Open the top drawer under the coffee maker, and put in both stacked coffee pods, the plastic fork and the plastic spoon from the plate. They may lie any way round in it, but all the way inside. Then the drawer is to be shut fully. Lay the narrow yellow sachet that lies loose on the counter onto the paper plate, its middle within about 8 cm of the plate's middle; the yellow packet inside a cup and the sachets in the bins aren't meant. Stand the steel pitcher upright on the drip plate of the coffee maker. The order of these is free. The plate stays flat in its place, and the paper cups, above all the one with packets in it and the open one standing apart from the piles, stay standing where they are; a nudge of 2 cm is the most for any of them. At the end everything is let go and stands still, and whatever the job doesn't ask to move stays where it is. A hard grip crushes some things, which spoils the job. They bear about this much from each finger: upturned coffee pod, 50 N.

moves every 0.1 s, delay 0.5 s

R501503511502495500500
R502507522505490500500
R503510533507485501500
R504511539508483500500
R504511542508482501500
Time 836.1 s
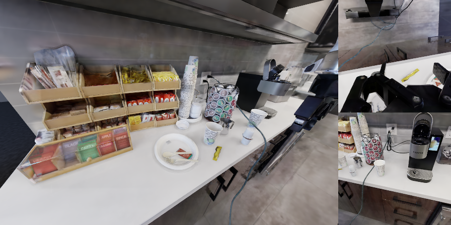C529 R604547313484598488409481464085e665442221

R503510544508482501500
R502509544508481501500
R502509544508481501500
R502509544508481502500
R503510545507481502500
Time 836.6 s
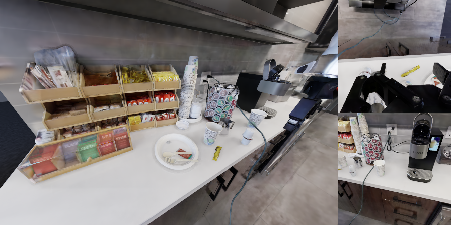C529 R605550321484599494416483449085e663441226

R503510545507482502500
R502510545507482503500
R501510545507482503500
R500510545507482504500
R499510545507482505500
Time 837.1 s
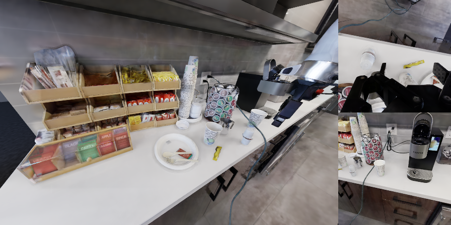C529 R606554335481598501430487430085e660439236

R499510545507482506500
R499510546507482506500
R500510546507482506500
R500510547506482506500
R500511547506482506500
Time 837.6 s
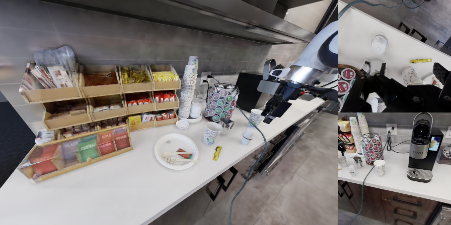C529 R608558349477597505447492415085e656438248

R500508537505487504500
R499507533504487503500
R498505530503488504500
R497503528502488505500
R498502522501491504500
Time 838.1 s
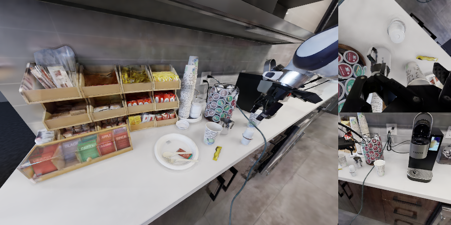C529 R609562362467594506467495406085e650439259

R500502520501492503500
R500501518501493503500
R500500517501493503500
R501500517501493504500
R501500516500494504500
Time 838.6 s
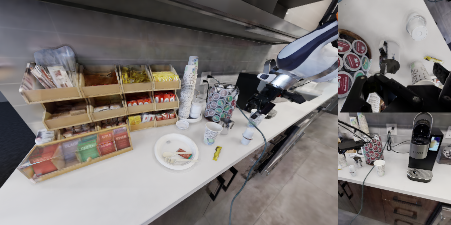C529 R609565371463593506480498402085e644441268

R501500516500494504500
R501500516500494503500
R501499513500496503500
R500498510500497503500
R500497507500498502500
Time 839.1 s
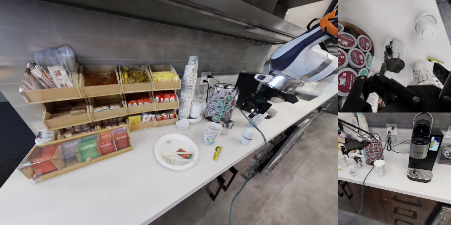C529 R609567376460592505488500401085e642443272

R499496506
R499496505
R499496505
R500497504
R501498503
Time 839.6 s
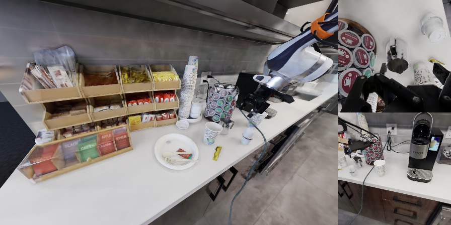C529 R609568378459591504491500400085e640444275

hold
hold
hold
hold
hold
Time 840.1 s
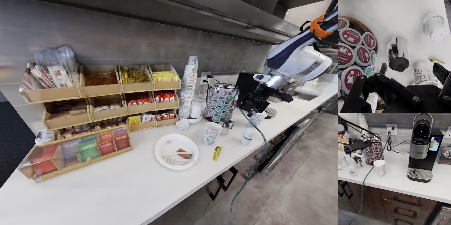C529 R609566379458591503492500400085e640444276

hold
R495513505500501500460
R491527510500502500460
R489536513500502500460
R492542515501502499467
R495542516501501498477
R498537515502501498487
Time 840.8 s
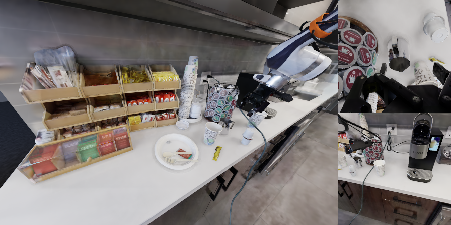C529 R609567380457590503492500400082e639445278

R499530514502501498500
R500523513502502498500
R501518511503502498500
R501514509503501498500
R501515505
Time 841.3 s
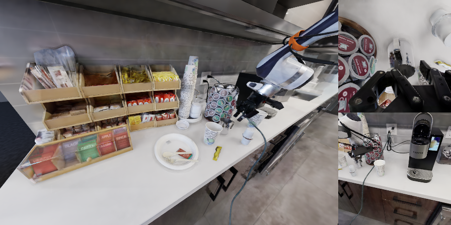C529 R605580382456590502491497400038e634450285

R502514505
R502513506
R503512506502501498500
R503509506502501498500
R503506506502501498500
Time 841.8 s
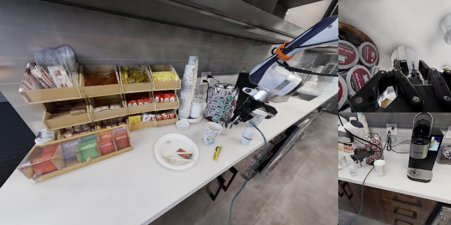C529 R604586384456590502491498400039e631454290

R502503506503501499500
R502502505503501499500
R502501505503501499500
R503501504503501498500
R502501503
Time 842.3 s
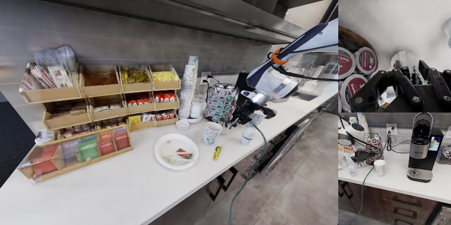C529 R604590384457590501491497400039e630456292

R502501501
R501501499
R502501498
R501500497
R501500497
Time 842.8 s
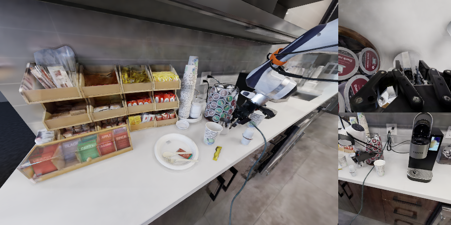C529 R604590386457590504490500400039e630456292

R501500497
R500499498
R500498499
R500498499
R500498499
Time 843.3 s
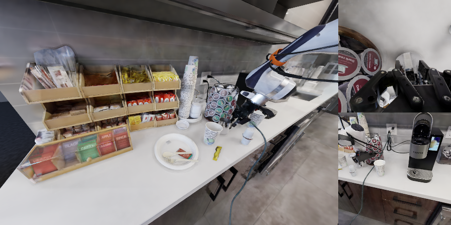C529 R605591386458591504490500400039e630456292

R500498499
R500498499
R500498499
R500498499
R500498499
R500498499
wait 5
R500501500499500500462
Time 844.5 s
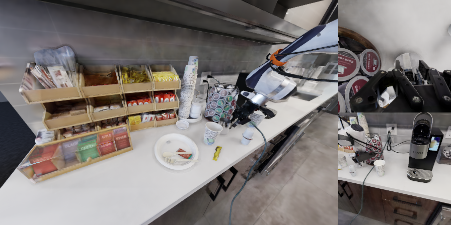C529 R605591385458591504490500400039e630456292

R500501500499500500462
R500501500499500500466
R500500500499500500476
R500500500499500500484
R500500500499500500484
R500500500499500500484
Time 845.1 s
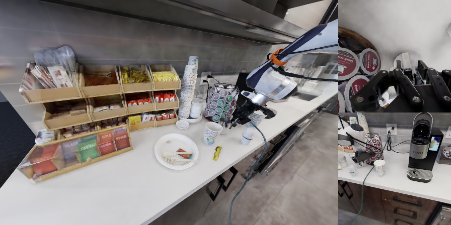C529 R605590385458590504490500400025e630456292

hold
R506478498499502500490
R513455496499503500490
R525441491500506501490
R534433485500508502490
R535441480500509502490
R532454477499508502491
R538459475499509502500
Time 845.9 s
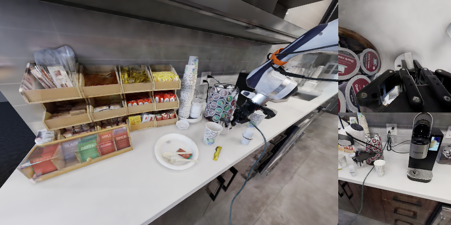C529 R606588386459591504490500401016e632454289

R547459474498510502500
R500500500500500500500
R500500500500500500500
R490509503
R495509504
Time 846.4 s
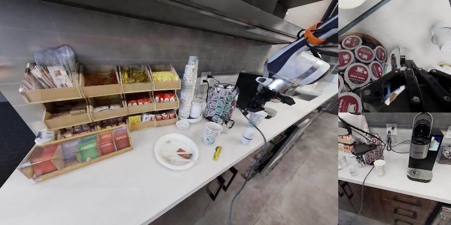C529 R619568383459591509481501402001e641445278

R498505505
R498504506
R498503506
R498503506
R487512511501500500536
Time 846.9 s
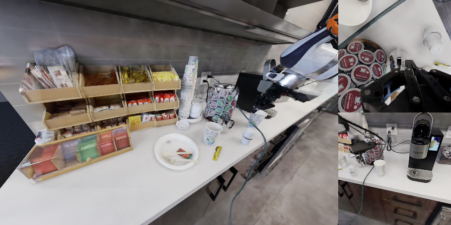C529 R624565380459591509479501402001e645443273

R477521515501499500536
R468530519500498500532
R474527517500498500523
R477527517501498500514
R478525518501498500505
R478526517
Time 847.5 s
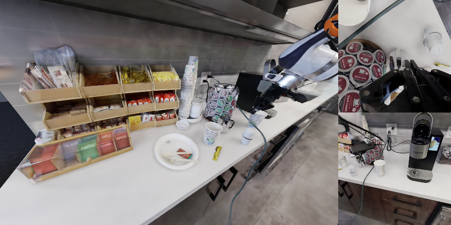C529 R622566381459591509479500402014e643444276

R478528517
R482531515
R487530513
R491527511
R495518510
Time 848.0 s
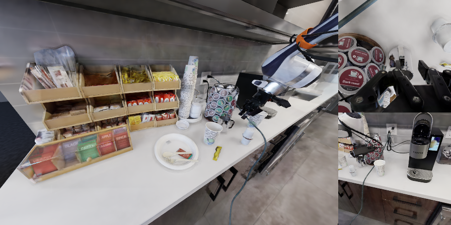C529 R612576385459591507481499402037e636449283

R497514509
R498511508
R499510507
R499510507
R499510507
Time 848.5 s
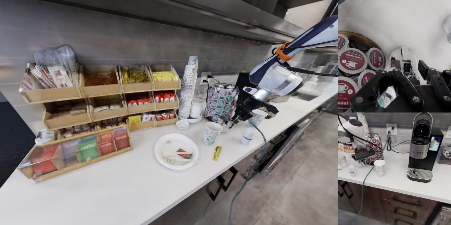C529 R606587387460591506481498402037e631454290

R499510507
R499510507
R500508506
R500505506
R500502506
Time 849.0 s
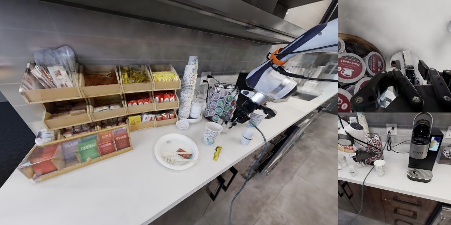C529 R606590387460591506481499402037e630456292

R500500506
R500500506
R501500505
R501501503
hold
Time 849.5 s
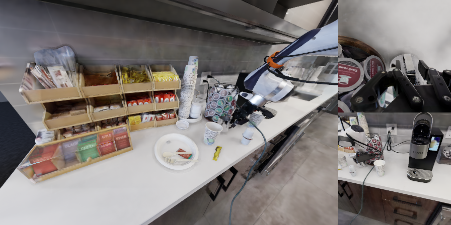C529 R606593387460591506481498402037e629457294

hold
hold
hold
hold
hold
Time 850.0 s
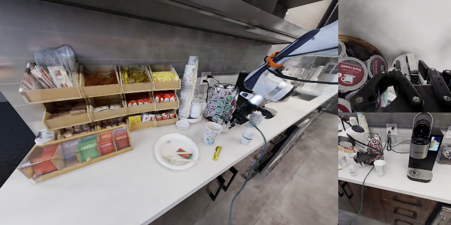C529 R606593389459591508481500402037e630458294

hold
R500497497500499500491
R500495494500499501491
R500495494500499501494
R500495494
R501495494
R501495494
R501495494
R500496494
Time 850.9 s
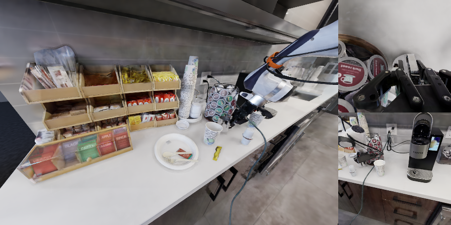C529 R606593389459591508482500402028e630458294

R500496494
R500497495
R500498497
hold
hold
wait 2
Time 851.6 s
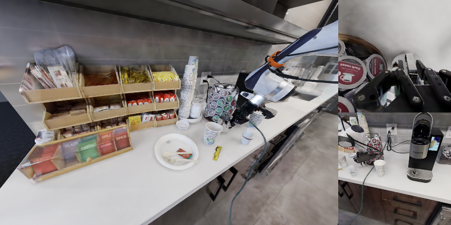C529 R606592388458590508482500402028e630457294

R500501500499499500473
R500501501499500500473
R500501501500500499477
R500501502500500499487
R500501502500500499486
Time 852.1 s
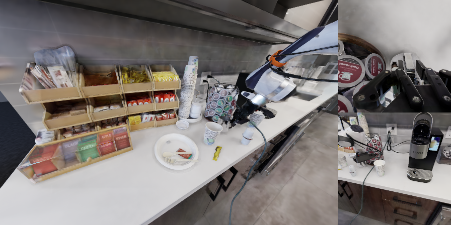C529 R606592387458590508482500402028e631456293

R500501502500500499486
R500501502
R500501502
R500501502
R500501502
R500501502
R500501502
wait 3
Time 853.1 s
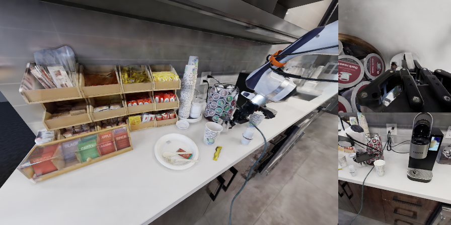C529 R606592387458590507483500401015e631456293

hold
hold
hold
hold
hold
hold
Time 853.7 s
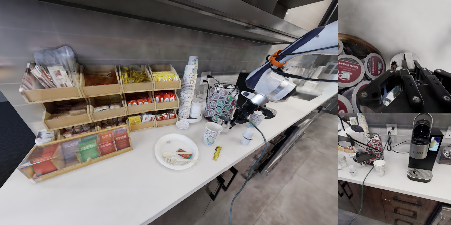C529 R606592387458591507483500402015e631456293

R502477496
R503453493500501500490
R505433479500505501490
R506418465500508503490
R505434461500506504490
R506444452499505504490
R507453449499505504490
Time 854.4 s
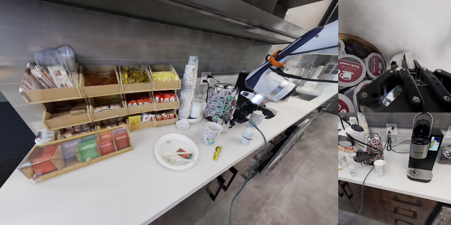C529 R606590388460592507482500402015e632455290

R510459449499505503490
R511461452500505503490
R517463457501505503490
R521465461501505503490
R528469467501506503490
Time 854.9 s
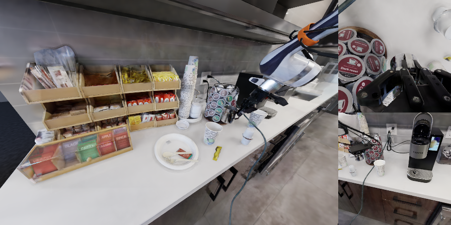C529 R609569382461592511474501403015e639445276

R533473472501506503490
R540478478501506503490
R544481482501505503490
R546483485500505503490
R536486486500504503490
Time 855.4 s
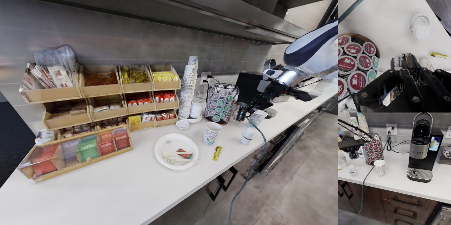C529 R615558372462592513468500405015e649440263

R535488488500503503490
R535490491500503502490
R540491493500503502490
R533492493500502502490
R535491497501502503490
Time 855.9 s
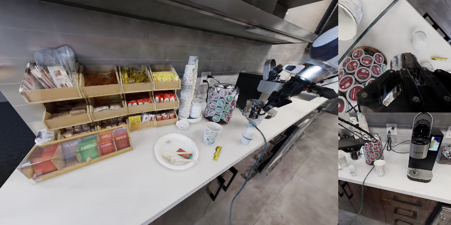C529 R632554370463591517459501409015e656438255

R536491500501502503490
R541492503501502503490
R534493503
R535496506500501502490
R535498509500502502490
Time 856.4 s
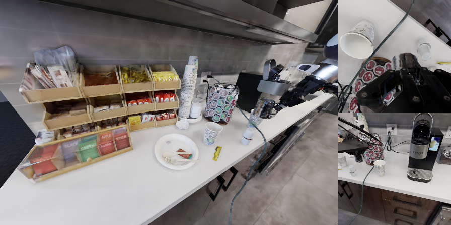C529 R646553370465592520452500413015e659438253

R539499511500502502490
R532499510501501503490
R534500511501502503490
R535500513501502503490
R539500515501503503490
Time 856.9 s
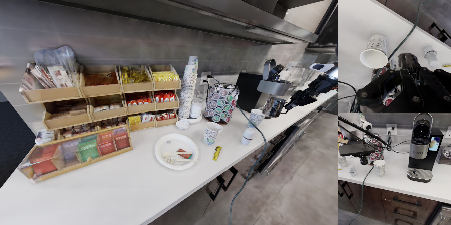C529 R661552372467592522446501416015e660439255

R532500513501502503490
R533501514501502503490
R534502516501502503490
R539502518501502503490
R533502516501501503490
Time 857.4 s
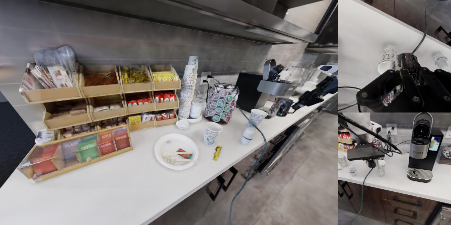C529 R676553376468592525440501420015e658440261

R534503517501502503490
R535504519501502503490
R539504521502503503490
R533503519502502503490
R534504520502502502490
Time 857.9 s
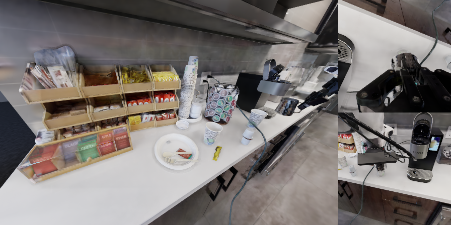C529 R691555381470592526435501424015e657442271

R535505522502502503490
R538506525502503503490
R532505522502502503490
R532507524502502503490
R532508527503502503490
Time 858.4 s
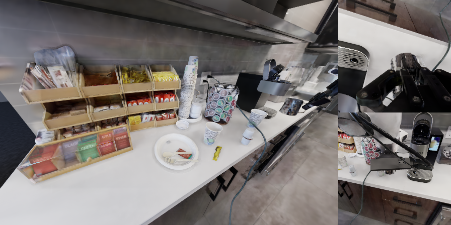C529 R704558386472592528430500428015e657447282

R535508531503503503490
R529507527503502503490
R530508528503502503490
R528508529503503504490
R527507529503503504490
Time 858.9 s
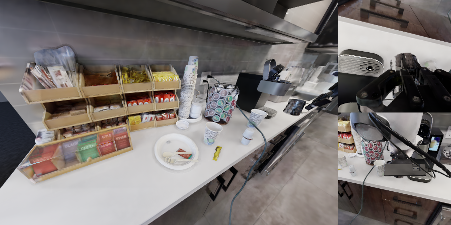C529 R718561392474592529426500433015e659454293

R524507527503503504490
R520505524503503504490
R516502522503503504490
R512500520503502504490
R509498518504502504490
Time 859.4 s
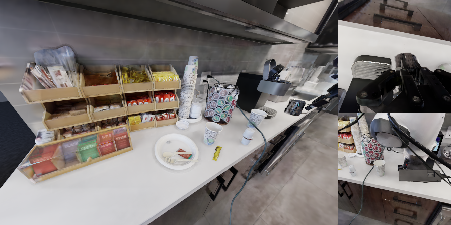C529 R729565400476592530423501437015e663462302

R508497516504501505490
R507497514504501505490
R507497513504501505490
R507497513503502504490
R505496511503501504490
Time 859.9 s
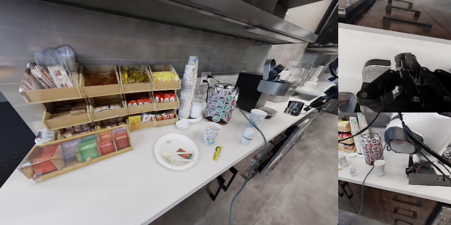C529 R736569405478593531421501439015e667469307

R502494510503501504490
R501493508504501505490
R500493507504500505490
R500492506504500505490
R500492505504500505490
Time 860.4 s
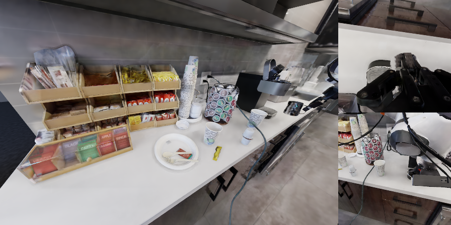C529 R738571408478593531420501440015e669472309

R500493504503500504490
R500495502502500502490
R499498501
R497499501
R497500500
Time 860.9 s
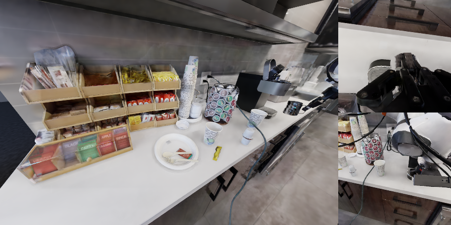C529 R739570409477592532419500441015e670474310

hold
hold
hold
hold
hold
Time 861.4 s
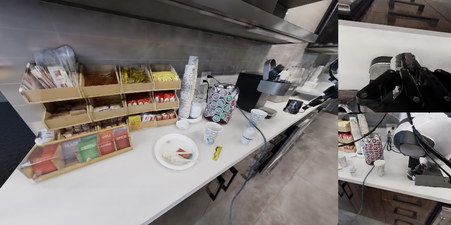C529 R739569410475591534419499441015e671474309

hold
hold
hold
hold
hold
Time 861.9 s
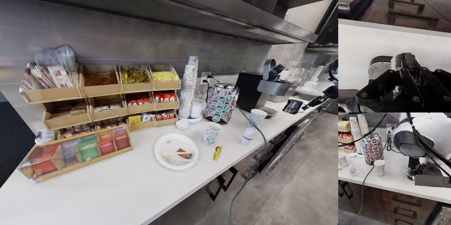C529 R739569410475591534419500441015e671475310

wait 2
R496504512
R492509526
R488513539
R488517550
R490522556
R494524555
R499522544
R501520538
R502517534
R501514531
R500514527
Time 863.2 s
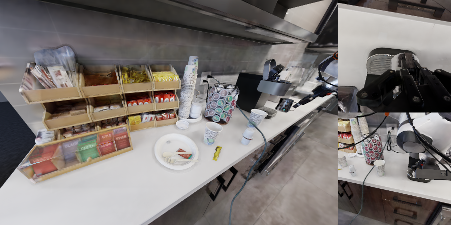C529 R732571423475591534420500440015e671480313

R500515523
R500516519
R500515515
R500515512
R500515510
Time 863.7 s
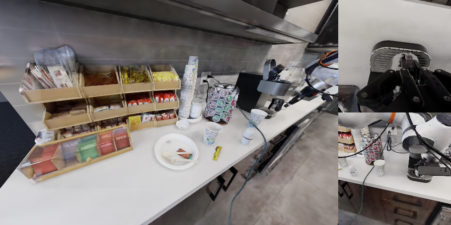C529 R731575433476591535420502440015e674490317

R500515508
R499516507
R499514506
R499511505
R500509505
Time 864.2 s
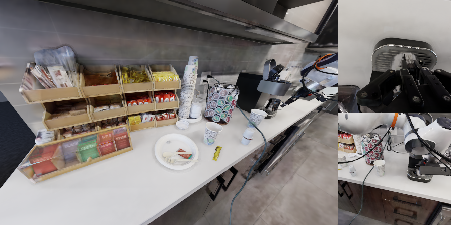C529 R730578437477591535420502440015e676496319

R500508505
R500507505
R500508505
R500506505
R500502506
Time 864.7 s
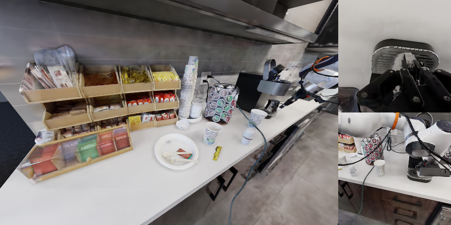C529 R730580437476591534420502440015e677498319

R499502506
R498502505
R497501503
R498501502
R498501501
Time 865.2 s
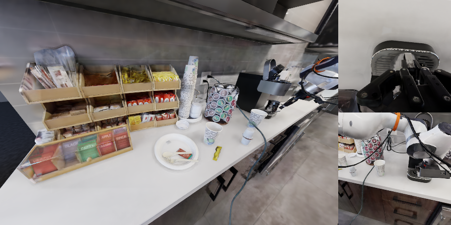C529 R731582437474591534419499442015e678500319

R498501501
hold
hold
hold
R499501500501500500524
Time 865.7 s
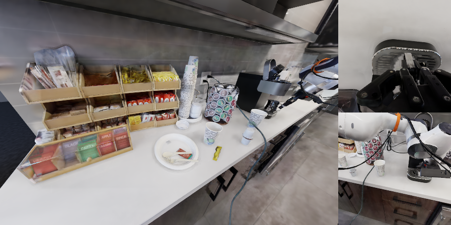C529 R731582438475591534419500441015e679501319

R499501500501500500524
R499501500501500500523
R502499499501500500514
R510489491501500499505
R515480483
R520479473497505502500
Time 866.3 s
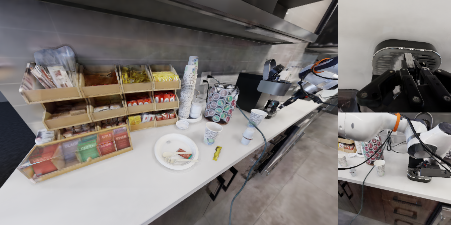C529 R730582438474591534419499441025e679502319

R522479464494510505500
R521487458490515508500
R517495454488519510500
R513504455487520512500
R511509456487521513500
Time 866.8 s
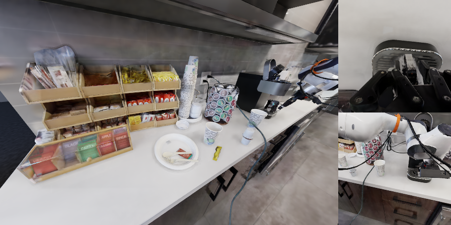C529 R732582437476591534418500442039e679501319

R508513457487521514500
R507514458488522515500
R504515460490522515500
R501517463491522516500
R496518466493522517500
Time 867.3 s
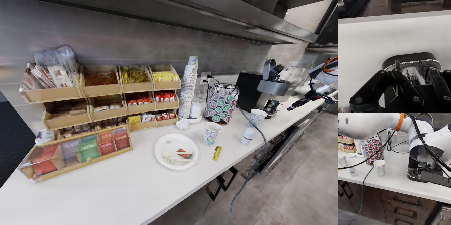C529 R740583426474592530408486462039e681497317

R493518468495523518500
R490519470496523519500
R488519471497523519500
R487519473499523519500
R486519475500523519500
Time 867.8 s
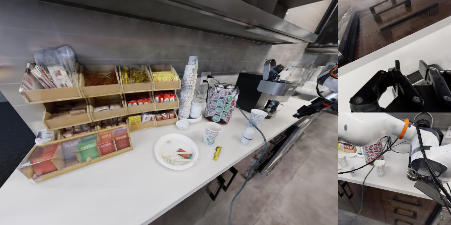C529 R744592413468591526405469491039e684497316

R486519478501524519500
R486519480502524518500
R486519482503524518500
R485519483504524517500
R485520484505524517500
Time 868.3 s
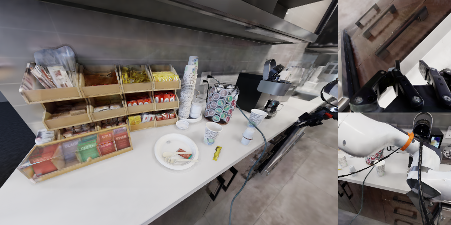C529 R742605404458585531415451518039e686497315

R485521485505525516500
R485522488506524516500
R485523490507524515500
R485524495508523514500
R486526499509523513500
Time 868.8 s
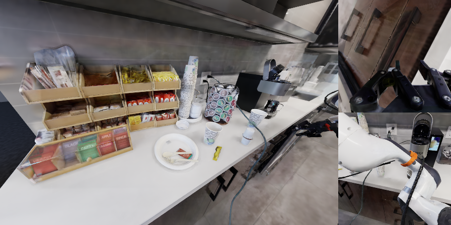C529 R737617398451575545435434538039e690498313

R487524505509519510500
R489520508507515506500
R493515509505511504500
R497507506504507501500
R500503507503504500500
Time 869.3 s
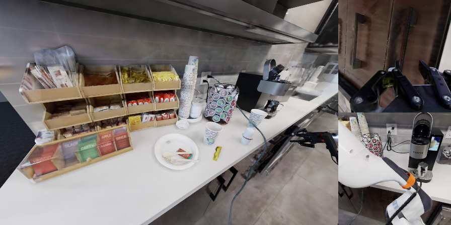C529 R731628396454561565463421548039e693500312

R502502507502503499500
R503503507502502499500
R503504508502502498500
R503505508
R503506509
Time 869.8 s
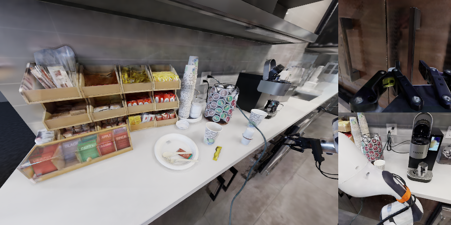C529 R725635399458554573475416548039e694504312

R503506509
R504505507
R505504504
R505503503
R505502502
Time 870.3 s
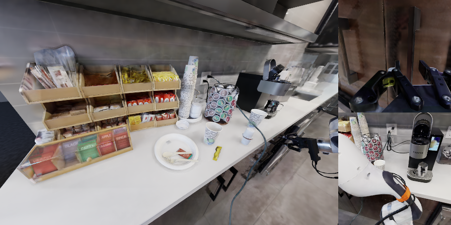C529 R724636401458553574476415548039e694506312

R505501502
R505501501
R504501501
R502501500
hold
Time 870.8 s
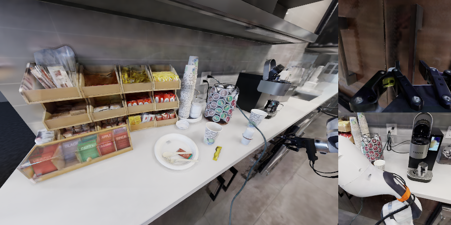C529 R723637403459553574476415547039e694507313

hold
hold
hold
hold
R500500500500500500462
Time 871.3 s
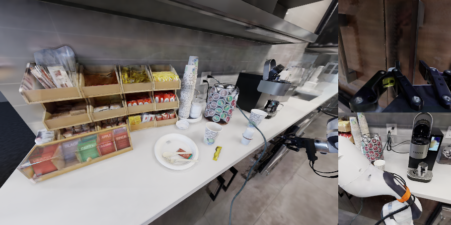C529 R725638403460553575475415547039e694507313

R501500500500500500462
R501500500500500500466
R501500500500500500475
R501502498499500500485
R501502497499500500486
R501502497499500500486
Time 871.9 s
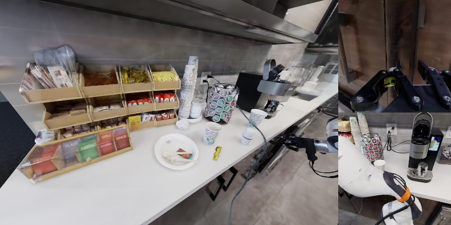C529 R725638403460553575475415547025e694507313

R501502497499500500486
R501502497
R501502497
R501502497
R501502497
R508502484
R515502471
R522502458
R522502458
R526502450
R529502445
R531502442
R526502451
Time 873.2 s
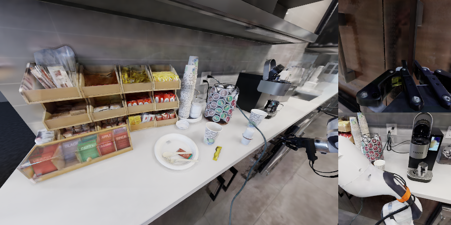C529 R725637402460552575475415546015e695507312

R526502450
R527502449
R528502447
R524502455
R525502453
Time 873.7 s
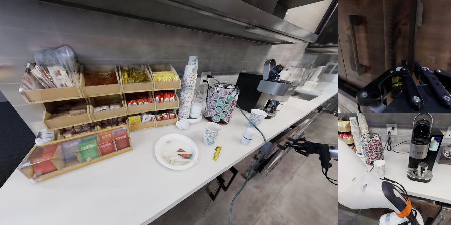C529 R733637389459551576476414545015e699505309

R526502451
R528502447
R524502455
R525502454
R524502456
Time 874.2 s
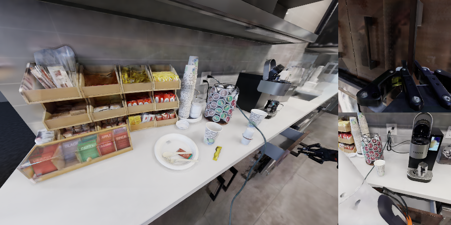C529 R740637376459551576476414545015e704504304

R523502458
R521502461
R519502466
R516502471
R514502475
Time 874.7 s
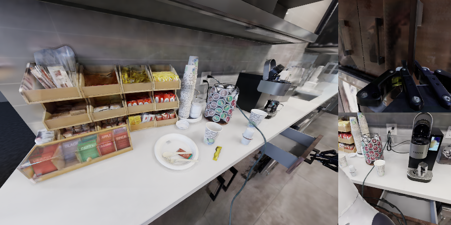C529 R746637363460551576475414545015e708503300

R512502479
R511502480
R510502481
R511502481
R511502480
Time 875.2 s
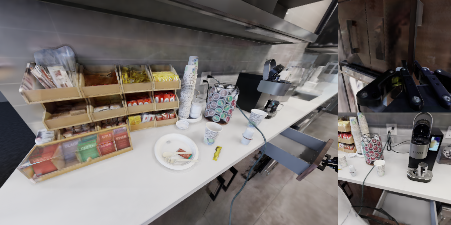C529 R751637354460552575475415546015e711503297

R510502483
R508502485
R507502487
R506502489
R506502490
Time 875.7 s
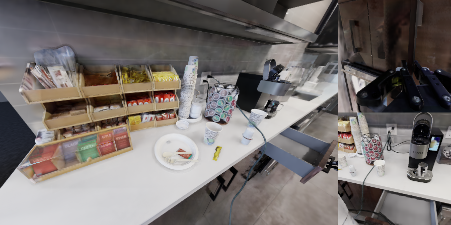C529 R753637351460552575475415546015e712503296

R506502490
R506502490
R506502490
R506502490499500500532
R506502490499500500532
R506489480498500500531
R505475472498499500521
R489455474495499499512
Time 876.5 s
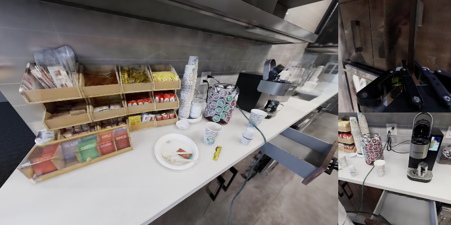C529 R754637349461552575475415546015e713503295

R471436478493499498500
R452422487491499497500
R453436492492499498500
R445436495491499498500
R440437493489500498500
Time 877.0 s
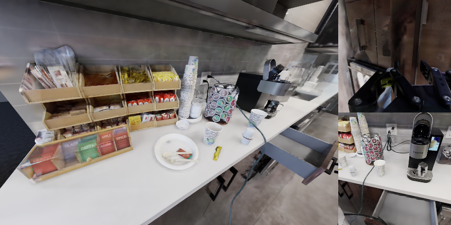C529 R758636344462556574473417549047e711499295

R450451490491501500500
R447445491491501499500
R443440491490501499500
R437434491489501498500
R446445493492501499500
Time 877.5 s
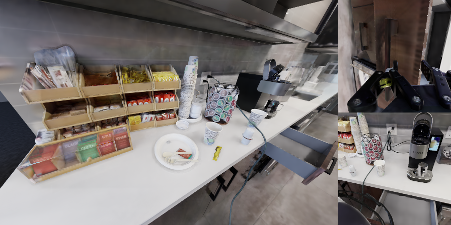C529 R748617343465565567466424556047e699478295

R444445494493501499500
R443448491492501499500
R445453490492501499500
R447455492494501499500
R439453493493501499500
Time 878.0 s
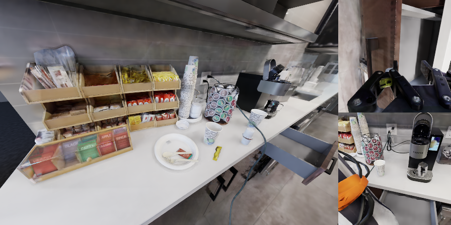C529 R734600344469575558461434565047e683459289

R432451493491501498500
R432456495492501498500
R435462496494501498500
R437474495495501498500
R439484494494500498500
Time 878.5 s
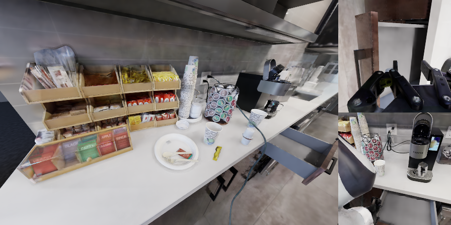C529 R721585345474582550458443571047e669446274

R439490494493500498500
R451494494494500499500
R452496494494500499500
R451497494494500498500
R447498496493500497500
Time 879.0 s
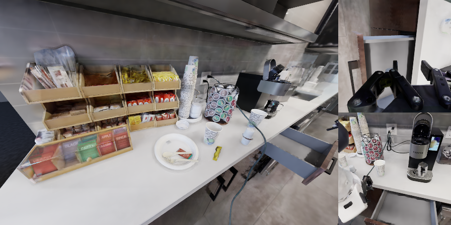C529 R702574347478588542456452576047e661439257

R455498495494500498500
R454498494494501498500
R454498494494501498500
R450498494493501497500
R458499493494500497500
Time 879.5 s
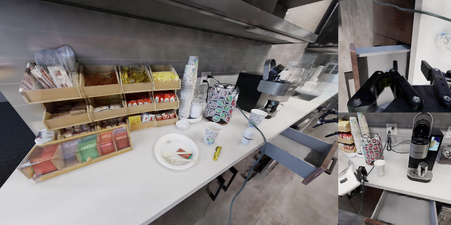C529 R686573350481592535454460579047e656438252

R458499493494500497500
R457499493493501497500
R453499494492501496500
R462499493494501497500
R462498495493500497500
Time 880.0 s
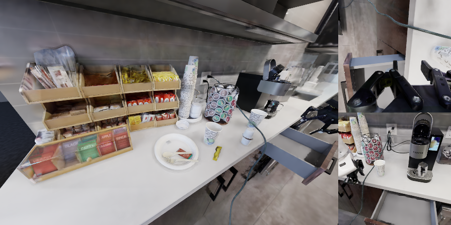C529 R670572353484595529452467582047e653438251

R462498496492501497500
R456498498491501496500
R464500496491501497500
R464502497491500497500
R463504497490500497500
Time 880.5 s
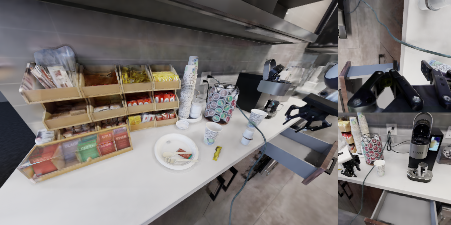C529 R655572355488597523451474583047e649438252

R458504499489501496500
R466504497490501497500
R465504498490501496500
R467504497490501496500
R468504497490501496500
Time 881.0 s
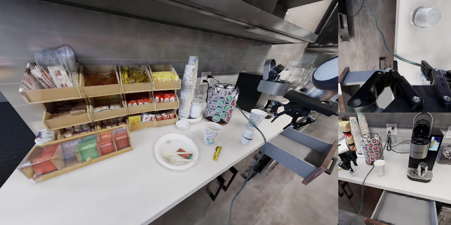C529 R641570358492598518449481584047e647438253

R470504497490500496500
R477504496491500496500
R482503495492501496500
R487503494493501496500
R489503493493501496500
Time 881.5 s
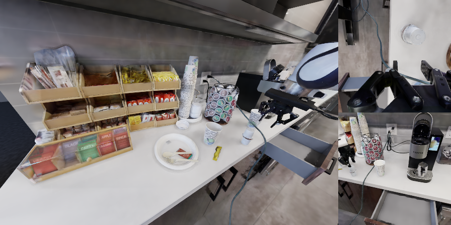C529 R627570360495599511449488585047e645439258

R491503492493501496500
R492502492494501496500
R493502492494500496500
R493502491494500496500
R495502491494500497500
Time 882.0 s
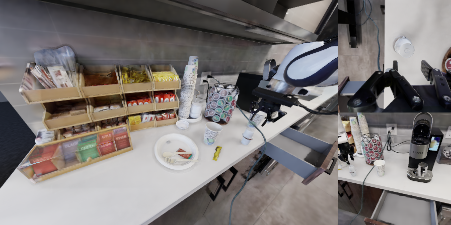C529 R618571362497600506449493586047e645440263

R498502490495501497500
R501502490495501497500
R502502489496501497500
R502501489496501497500
R503501489496501497500
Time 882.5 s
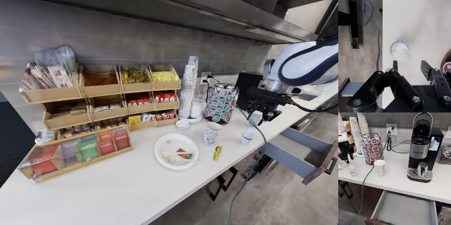C529 R615571363498600504448496585047e644440266

R502501491497500497500
R501500494
R501499496
R501499498
hold
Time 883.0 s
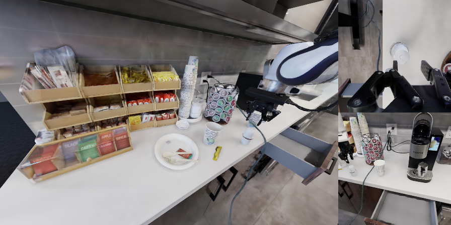C529 R615571362499600502449498586047e644441267

hold
hold
hold
hold
hold
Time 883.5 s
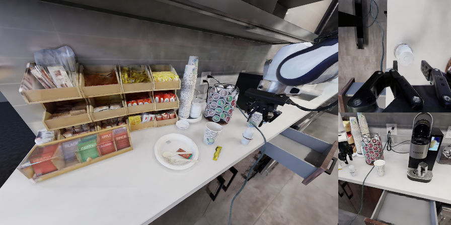C529 R615571360501600500449500586047e644441266

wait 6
R501515499500500500516
R501526500500500500516
R500534501500500500513
R499538504
R498536505
R497531506
R497526506
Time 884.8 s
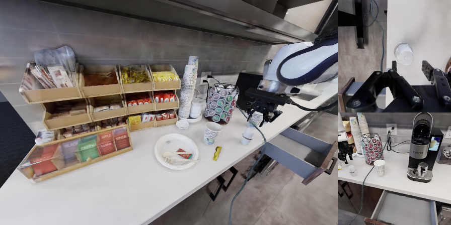C529 R615572360502600500448501586059e644441267

R497522506
R497519506
R496518505
R496518505
R496518505
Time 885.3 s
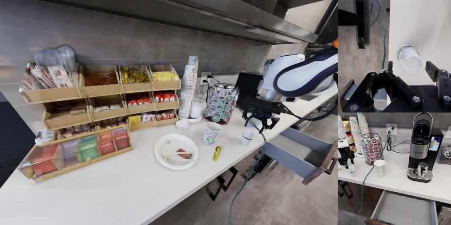C529 R616582359502600499448502585063e645443273

R496515505
R497512505
R497510505
R497508505
R496508505
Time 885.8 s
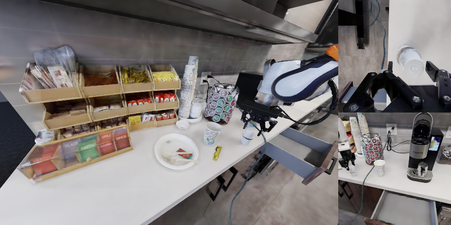C529 R616586359502600499448502585063e645444276

R496508505
R497508503
R498506502
R499503501
hold
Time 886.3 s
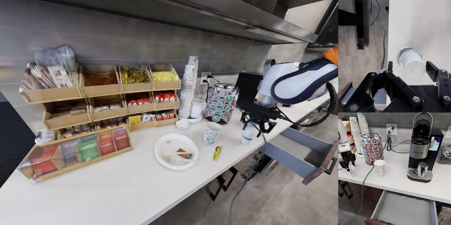C529 R616587360502600499448502586063e645445278

hold
R500498500
R500498500
R500498500
R501498500
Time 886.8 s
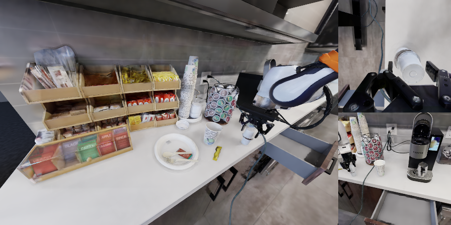C529 R615590360501600500449500586063e645446280

R501498500
R501498500
R501498500
R501498500
R501498500
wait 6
R500500499499500500460
R500500499499500500460
R500500499499500500460
R500500499499500500460
R500500499499500500461
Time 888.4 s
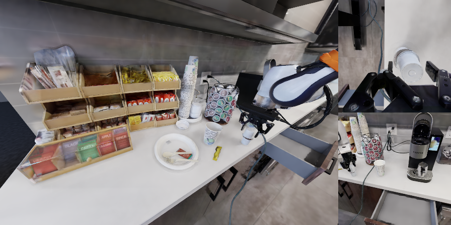C529 R615589361501600501449500586063e645445280

R500500499499500500466
R500500499499500500466
R500500500500500500466
hold
hold
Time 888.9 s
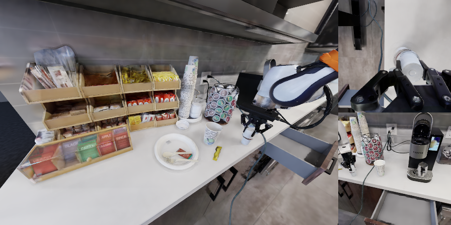C529 R615589361501600500449500586035e645445279

R507484503
R514467506
R527465511
R537468515
R543477516
R533488512
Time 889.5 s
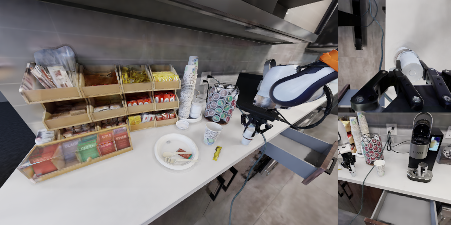C529 R615589360501600500449501586035e645445278

R533494512
R533497513
R538497516
R531498515
R533500516
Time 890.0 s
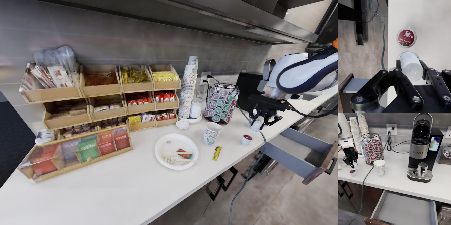C529 R628578365502600501450501586035e647443273

R534502517
R538504519
R531506518
R532507519499499503490
R534508519499499503490
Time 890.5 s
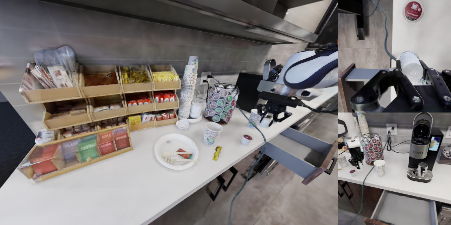C529 R642576369503600501450501586035e650443273

R539508521
R532509518
R533511518
R534513518
R539514519
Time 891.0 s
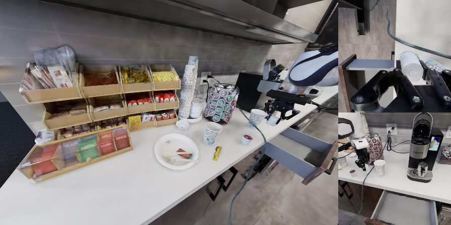C529 R655575374502600501450501587035e653444276

R533513516
R531516514
R529519512
R529524508
R530528506
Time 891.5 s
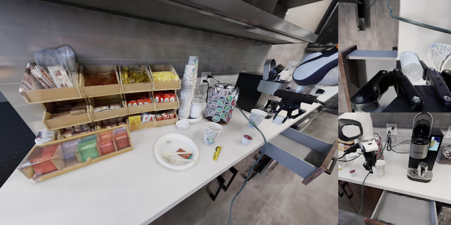C529 R670576378502600500450501587035e657446280

R531535502
R531540500
R532544498
R524537500
R522538498503499501490
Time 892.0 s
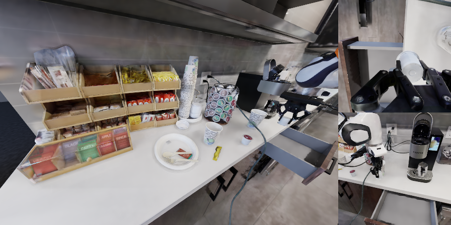C529 R682581379502600499450502587035e661449285

R521539495503499501490
R523543492503499500490
R519537492503499500490
R519539490
R519541489503498501490
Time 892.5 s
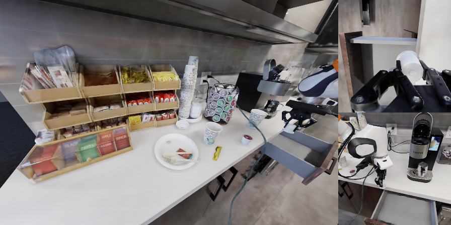C529 R692592376501600497450503587035e666453290

R521544487503498501490
R518538490
R518540490
R517543490
R518547490
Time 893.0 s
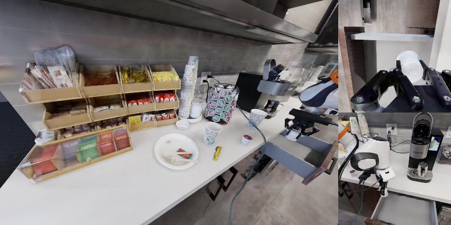C529 R700603372501600498450502587035e670458295

R515540492
R515543494
R513544497
R513545499
R512543500
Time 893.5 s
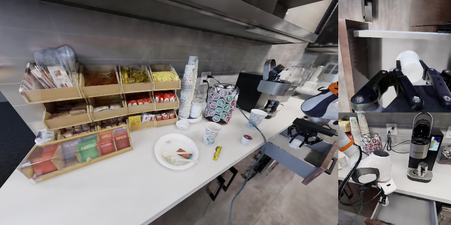C529 R706616366500600498449502586035e675464299

R510534502
R508530504
R507526505
R506524505
R505523505
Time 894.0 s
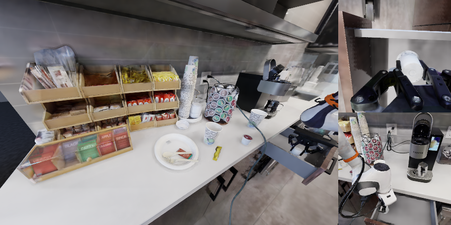C529 R710629362500600498449502586035e680471304

R505520504
R505519504
R504518504
R504519504
R504519504
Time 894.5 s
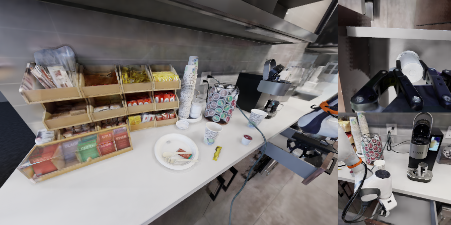C529 R711636362500600498449502586035e682477307

R504517504
R504514504
R504511504
R504509503
R504509503
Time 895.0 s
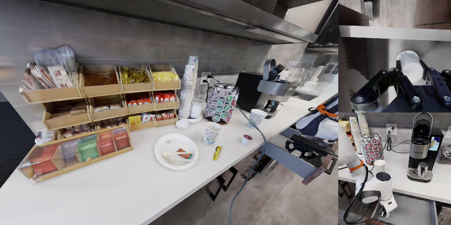C529 R711639362500600498449502586035e683479308

R503508502
R502507501
R501504501
hold
hold
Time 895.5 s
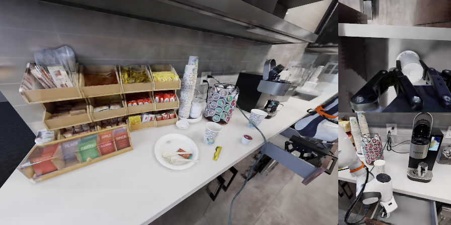C529 R712641362500600499449501586035e683481309

hold
hold
hold
hold
R499501500500500500527
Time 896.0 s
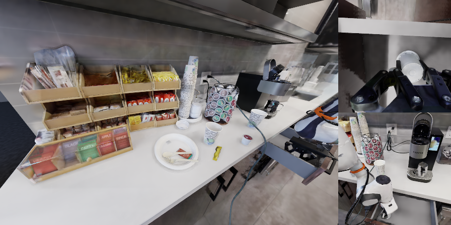C529 R712643363500600500449500586035e684482310

R499501500500500500527
R497478500500500500527
R495453500500500500519
R485430500500500500509
R473414496
R472427490
R461429485497501501500
R454431481497502501500
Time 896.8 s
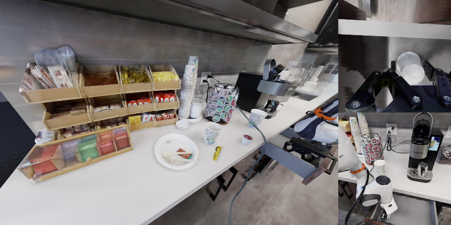C529 R713642363501600501449500586062e683480308

R448433480497502500500
R459447481497502500500
R459448480497503500500
R465454479497503500500
R466456480497503500500
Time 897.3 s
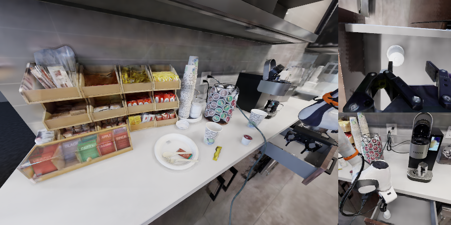C529 R706621367500600502447498585063e676466301

R465457481497503499500
R464458481498503499500
R453454481498502499500
R444450480498502499500
R441453479498502499500
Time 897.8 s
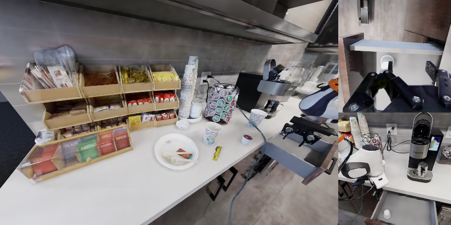C529 R692607366500600502447498585063e667455293

R443458479498502499500
R448464478498502499500
R464473479497502498500
R465478480497502498500
R463481481497502498500
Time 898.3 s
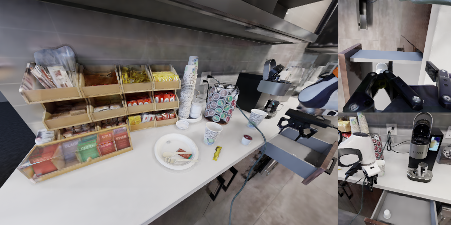C529 R676595366499600502447498585063e659449285

R457482482498502498500
R465483482498502498500
R464483482498502497500
R463483482498502497500
R459482482498502497500
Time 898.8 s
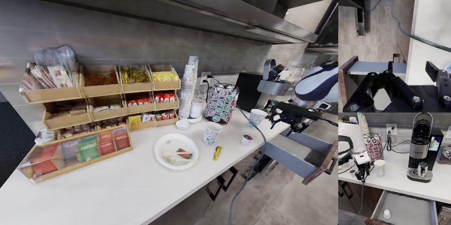C529 R659588364499600502447498585063e653444278

R467484483498502497500
R467484483498502497500
R466484484498502497500
R463483484498502497500
R469484486498502497500
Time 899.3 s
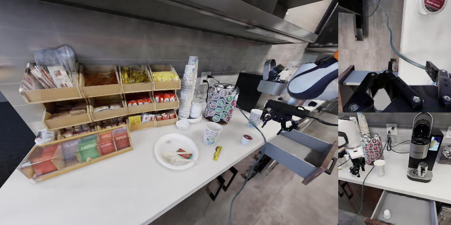C529 R643586364498600501448498585063e650443276

R473484488499502497500
R478484489499502496500
R482485490498502496500
R484486490498502496500
R487486490498502497500
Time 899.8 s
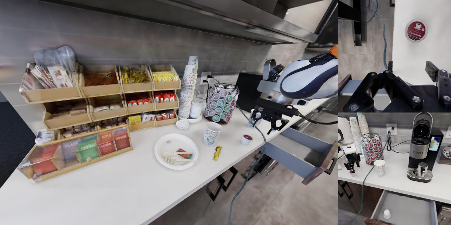C529 R628584362497600501448498585063e647443274

R491487491499502497500
R493488491499502497500
R493489491498502496500
R493489491498502496500
R493489491498501496500
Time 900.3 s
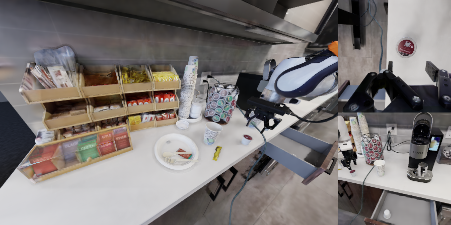C529 R619582362498600501448498585063e645443273

R496490491499501497500
R499491491499501497500
R501491491499502496500
R502491492499502496500
R502491492499502496500
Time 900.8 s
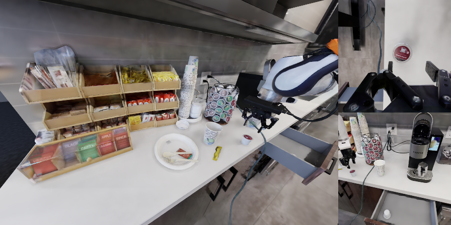C529 R615581362498600501448498585063e644443273

R502491492499501497500
R503492494
R503494496
R503498497
R502501498
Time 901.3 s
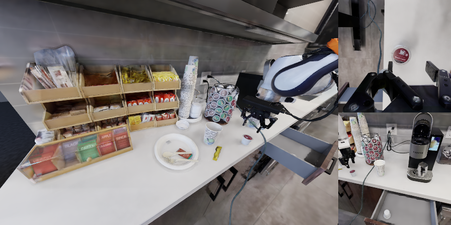C529 R614581361499600501448499585063e644443273

R502503498
R502503498
R501502499
hold
hold
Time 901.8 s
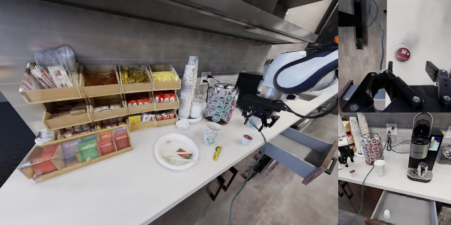C529 R615578360501600500449500586063e644442271

hold
hold
hold
hold
hold
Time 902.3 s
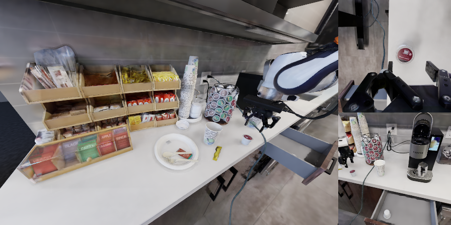C529 R615579359501600500449501586063e644442270

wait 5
R500515500500500500512
R500527499500500500512
R500535499499500500509
R499537500
R498534502
R498528503
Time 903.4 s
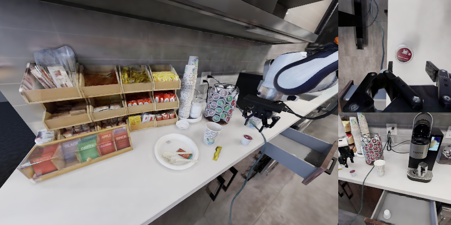C529 R615579359501600500449500586066e644442272

R498523504
R498519504
R497517504
R497516504
R497516504
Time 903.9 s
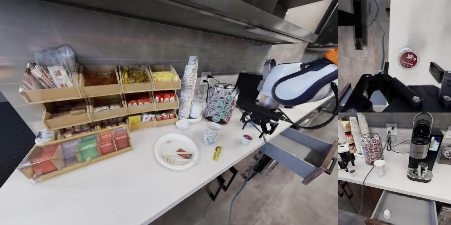C529 R616589358501600500447500585075e643444277

R497516504
R498513504
R498510504
R498508505
R497506505
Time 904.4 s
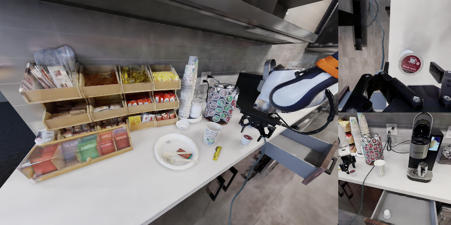C529 R616593358501600500447500585075e643446280

R497506505
R497505505
R498504505
R499503504
R500501502
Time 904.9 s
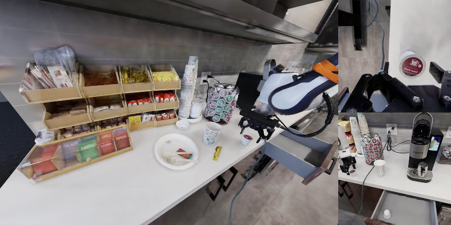C529 R616596358501600500448500585075e642447282

hold
hold
R500498499
R500498498
R500498498
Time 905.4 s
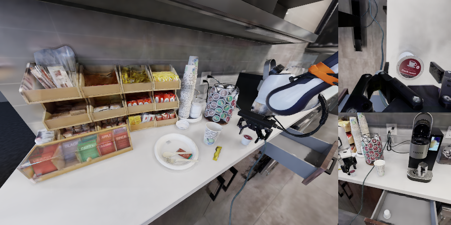C529 R615597359501600500449501586075e642448284

R500498498
R501498498
R501498499
R501498499
R501498499
R501498499
R501498499
R501498498
R501499498
R501499498
R501500498
R501500497
R501500497500500500460
R501500498500500500460
R501500498500500500460
R500500499500500500460
R500500500500500500460
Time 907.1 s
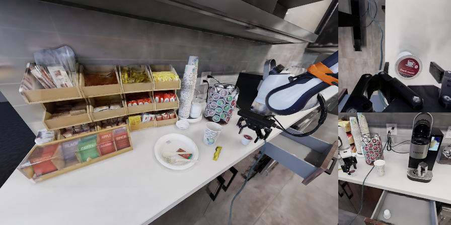C529 R615597359501600500449500586075e642448284

R500501500500500500460
R500501500500500500460
R500501501500500500460
hold
R506480504
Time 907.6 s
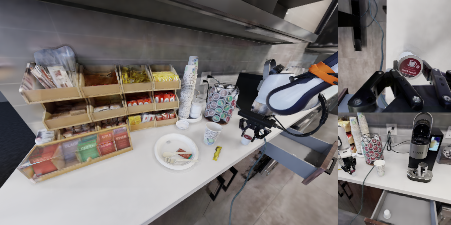C529 R615597359501600500449501586045e642448284

R513460507
R530448516
R545443525
R550454527
R548468525
R542479523
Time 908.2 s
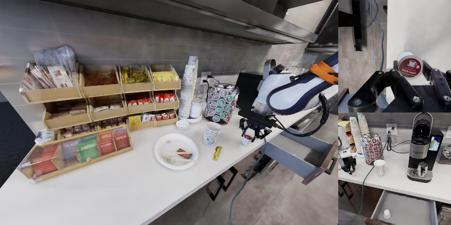C529 R616594359502600499449501586045e643447281

R527488518499499503490
R527493517499499503490
R531495518499498503490
R537496519499498503490
R531498518499498503490
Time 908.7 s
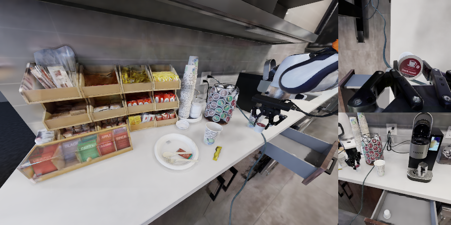C529 R635578367503600501450501587045e647443273

R533503518499499503490
R534507518499499503490
R539510519499499502490
R532510518499498502490
R534512518499498502490
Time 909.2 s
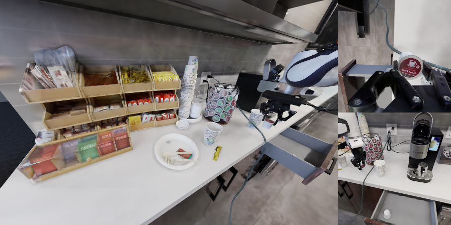C529 R648574371503600501450501587045e650443273

R536514518499498503490
R541515519499498503490
R534514517500499503490
R535516517
R535518517
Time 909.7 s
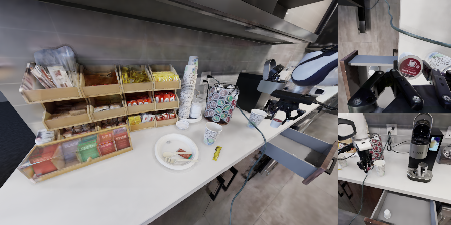C529 R662576374503600500450501587045e653444276

R540519518
R534518518
R536520519
R537522519
R542524519
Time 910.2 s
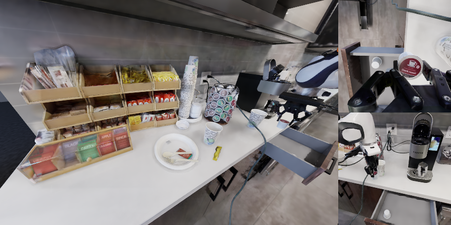C529 R676579375502600499450502587045e656446281

R535522518
R537525518
R538527518502498501490
R542530518502498501490
R535527518502498501490
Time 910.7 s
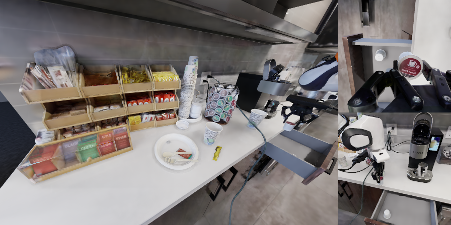C529 R690583377502600498450502587045e660450286

R533528517502499502490
R531529516503499502490
R531533514503498501490
R532536512503498501490
R528541510503498501490
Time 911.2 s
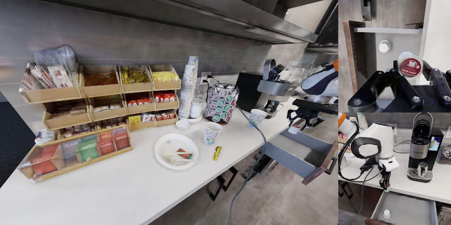C529 R703590377502600498450503587045e665454292

R525544508503499501490
R519549506503499501490
R515553504503499501490
R512556503503499501490
R509547505503499501490
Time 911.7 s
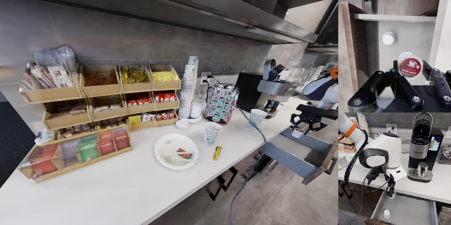C529 R713598377501600498450503586045e670460298

R508548506503499501490
R507547508503499501490
R506547509503499502490
R506545509503499502490
R505536511504499502490
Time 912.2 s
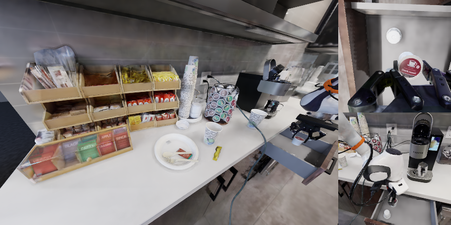C529 R718614374502600497450503587045e674468304

R504532512504499502490
R503528512504499502490
R502526512504499501490
R502524511504499501490
R502521511503499501490
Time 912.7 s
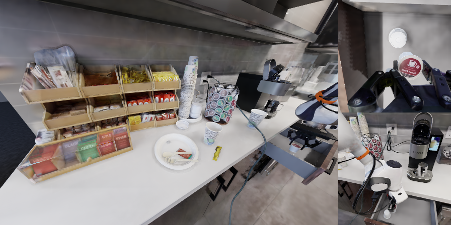C529 R719627372502600497450504586045e677476309

R502520511503499502490
R502520511503499502490
R502521510503499502490
R501521510504500502490
R501519509504500502490
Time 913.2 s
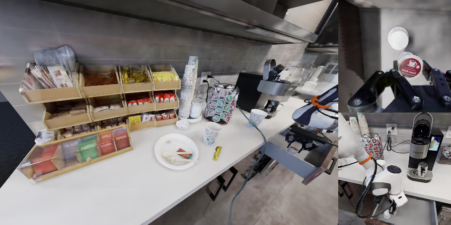C529 R720632373502600497449504586045e678480311

R501516510504500502490
R502513509504499502490
R502511510504499501490
R501511509504499501490
R501511509503500502490
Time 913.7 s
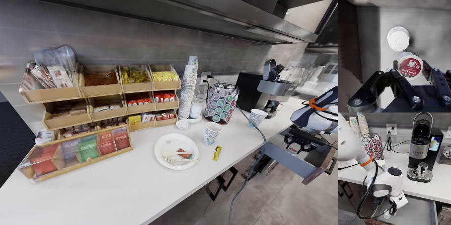C529 R720636373502600497449504586045e679483312

R501510507
R502508505
R502504503
R500501502
R498501500
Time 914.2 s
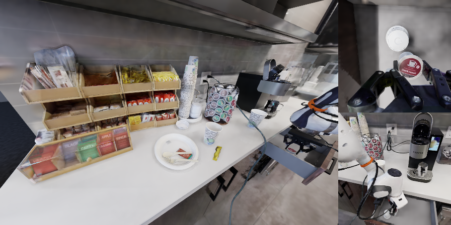C529 R720637374501600498449502586045e679484312

R498501499
R498501499
R498501499
R498501499500500500515
R498501499500500500515
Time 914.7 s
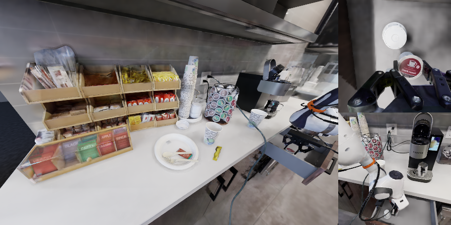C529 R721638376500600500449500586045e681486313

R494478497500500500515
R492453496500500499508
R483440491500501499500
R472433483498503499500
R456434470497506499500
R443438461496508499500
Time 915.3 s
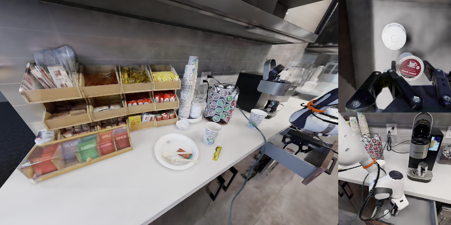C529 R720639376500600500449500586060e680484312

R454453463496507500500
R458460463496507500500
R464465464497507499500
R463467464497507499500
R469471469497506499500
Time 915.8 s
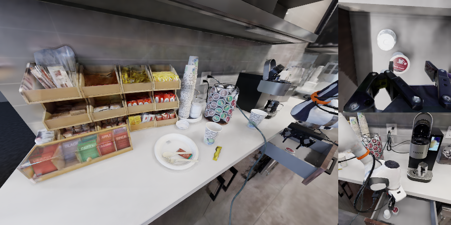C529 R711623376501600502450499587060e674474308

R467471471498506499500
R466470470498506499500
R462469469498507499500
R469472472499506498500
R467472472499506498500
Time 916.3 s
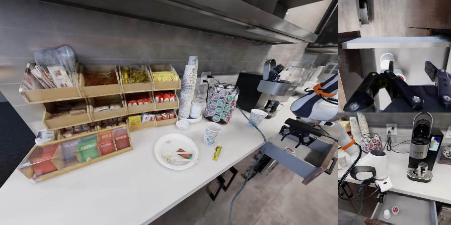C529 R695614368501600499455501589060e664462301

R466472471499506498500
R463472469498506498500
R470475473499505498500
R468475472499505498500
R467474472499506498500
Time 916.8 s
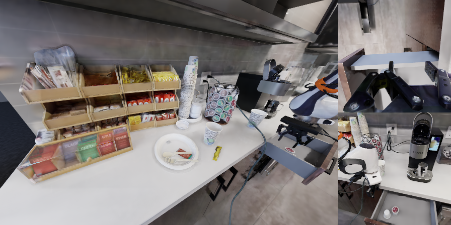C529 R682609363500600498459502591060e657455295

R463473470498506498500
R470476473498505499500
R468476472498505499500
R467476472498506499500
R463475470498506499500
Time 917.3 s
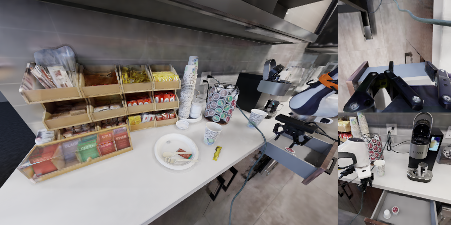C529 R669604358501600497464504593060e652450288

R469477473498505499500
R467477473498505499500
R465477472497506499500
R461477471497506499500
R468479474498505499500
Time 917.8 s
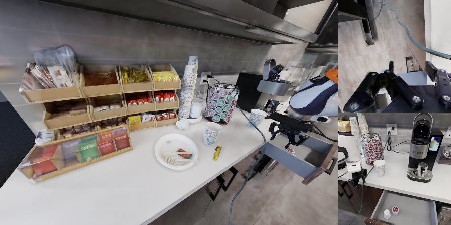C529 R655599353502600496468504595060e649446281

R468479474498505499500
R467479474498505498500
R463479473497506498500
R470481476498505498500
R469481476498505498500
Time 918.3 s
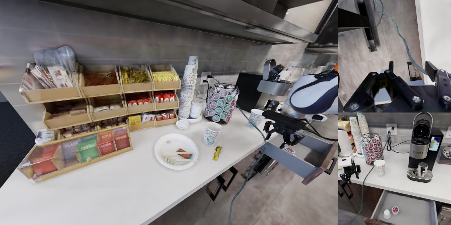C529 R641595348501600495472505596060e646443275

R468481475498506498500
R464480474498506498500
R471482477498505498500
R470482478498505498500
R469483479498506498500
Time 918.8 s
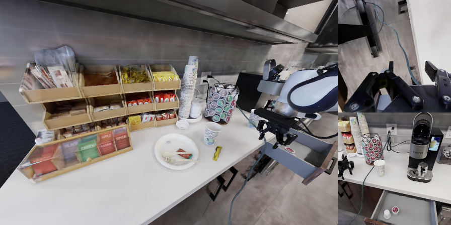C529 R627591344501600494476506597060e644441269

R463482479498507498500
R470484482498506499500
R467484483498506499500
R466484484497507499500
R461484484497507499500
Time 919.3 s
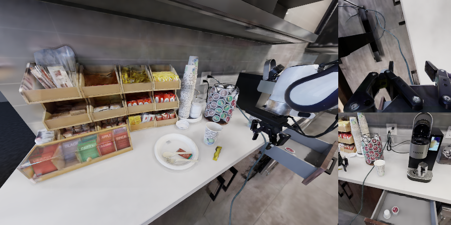C529 R613588339501600493480507598060e643441266

R468485486497506498500
R467487486497506498500
R465489487497507498500
R460490487497507498500
R467493489497506498500
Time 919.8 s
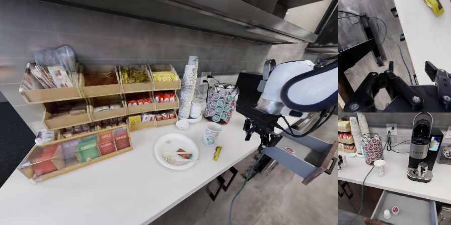C529 R598584335501600492485508598060e640440264

R465494490497506498500
R464495491497507498500
R459495491497507498500
R467495492497506498500
R465496492497507498500
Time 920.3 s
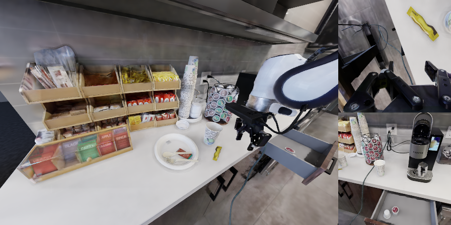C529 R583581331500600491489509599060e637441264

R463496493497507497500
R458496492496507497500
R466496493497506497500
R465497495497506497500
R464497496497507497500
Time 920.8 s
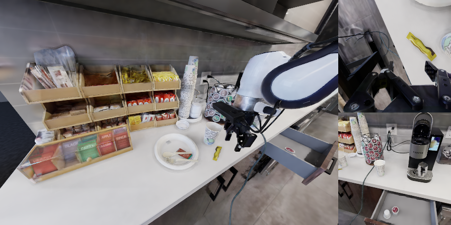C529 R569580329499600490493509599060e633442266

R460497496497507497500
R467497496498506497500
R466498496498506497500
R464498497498506496500
R461498497498506496500
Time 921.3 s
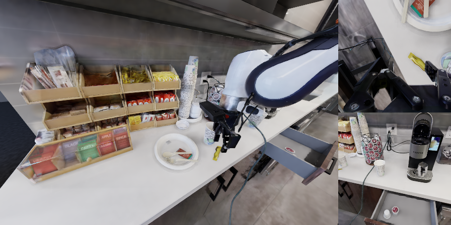C529 R554580327498599488498512599060e627445270

R467498498498505496500
R471499500499505496500
R476499501499504496500
R480498502500504496500
R483498502500504495500
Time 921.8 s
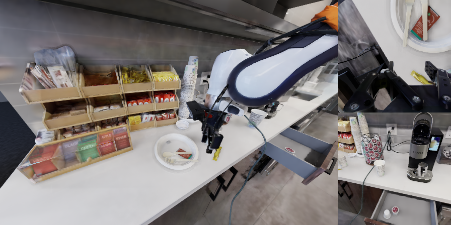C529 R538580325497599486503514599060e621449274

R487497501500503495500
R491497502500503495500
R493497502501503495500
R495497502501503495500
R496497502501503496500
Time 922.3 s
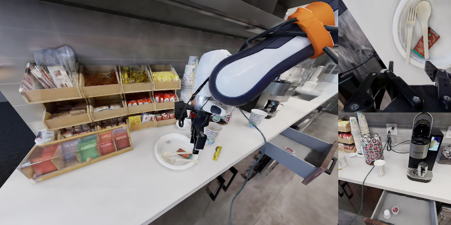C529 R527580324496599485506516599060e615453278

R496497501501502496500
R498496502501502496500
R501496502501502495500
R503496502501502495500e495500494
R505496502501502495500e496499494
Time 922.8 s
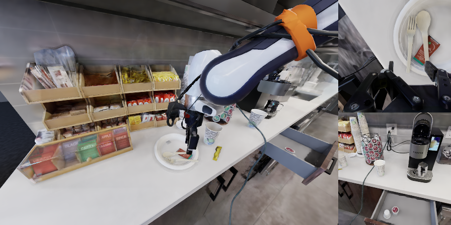C529 R522581323496599484508516598060e613455279

R506496502501502495500
R505495501501502496500
R505496501501502497500
R504497502
R504498501
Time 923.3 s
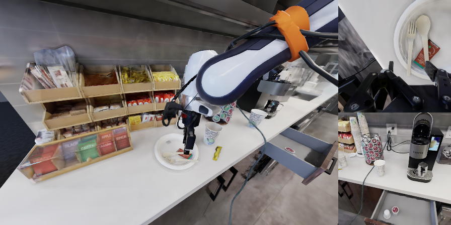C529 R520581324496599484508516598060e611456279

R503498501
R502498500
R502498499
R502498499
R502498499
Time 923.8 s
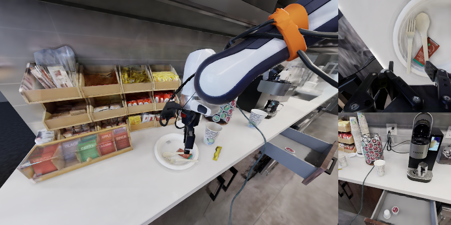C529 R521580324499599485511515598060e610456278

R502498499
R502499499
R502500499
R502500499
R502501499
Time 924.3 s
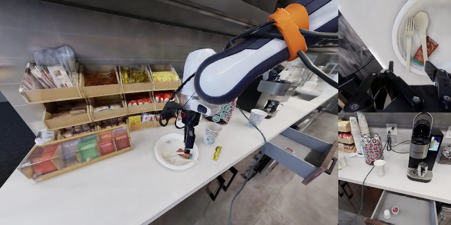C529 R521580324499599485511515598060e610456278

R502501499
hold
hold
hold
hold
hold
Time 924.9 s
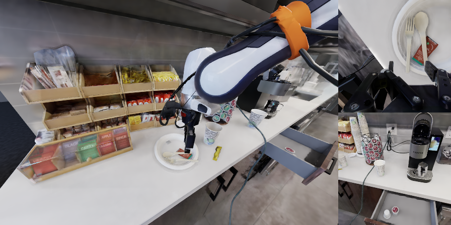C529 R521580324499599485511515598060e611456278

R495514502498500501463
R490528503496501501463
R486539504494501501466
R485535505494501502476
R481535507495501503486
R480532507496501504500
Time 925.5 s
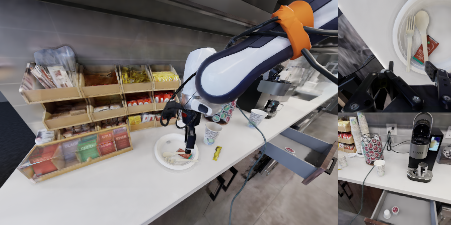C529 R522580324500599485511515598056e610457278

R480527506496500504500
R481525505496500504500
R482522505497500504500
R483520505497500504500e486517508
R485519504498499504500e487516506
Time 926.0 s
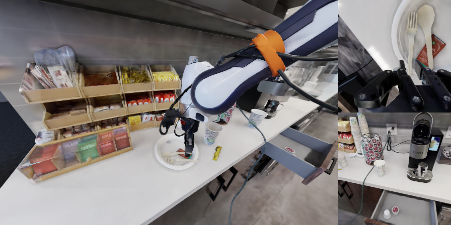C529 R522590324502598481513518598022e607461282

R485518505498499504500
R485515504499499504500
R485515503499499504500
R486515503499500503500
R486515503499500503500
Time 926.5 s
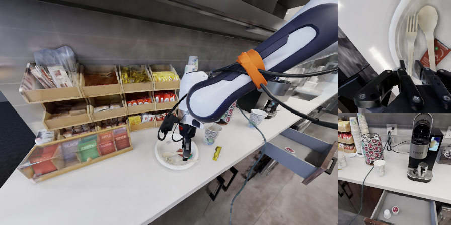C529 R521596324501598479513520597022e604464284

R486513504499500503500
R486511504499500503500
R486509504499500503500
R486508504499500503500
R486508503499499503500
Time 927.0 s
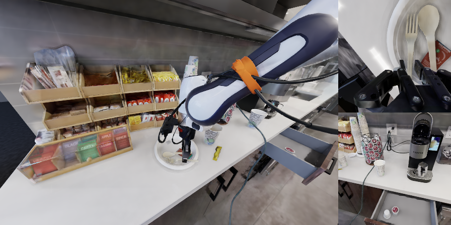C529 R521598324501598479513520597022e603466284

R488508503
R492507502
R496504502
hold
hold
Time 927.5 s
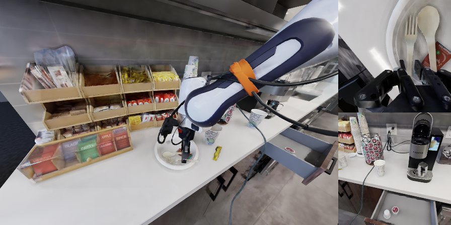C529 R519600324500598479512521597022e602467285

R501497499
R502497499
R502498498
R502498498
R502498498
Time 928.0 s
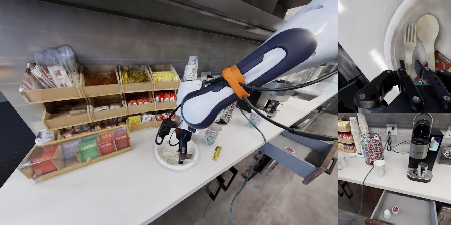C529 R517602325498598478511522597022e601469286

R502498498
R502498498
R502498498
R502498499
R502498499
R503498499
R503498498
R503499498
R503500498
R502500499
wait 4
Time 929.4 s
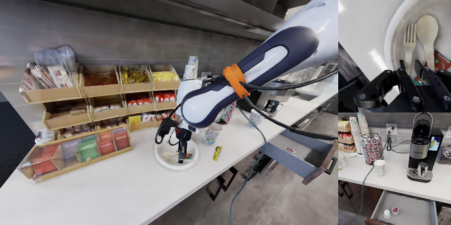C529 R517601325498598479511521597022e601469286

R500500500500501500478
R500500500500501500478
R500500500500501500482
R500500500500501500490
R500500500500501500490
R500500500500501500490
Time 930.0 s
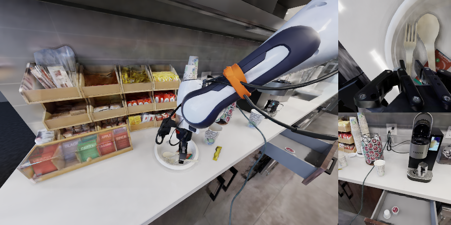C529 R517601325498598479511521597019e601469286

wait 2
R507480504
R514461507500499500490
R523455509500498500490
R530456510500497500490
R544458513501495500490
R556460516501493500490
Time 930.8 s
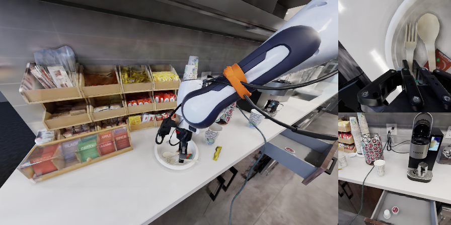C529 R517601325498598479512521597011e602467285

R558465516501493499490
R555468515501493499490
R549472513501493500490
R537480508501494500490
R536482509501494500490
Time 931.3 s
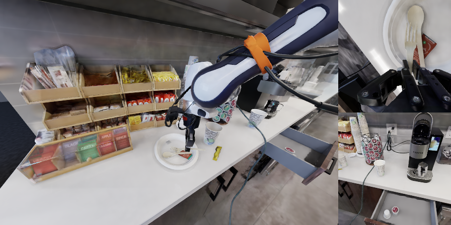C529 R527585330498598480511520597011e610459282

R537483510501493499490
R541481513501493499490
R535484512501494499490
R538485514502494499490
R540486515502493499490
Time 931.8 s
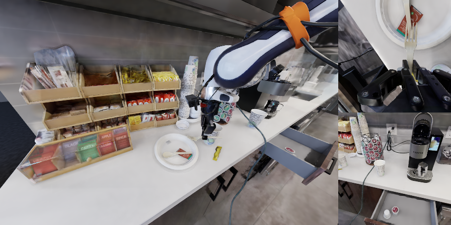C529 R544575336499598481507519598011e621450277

R545486517502493499490
R538488514502493499490
R539489515502493499490
R541490515502493499490
R545490517502493498490
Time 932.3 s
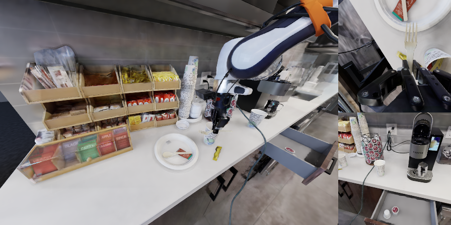C529 R557570341499598481504519598011e627447274

R539492515502494498490
R540493516502493498490
R541494517502493499490
R545494518501493499490
R539495516501493499490
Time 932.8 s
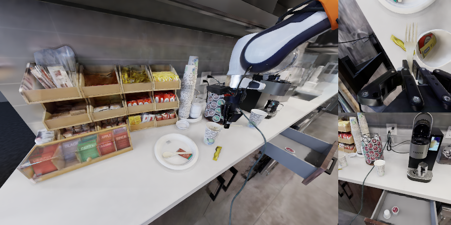C529 R571566346499598483500517599011e633444271

R540496517501493498490
R541497517502493498490
R545498519502493498490
R538498516502494498490
R540499517502493499490
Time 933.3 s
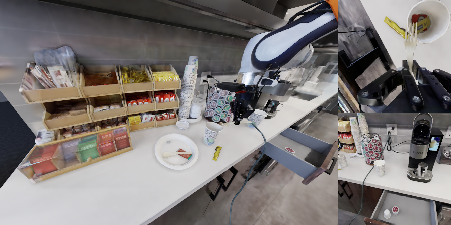C529 R586564352499599484497516599011e637443270

R541500518502493499490
R545501521502493499490
R538500519502493498490
R539502520503493498490
R540503521503493498490
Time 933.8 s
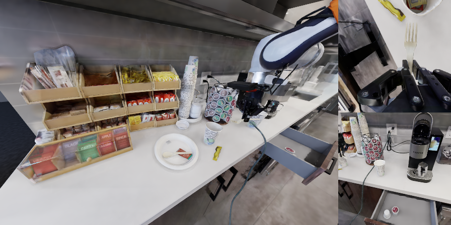C529 R600564357500599485494515599011e640442270

R544505523503493498490
R537505522503493499490
R539507523503493499490
R540510525503493498490
R544512527503493498490
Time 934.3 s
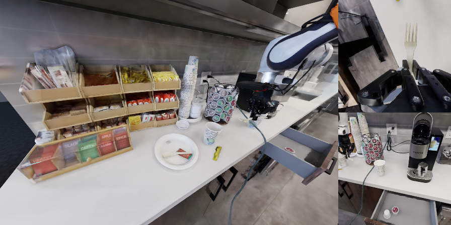C529 R614565362501599485490515598011e643442270

R537512525503493498490
R539512526503493498490
R540512528502493498490
R545512530502493497490
R538511529502494497490
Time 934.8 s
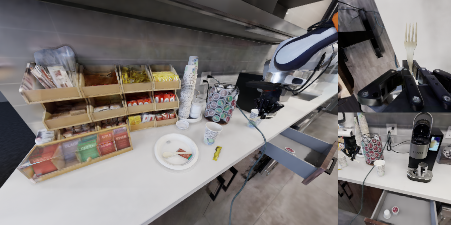C529 R628565366500599487487513598011e645442271

R540512530502493497490
R541514530502493498490
R546515531502493498490
R539513528502494498490
R540515528502494498490
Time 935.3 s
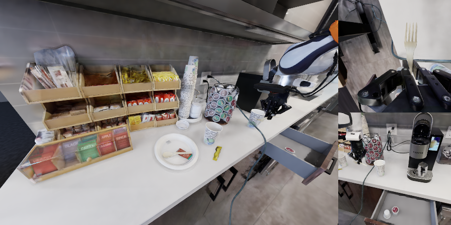C529 R643568371500599488484511598011e647443275

R540516528502493499490
R544517529502493499490
R537516527502494499490
R539517526502494499490
R540519526502493499490
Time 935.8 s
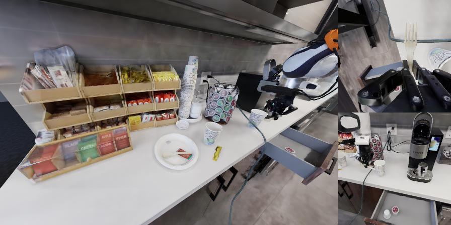C529 R657572375501599490480510597011e648445280

R544521526502493499490
R539518525502494499490
R540520524502494499490
R541521524502494499490
R545524523502493499490
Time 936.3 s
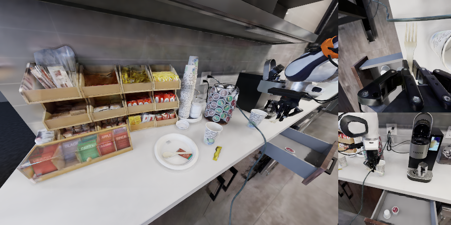C529 R671576379501600491476509597011e650448285

R539521522502494499490
R541523521502494499490
R542525520502493499490
R545527520502493499490
R539524519501494499490
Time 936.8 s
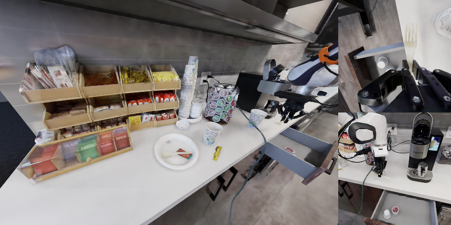C529 R685581382501600493473507596011e654452291

R539526518501494499490
R540528518502493499490
R543531517502493499490
R537527516502493499490
R537529515502493500490
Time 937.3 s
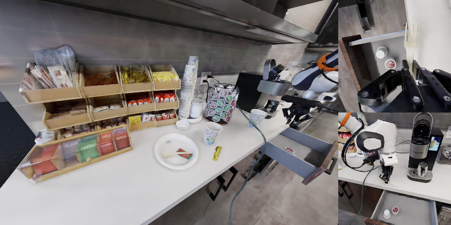C529 R699588383501600494470506595011e658457297

R537531516502493500490
R540534515502493500490e519533524
R535530515502494500490
R536533514502493499490
R539534513502493499490
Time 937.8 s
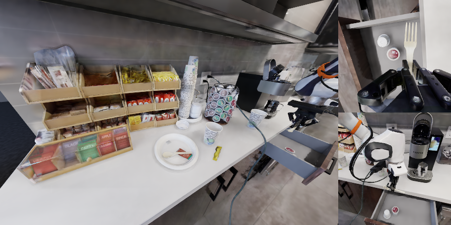C529 R712595383501600494467506594011e663463302

R542536512502493499490
R536532512502494499490
R536535513503493499490
R536537513503493500490
R539540513503493500490
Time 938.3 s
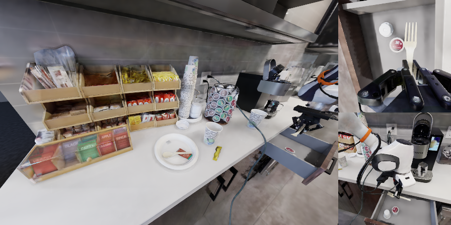C529 R724604383501600496464504593011e669470307

R534536513502494500490
R534539513502493500490
R533541514503493500490
R534545514503493500490
R530540513503494500490
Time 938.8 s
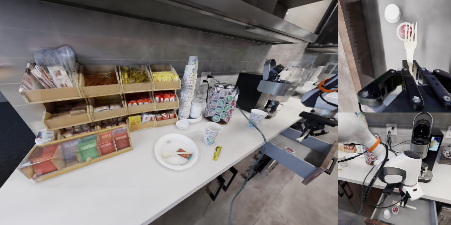C529 R736613381501600497460503592011e676478310

R526542513503494500490
R522540514503494500490
R517535515503494500490
R513533514503495500490
R510531514503496499490
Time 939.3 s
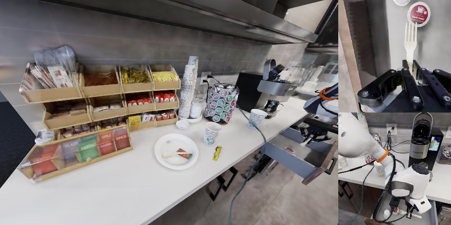C529 R747624380500600497457503590011e683488313

R508529513502496499490
R507527513502496499490
R506522513502496500490
R506520512502496500490
R506519511503497500490
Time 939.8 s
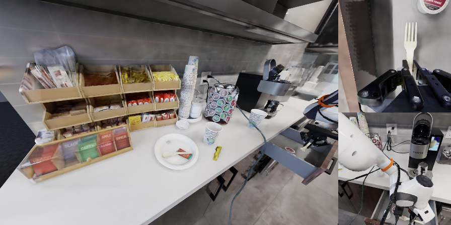C529 R752633381500600498456502590011e688496314

R505520510502497500490
R504521510502497500490
R504521510502496500490
R503518510502496500490
R504516510503496500490
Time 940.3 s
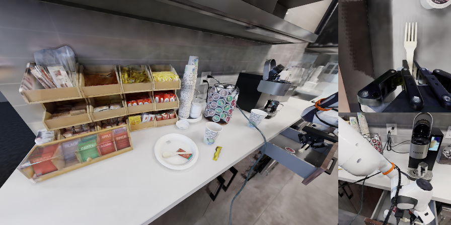C529 R753637381500600498455502589011e689501315

R504513510503497499490
R504512510503497499490
R503512509502497500490
R503512509502496500490
R503511507502497500490
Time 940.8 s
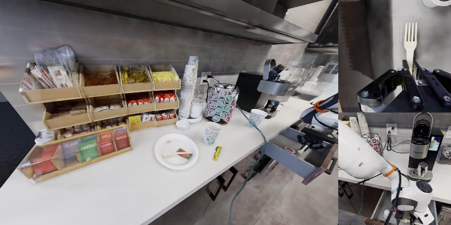C529 R753640381500600498455502589011e689503315

R503508505
R503504503
R501501502
R500498501
hold
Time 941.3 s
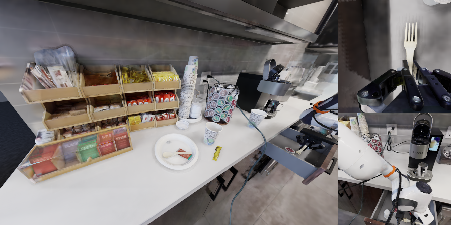C529 R753642383500600499454501589011e690505315

R499499499
R499499498
R499499498
R499499498
R499499498
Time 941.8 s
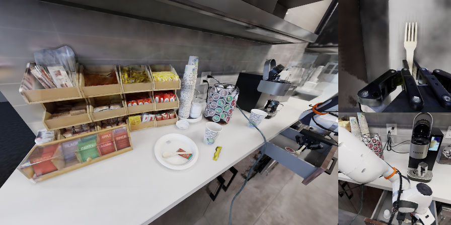C529 R754643384500600501453500588011e691507315

R499499498
R499499498
R499499498
R499499498
R499499498
R499499498
R499499498
R499499498
R499499498499500500540
R499499499499500500540
R495475498499500500540
R490451497499500500540
R477439495499498500535
R464434491499497500526
R447438485498496500517
R436444479497495500508
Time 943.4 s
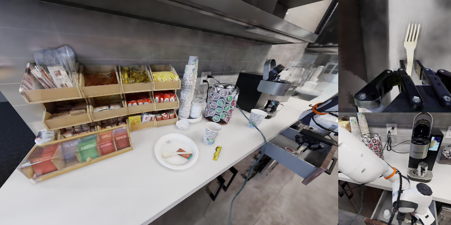C529 R754643384500600501453500588031e690504314

R438455477498495499500
R444462477499496498500
R453468479499498497500
R468476482
R470477485500500497500
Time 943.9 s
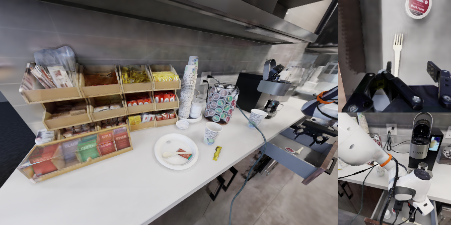C529 R742623385499600501449498586067e683488312

R469478487501500497500
R465476488501499497500
R471479490501500497500
R469478491501500497500
R468477491501500497500
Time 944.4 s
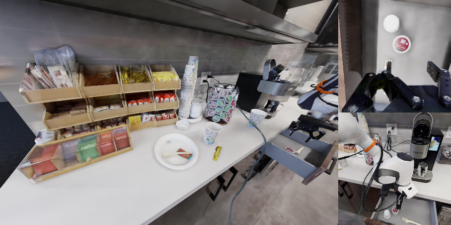C529 R722613380498600499444500583067e673472308

R464476490501499497500
R471479492502500497500
R470478492502500497500
R469478491502500497500
R465477491502499497500
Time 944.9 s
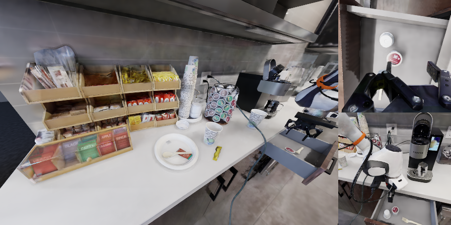C529 R709607377497600498441500581067e666464303

R471480493502500497500
R470479493502500497500
R469479492502500497500
R465478492502500497500
R471480493502500497500
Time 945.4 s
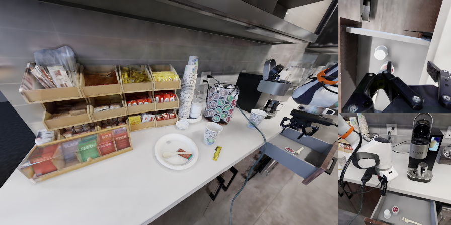C529 R694601374498600498438500579067e660458297

R470480493503500498500
R468479493503500498500
R465478492503500498500
R470481494502500498500
R467481494
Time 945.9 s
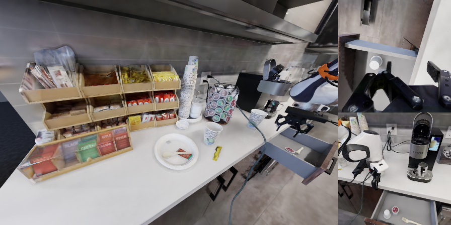C529 R680596372499600498435501576067e655452291

R465480494502500499500
R461479492
R467481493502500499500
R465481492501500499500
R464481491501500500500
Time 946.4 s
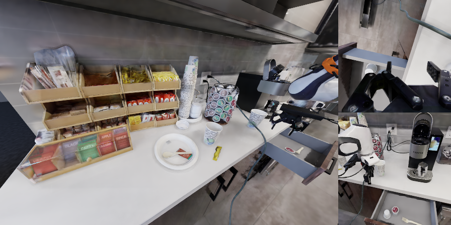C529 R667590369500600498433501574067e651447284

R459480490501499500500
R466482492
R465482491500500499500
R464482490500500499500
R459481489
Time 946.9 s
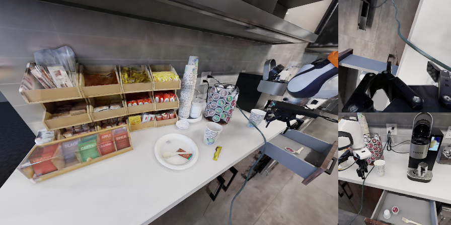C529 R653586366500600500430500572067e649444278

R466484491501500500500
R465484491
R464485490500500499500
R459485489500499499500
R465486492
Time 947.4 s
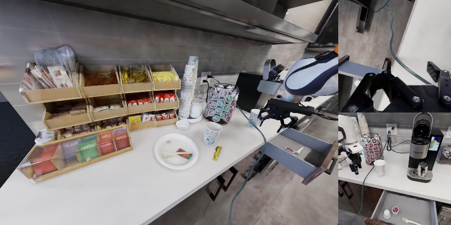C529 R639581362500600500428500569067e647442272

R464487491
R463487491501500499500
R459487489501500499500
R466489491
R464489491500500500500
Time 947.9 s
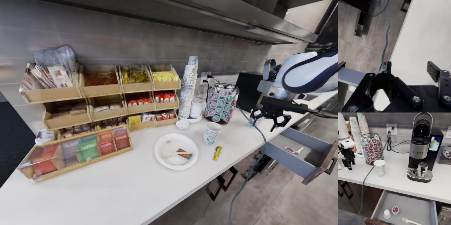C529 R624578358500600500425500566067e645441268

R463489491500500500500
R458489490500499500500
R463490493
R461490494
R459490494500500500500
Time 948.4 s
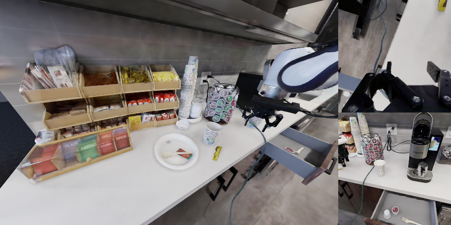C529 R610575354500600500423500564067e643440265

R454490494
R461491496
R459493496500500499500
R461495497
R461497498500500499500
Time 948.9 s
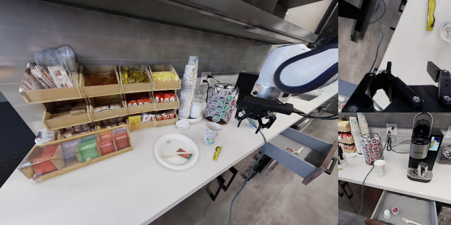C529 R596574349500600500421500561067e641440264

R463499499
R469500501
R474500503499501499500
R478500504
R480500505
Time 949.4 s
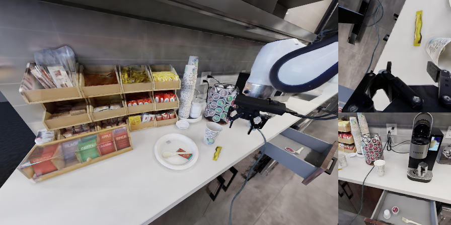C529 R582571344500600501419500558067e639440263

R481500505
R482499505
R483499505500502500500
R483499505
R485499505
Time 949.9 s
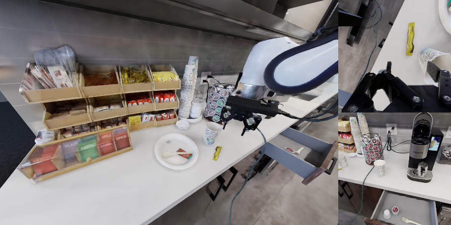C529 R575572341500600500418500557067e637441264

R487500506
R489500507
R491500507
R491500507
R491499507
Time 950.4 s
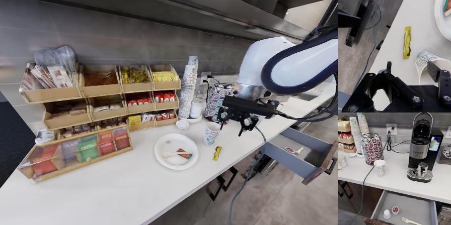C529 R571571341500600500417500556067e636441265

R492500507
R495500505
R498501503
hold
hold
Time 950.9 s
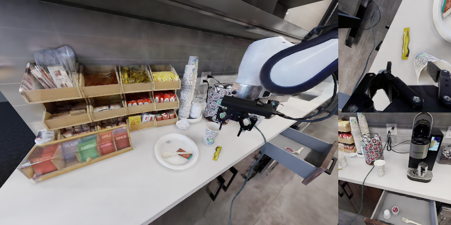C529 R570571341500600501418499557067e635442266

R502499499
R502499499
R502498499
R501498499
R501498499
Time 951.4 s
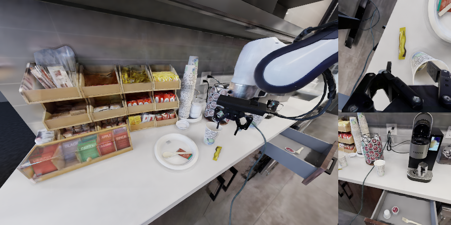C529 R568572342500600500419500558067e634442267

R501498499
R502498499
R502498499
R502499499
R501499499
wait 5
R496507491
R490513482
R486521478
R483528479
R485538487
R488548495
R490555501
R491546504
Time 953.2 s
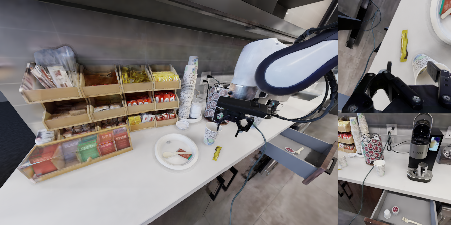C529 R568574338501600499418502558067e633443268

R491543506
R491538507
R492535509
R492532509
R491528509
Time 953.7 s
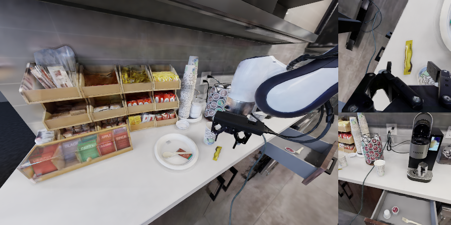C529 R566587333502600500418502557067e629445271

R490524509
R489520509
R489518509
R489515508
R490515508
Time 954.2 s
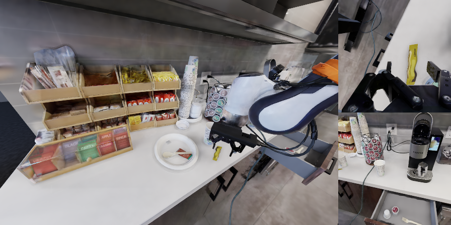C529 R566597333502600500418502557067e625449278

R490516508
R490516508
R490515508
R490512508
R490510507
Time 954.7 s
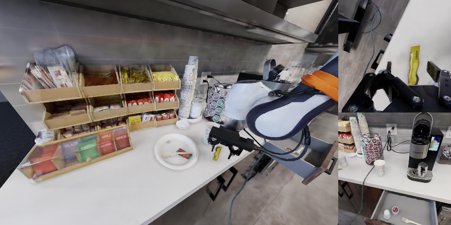C529 R566601334502600499418502557067e623451281

R491508507
R491508507
R491508507
R492508506
R495506504
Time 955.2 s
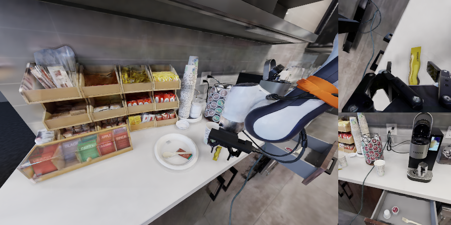C529 R566603334502600499418502557067e622452282

R497504503
R499501501
hold
R500498500
R501497499
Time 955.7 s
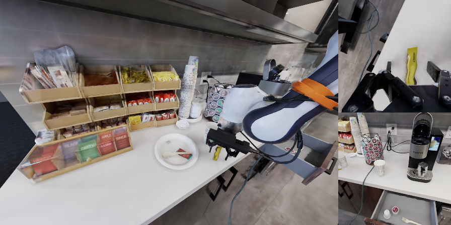C529 R564605335500600500419500558067e621454284

R501498499
R501498499
R501498499
R501498499
R501498499
R501498499
R501498499
R501498499
R501498499
R501498499
R502499498
R502499498
R502500498
R502500498
R502500498499499499460
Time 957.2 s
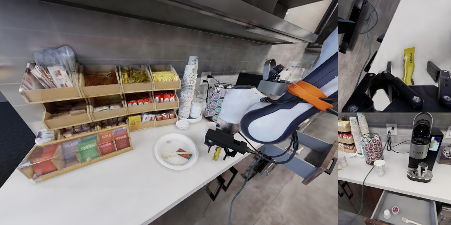C529 R563605336500600501419500558067e620454284

R501500499499499499460
R501500499500499499460
R501499499500499500460
R500501500500499500460
R501499499500500500467
R501500500500500500477
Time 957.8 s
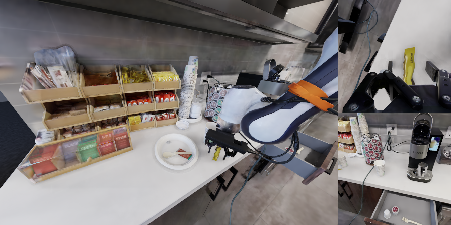C529 R563605336500600500419500558053e621454284

R501500500500500500480
R500500500500500500480
R499477496500503500480
R498454492500506500490
R493437480499513500490
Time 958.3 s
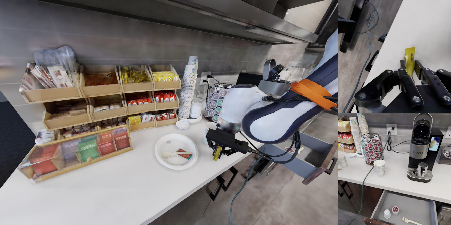C529 R564605336501600501418500558021e621453283

R488429467499518501490
R481441467499518501490
R476456472499516501490
R471473485499515501490
R467485495498514501490
R459493505498514501490
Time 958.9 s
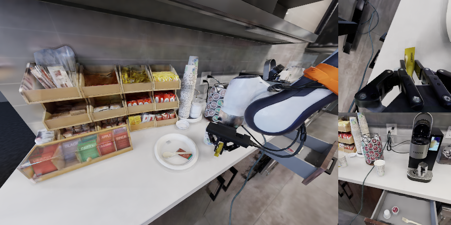C529 R562591333502600501424501565021e625449276

R451497512498515501490
R444501516497516501490
R454506515497512501490
R454511518497511500490
R453515521498512500490
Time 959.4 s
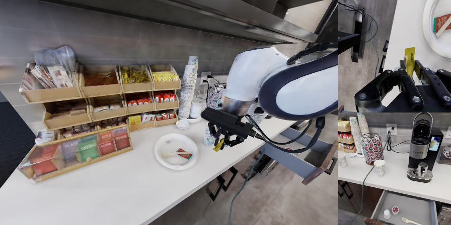C529 R554578327501600502437499578021e628444267

R448516524498514500490
R456515520498511500490
R456520523498511499490
R456523525498512499490
R452526528499514499490
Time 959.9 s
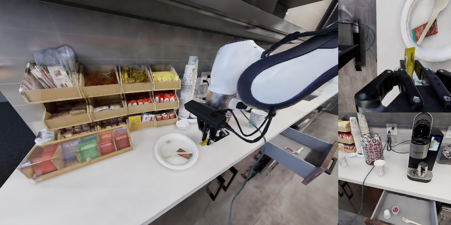C529 R540576330500600502451499587021e622448272

R460524524499511500490
R460528524499511500490
R460531525499512500490
R457534528499514499490
R464530523499511499490
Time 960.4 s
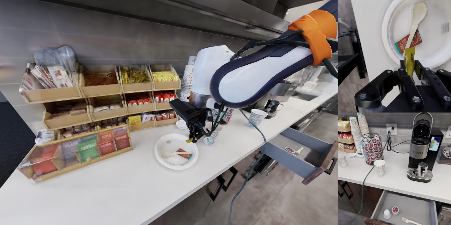C529 R527579336500600501465499594021e613455278

R466533521499510499490
R470533519499510500490
R475529516499508500490
R480529513499506500490
R483528511499504500490
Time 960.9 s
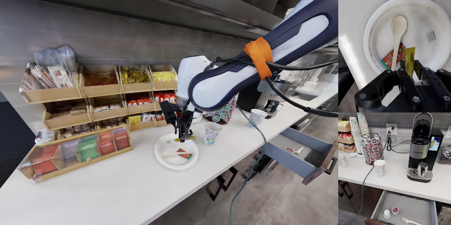C529 R516586343501600501479499598021e605464284

R485527509499503500490
R487525508499503500490
R488521506
R489519506
R490519505
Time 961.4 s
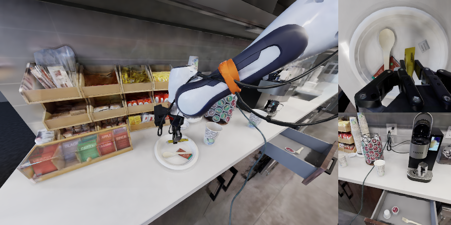C529 R510593346501600501487499599021e598473287

R491520505
R492521504
R492520505
R491517505
R491514505
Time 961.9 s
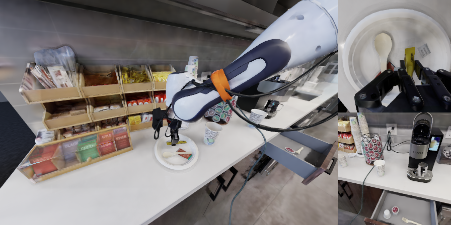C529 R508598347502600501489500599021e596477288

R491513505
R491512505
R491512505
R492511504
R493509503
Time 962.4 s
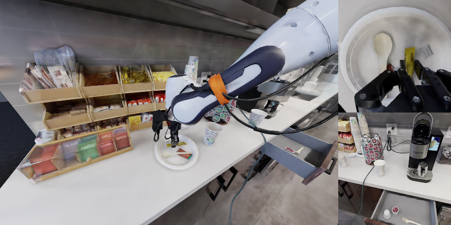C529 R509600347503600500489500599021e595478289

R495505502
R496501501
R498498500
R500497499
R501498498
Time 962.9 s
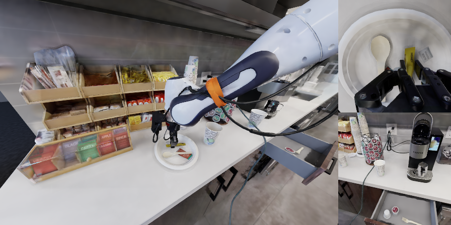C529 R507603348502600500489500599021e594480290

R502498498
R502499498
R503499499
R503499499
R503499499
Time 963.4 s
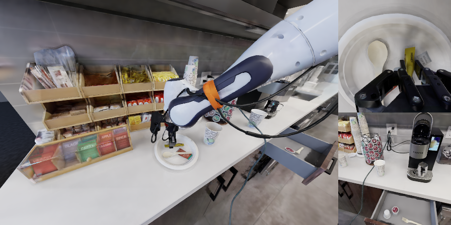C529 R506604349501600500490500600021e594482290

R502499498
R502499498
R502499498
R502499498
R502499498
R502498499
R502498499
R501498499
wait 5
R500501501500500501514
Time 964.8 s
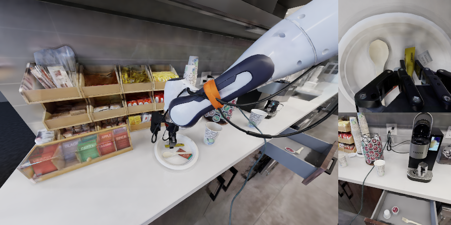C529 R506603348501600500490500599021e594482290

R500501501500500501512
R501483497500500500512
R503465493
R507464484
R512469474
R516484466
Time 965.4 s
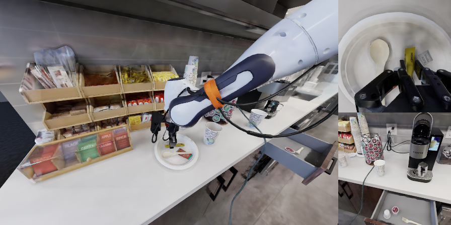C529 R506603348501600500490500599029e594480289

R518495463
R514500473
R510507479
R507511485
R505514487
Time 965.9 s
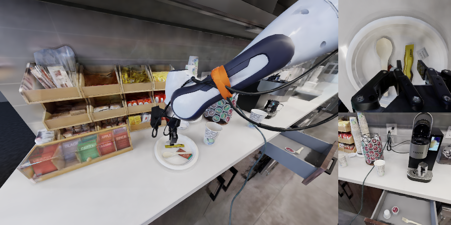C529 R507594344500600501489499599033e597474287

R502510491
R500509494
R498508497
R497509498
R497511499
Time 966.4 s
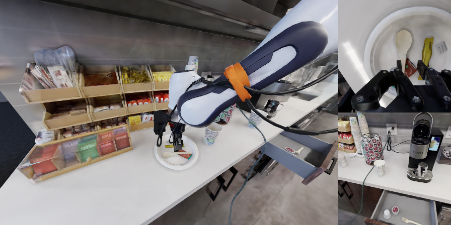C529 R512596336501600499488501599033e599469283

R496512500
R495514500
R494513501
R494511502
R494509502
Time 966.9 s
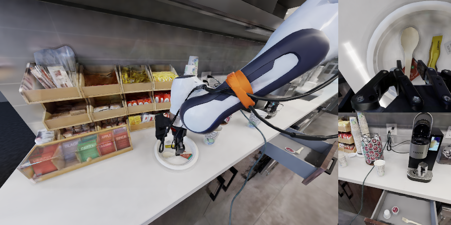C529 R513599334501600499488501599033e598470283

R493507502
R493506502
R494505502
R494504503
R495502504
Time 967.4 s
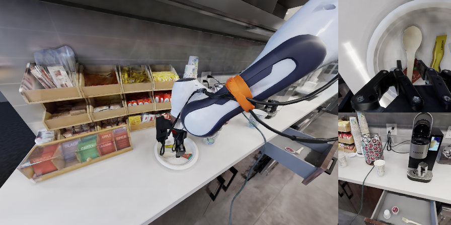C529 R514601334501600499488501599033e598470284

R497501504
R499500503
R500499502
hold
hold
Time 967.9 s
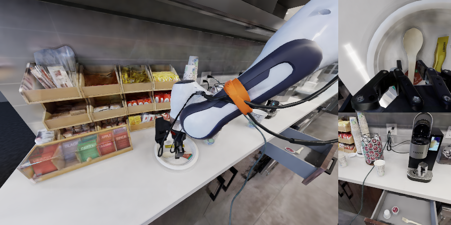C529 R512603334501600499490501600033e597471284

R502499499
R502500499
R502500499
R502500499
R502500499
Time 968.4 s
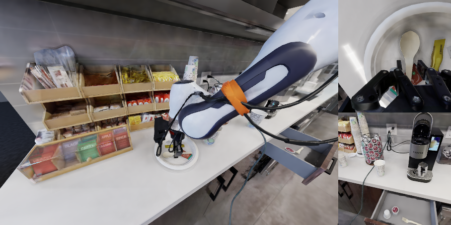C529 R511603335501600500490500599033e597472284

R502500499
R502500499
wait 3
R500499499500500500468
R500499500500500500468
R500499500500500500472
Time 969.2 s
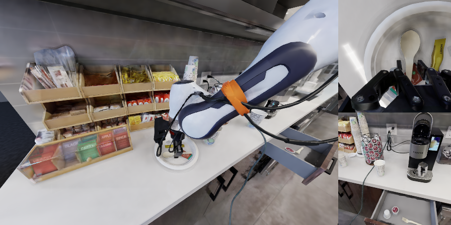C529 R512603335501600500490500599033e597472284

R500499500500500500481
R500499500500500500487
R500499500500500500487
R500499500500500500487
hold
R506476503
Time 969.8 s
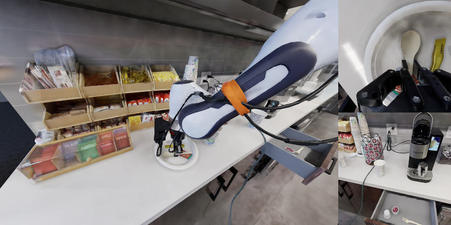C529 R512603335501600500490500599014e597471284

R511453506
R524435513500498501490
R536426517499497501490
R548429519499496501490
R554437518498495501490
R551453512498495501490
R545465506497496502490
R544477503497496502490
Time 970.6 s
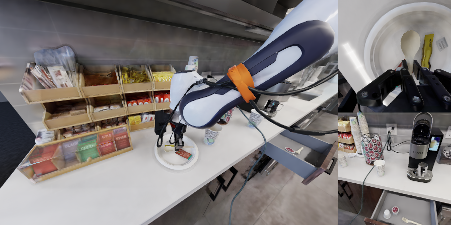C529 R514589339502600501490499599014e602466282

R545484502497496502490
R547486504497496502490
R539489501498496502490
R540491501498496503490
R542493500498496503490
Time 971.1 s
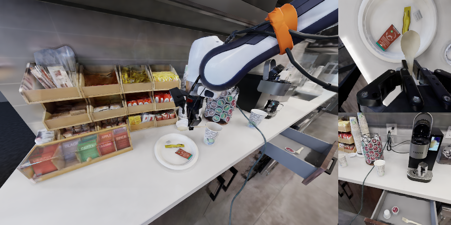C529 R531570348503600502487499599014e614455279

R546494502498496503490
R539495501498496503490
R539496501499496504490
R540498501499496504490
R544499503499496504490
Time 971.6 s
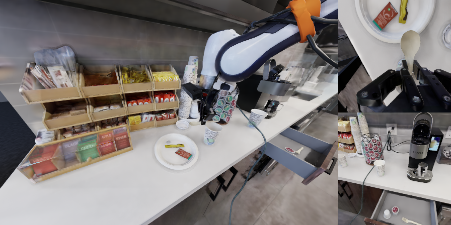C529 R546567353504600501485500599014e621450276

R536499503500497505490
R537500504500497505490
R538502503501496505490
R542503504501496505490
R535503503501497505490
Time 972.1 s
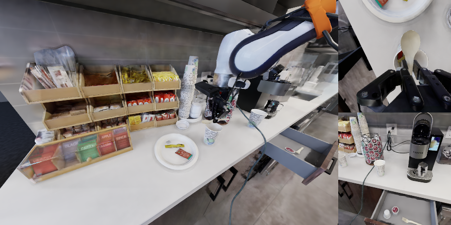C529 R562566356505600499482502598014e627447274

R537503503501497505490
R538503503501496505490
R542503504501496505490
R535502503501496504490
R536503504501497504490
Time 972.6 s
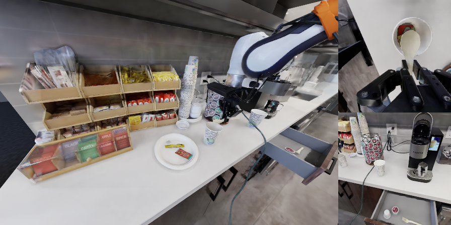C529 R577567359505600499480502598014e632445273

R536504504502496504490
R541506505502496505490
R534505504502497505490
R536505504502497504490
R537505504502496504490
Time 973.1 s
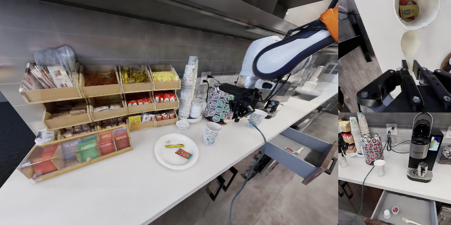C529 R592568362505600498478503598014e637443272

R541506505502496504490
R534505504502497504490
R535506505502497504490
R536507505502496504490
R540508506502496504490
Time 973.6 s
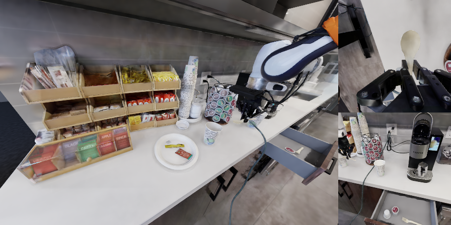C529 R606570365504600498476503597014e640443272

R534507505502497504490
R535509506503497504490
R536510507503496504490
R540512509503496503490
R534511508502497503490
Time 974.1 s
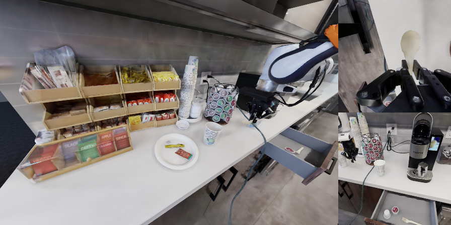C529 R622573368504600497474504596014e643443272

R535513509502497503490
R536514510502497503490
R541515512502496503490
R534513511502497502490
R536513513502497502490
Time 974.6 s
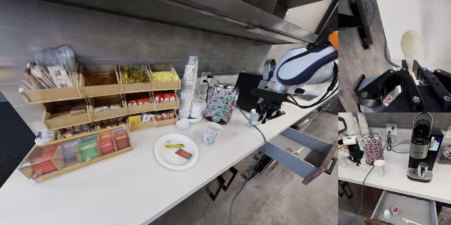C529 R637575370503600498472503596014e645443274

R537513515503496502490
R542514517503496502490
R536513516503497502490
R538514516502497502490
R539515517502497502490
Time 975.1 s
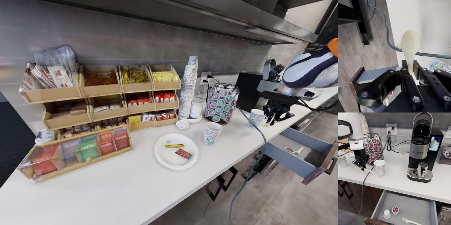C529 R651578371503600497470503595014e647444277

R543516518502496502490
R537514516503497501490
R538515516503497501490
R539516517503497501490
R544517518503496501490
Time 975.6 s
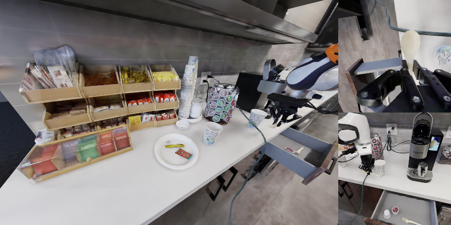C529 R665581373502600497468503595014e650446281

R538515516503497501490
R540516516502497501490
R541517517502496501490
R545518518502496501490
R539516516502497501490
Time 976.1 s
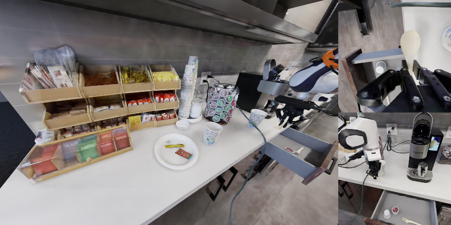C529 R679585376502600498466503594014e652449287

R540517515502497502490
R541518515502497502490
R544520516502496502490e514524525
R537518514502497502490e512522522
R538520514501497502490
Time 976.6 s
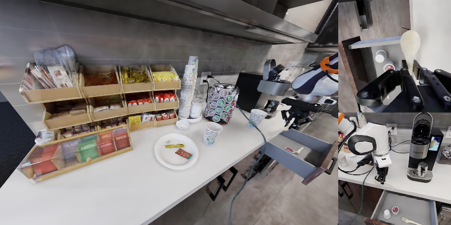C529 R694589380502600498463503593014e656454294

R539521514501496501490
R543522515501496502490
R537519513501497502490
R538521513501497502490
R539524514501497502490
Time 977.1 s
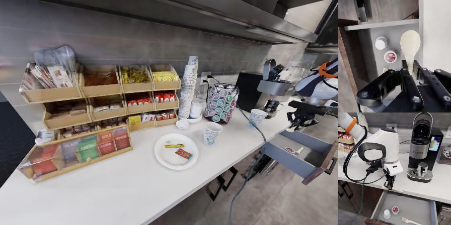C529 R708594383502600499462502592014e661460300

R541526516501497502490
R534524514501497503490
R532526515502497503490
R529528515502497503490
R529534515502497503490
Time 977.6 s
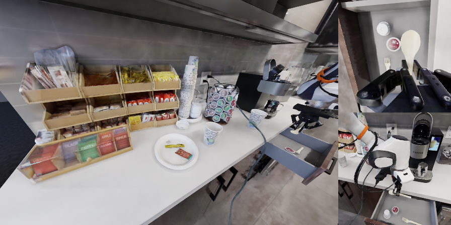C529 R722600385503600498459503591014e666467306

R530540515502496503490
R531545515502496503490
R526539514503497503490
R523541514503497503490
R522543514503497503490
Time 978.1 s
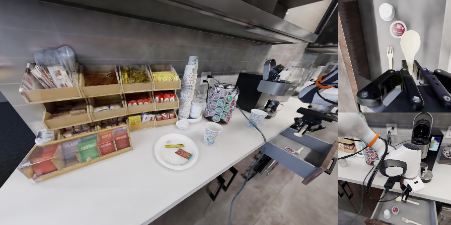C529 R734607387503600498458504591014e672477311

R522547515503497503490
R519541513503497503490
R516541512503497503490
R512538511503498503490
R509531511503498503490
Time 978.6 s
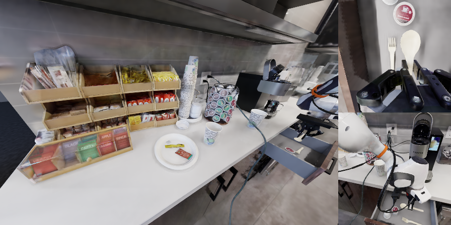C529 R743620389503600497455504589014e679489315

R507529510504499503490
R505526509504499503490
R505524507504499503490
R505521507504499503490
R504519507504499503490
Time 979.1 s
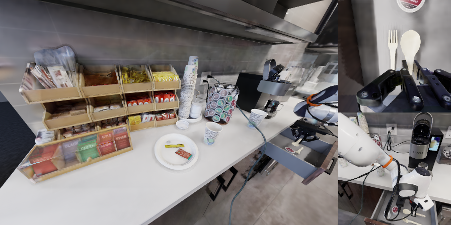C529 R747633391503600497454505588014e683501317

R504517507504499503490
R504517506504499503490
R503516506504499503490
R503515505504499503490
R503512505504499503490
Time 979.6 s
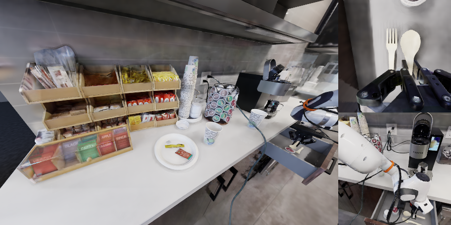C529 R748640391503600496453505588014e684508318

R503510505504499503490
R503508505504499503490
R503507505504499503490
R503506505504500503490
R503506504504500503490
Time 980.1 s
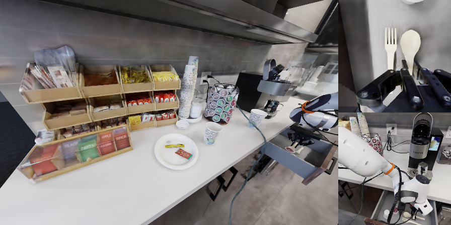C529 R748643392503600496453505588014e685511318

R503506503503500502490
R503504502
R501503502
R500501503
R499500502
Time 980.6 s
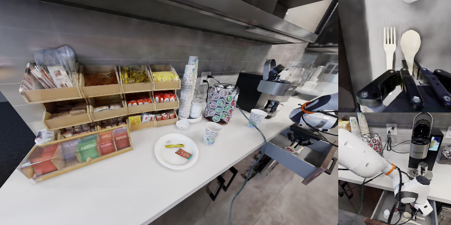C529 R748644392501600498453502588014e686512318

hold
hold
hold
hold
hold
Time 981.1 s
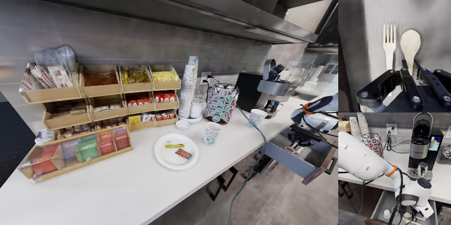C529 R749645393500600500453500588014e687514317

hold
R499500498500500500515
R499500498499500500515
R499475498499497500515
R499451498499494500513
R499427497499492500500
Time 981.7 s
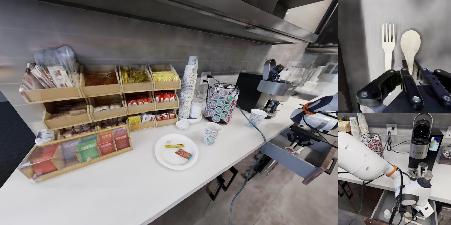C529 R749645393500600500453500588014e687513317

R498411493498491500500
R495429487497493501500
R494436474497489501500
R494443464497484500500
R496455454498481499500
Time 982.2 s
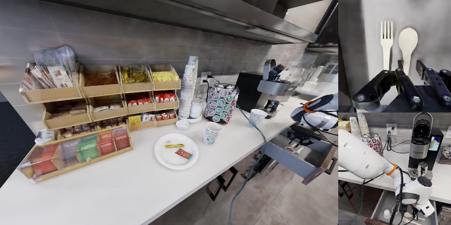C529 R750638396501600502450498586029e687509317

R498462450500479499500
R499473446502478498500
R498482444502478498500
R496487445503478499500
R495488448504477499500
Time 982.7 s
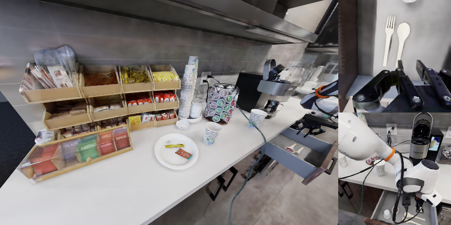C529 R751615394502600504437498578029e685491313

R495487450504477499500
R495486451505477499500
R495485452505477498500
R495485453505477498500
R495485453505477498500
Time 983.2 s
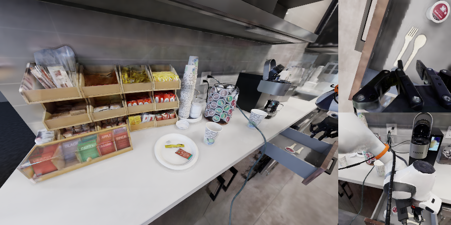C529 R754611378503600509419498559029e686477305

R496486454505477499500
R496487455506477499500
R497488456506477499500
R498493457506476498500
R499498459507475498500
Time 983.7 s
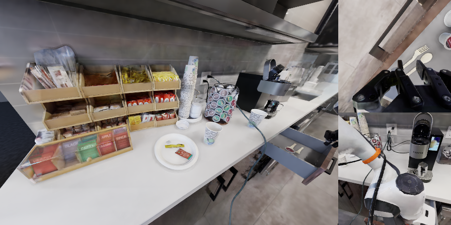C529 R756610362503599515406498534029e691469295

R499506464507475498500
R501513468507475499500
R502521476506477499500
R503529484506479500500
R504539493505480500500
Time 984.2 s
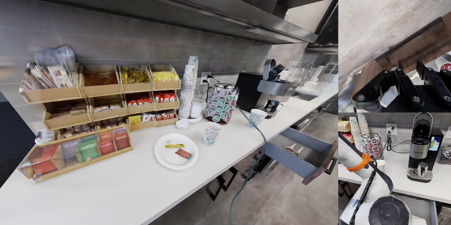C529 R758611346499598522400498505029e698465283

R505545500505481500500
R509549505506481500500
R510540507505485500500
R510537510505487500500
R509535513505487500500
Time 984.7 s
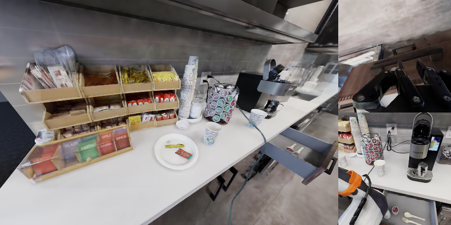C529 R758619335492596527403498477029e707468274

R505528519504489500500
R501522522503491500500
R498513525502494500500
R496506526502496500500
R494502527501497500500
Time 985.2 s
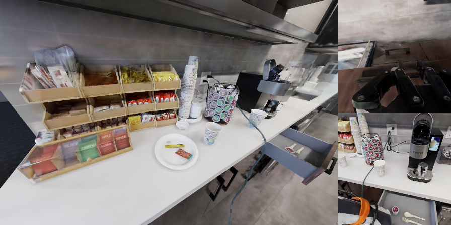C529 R759634335486595529409499460029e717480272

R493500527
R489500533
R484500540
R480500548
R483500541
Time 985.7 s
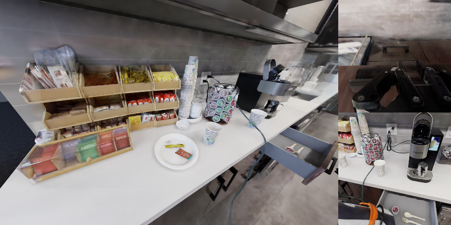C529 R757640342483594530411499453029e719487275

R483500543
R483500542
R482500544
R486500537
R485500539
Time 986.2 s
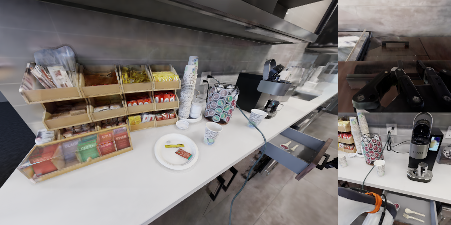C529 R751640353483594530412499452029e717489280

R484500541
R483501545
R486501538
R485501541
R484501542
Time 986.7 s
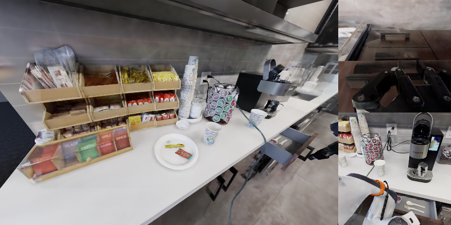C529 R743640367482594531412499452029e713491288

R484501544
R486501538e481511525
R487501536e482511523
R489501532
R491500528
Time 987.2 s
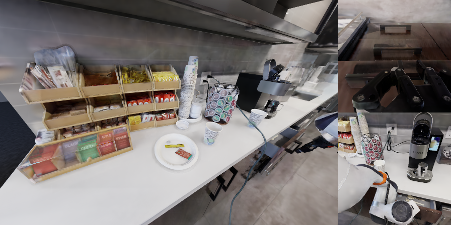C529 R736640380483594531412500453029e708493296

R493500524
R495500521
R497500518
R497500515
R497500514
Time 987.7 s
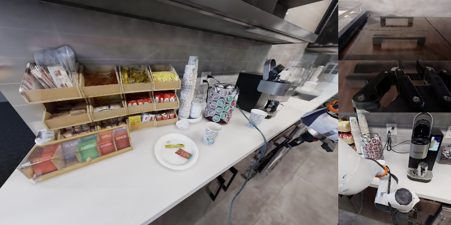C529 R730640392484594531412501452029e703496303

R497500514
R497500514
R497500513
R498499510
R499499509
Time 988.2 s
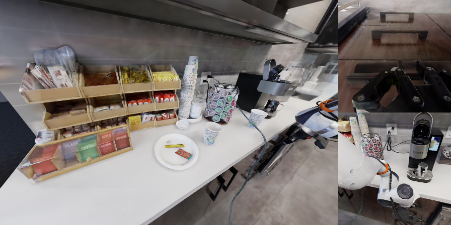C529 R728640397484594531412501452029e701498305

R498498509
R498498509
R498498508
R498498508
R498498508
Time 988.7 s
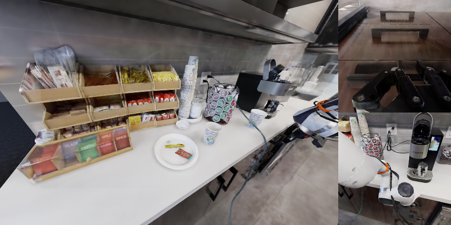C529 R727640398484594531412501452029e700499307

R498498508
R498498508
R498498508
R498498508
R498497508
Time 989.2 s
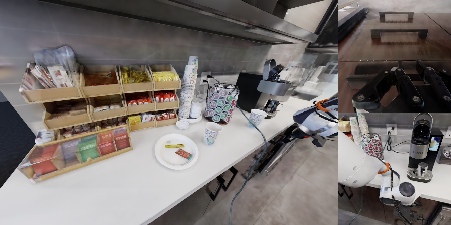C529 R727640398484594530412499453029e699499307

R498497507
R497497507
R497497507
R503495498501500500540
R508492488501500500540
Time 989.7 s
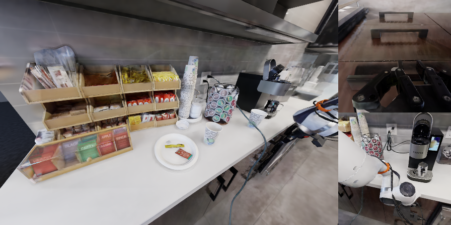C529 R727641398483594529412499453029e699499307

R512487479501500500540
R516482470501500500540
R518466461501499500534
R518453453500499500525
R515438449500498500516
R510428447499498500507
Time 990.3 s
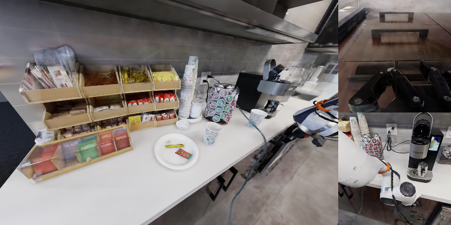C529 R728640398484594530412499453051e700498306

R501444454499497501500
R494464461498497501500
R489483468498497502500
R488496473498498502500
R490499477498498501500
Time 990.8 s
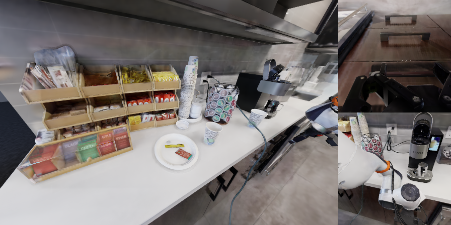C529 R738627391485594532411502455085e702490300

R493499478
R495497481
R496497485
R496499491
R497501496
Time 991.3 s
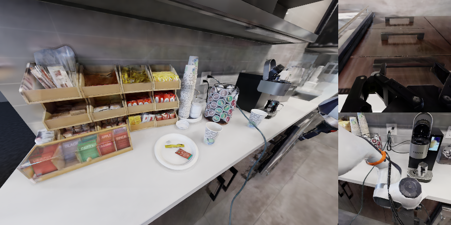C529 R738618386484594531411500454085e701479295

R498502500
R499502502
R501502503
R502502503
R503501503
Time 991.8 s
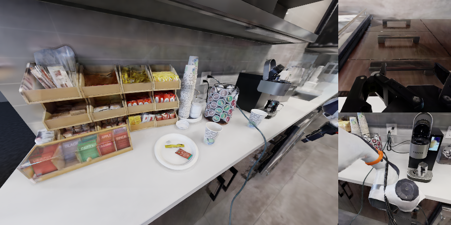C529 R737617381484594530412500453085e701477293

R502502503
R502502502
R501502502
R501502502
R501502502
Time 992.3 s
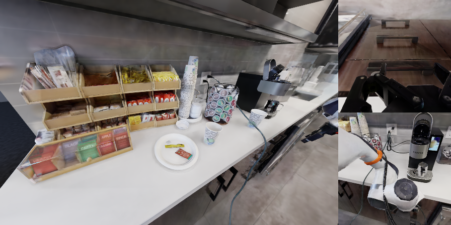C529 R736617381483594530412499453085e701476293

R501502502
R501502502
R501502502
R501502502
R501502502
R502501501
R502501501
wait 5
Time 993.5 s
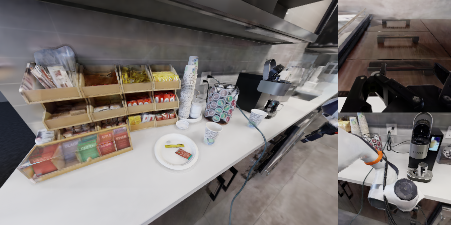C529 R737617382484594530412500453085e701477293

hold
hold
hold
hold
hold
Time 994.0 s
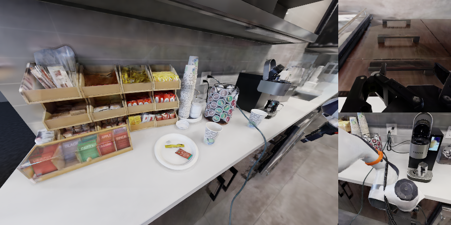C529 R737617382484594530412500453085e701477293

hold
hold
hold
hold
hold
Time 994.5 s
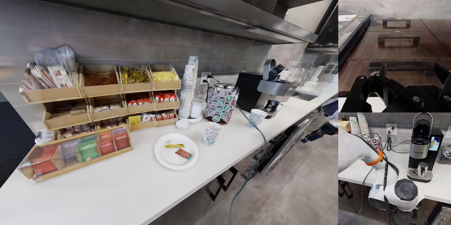C529 R737617382484594530412500453085e701477293

done
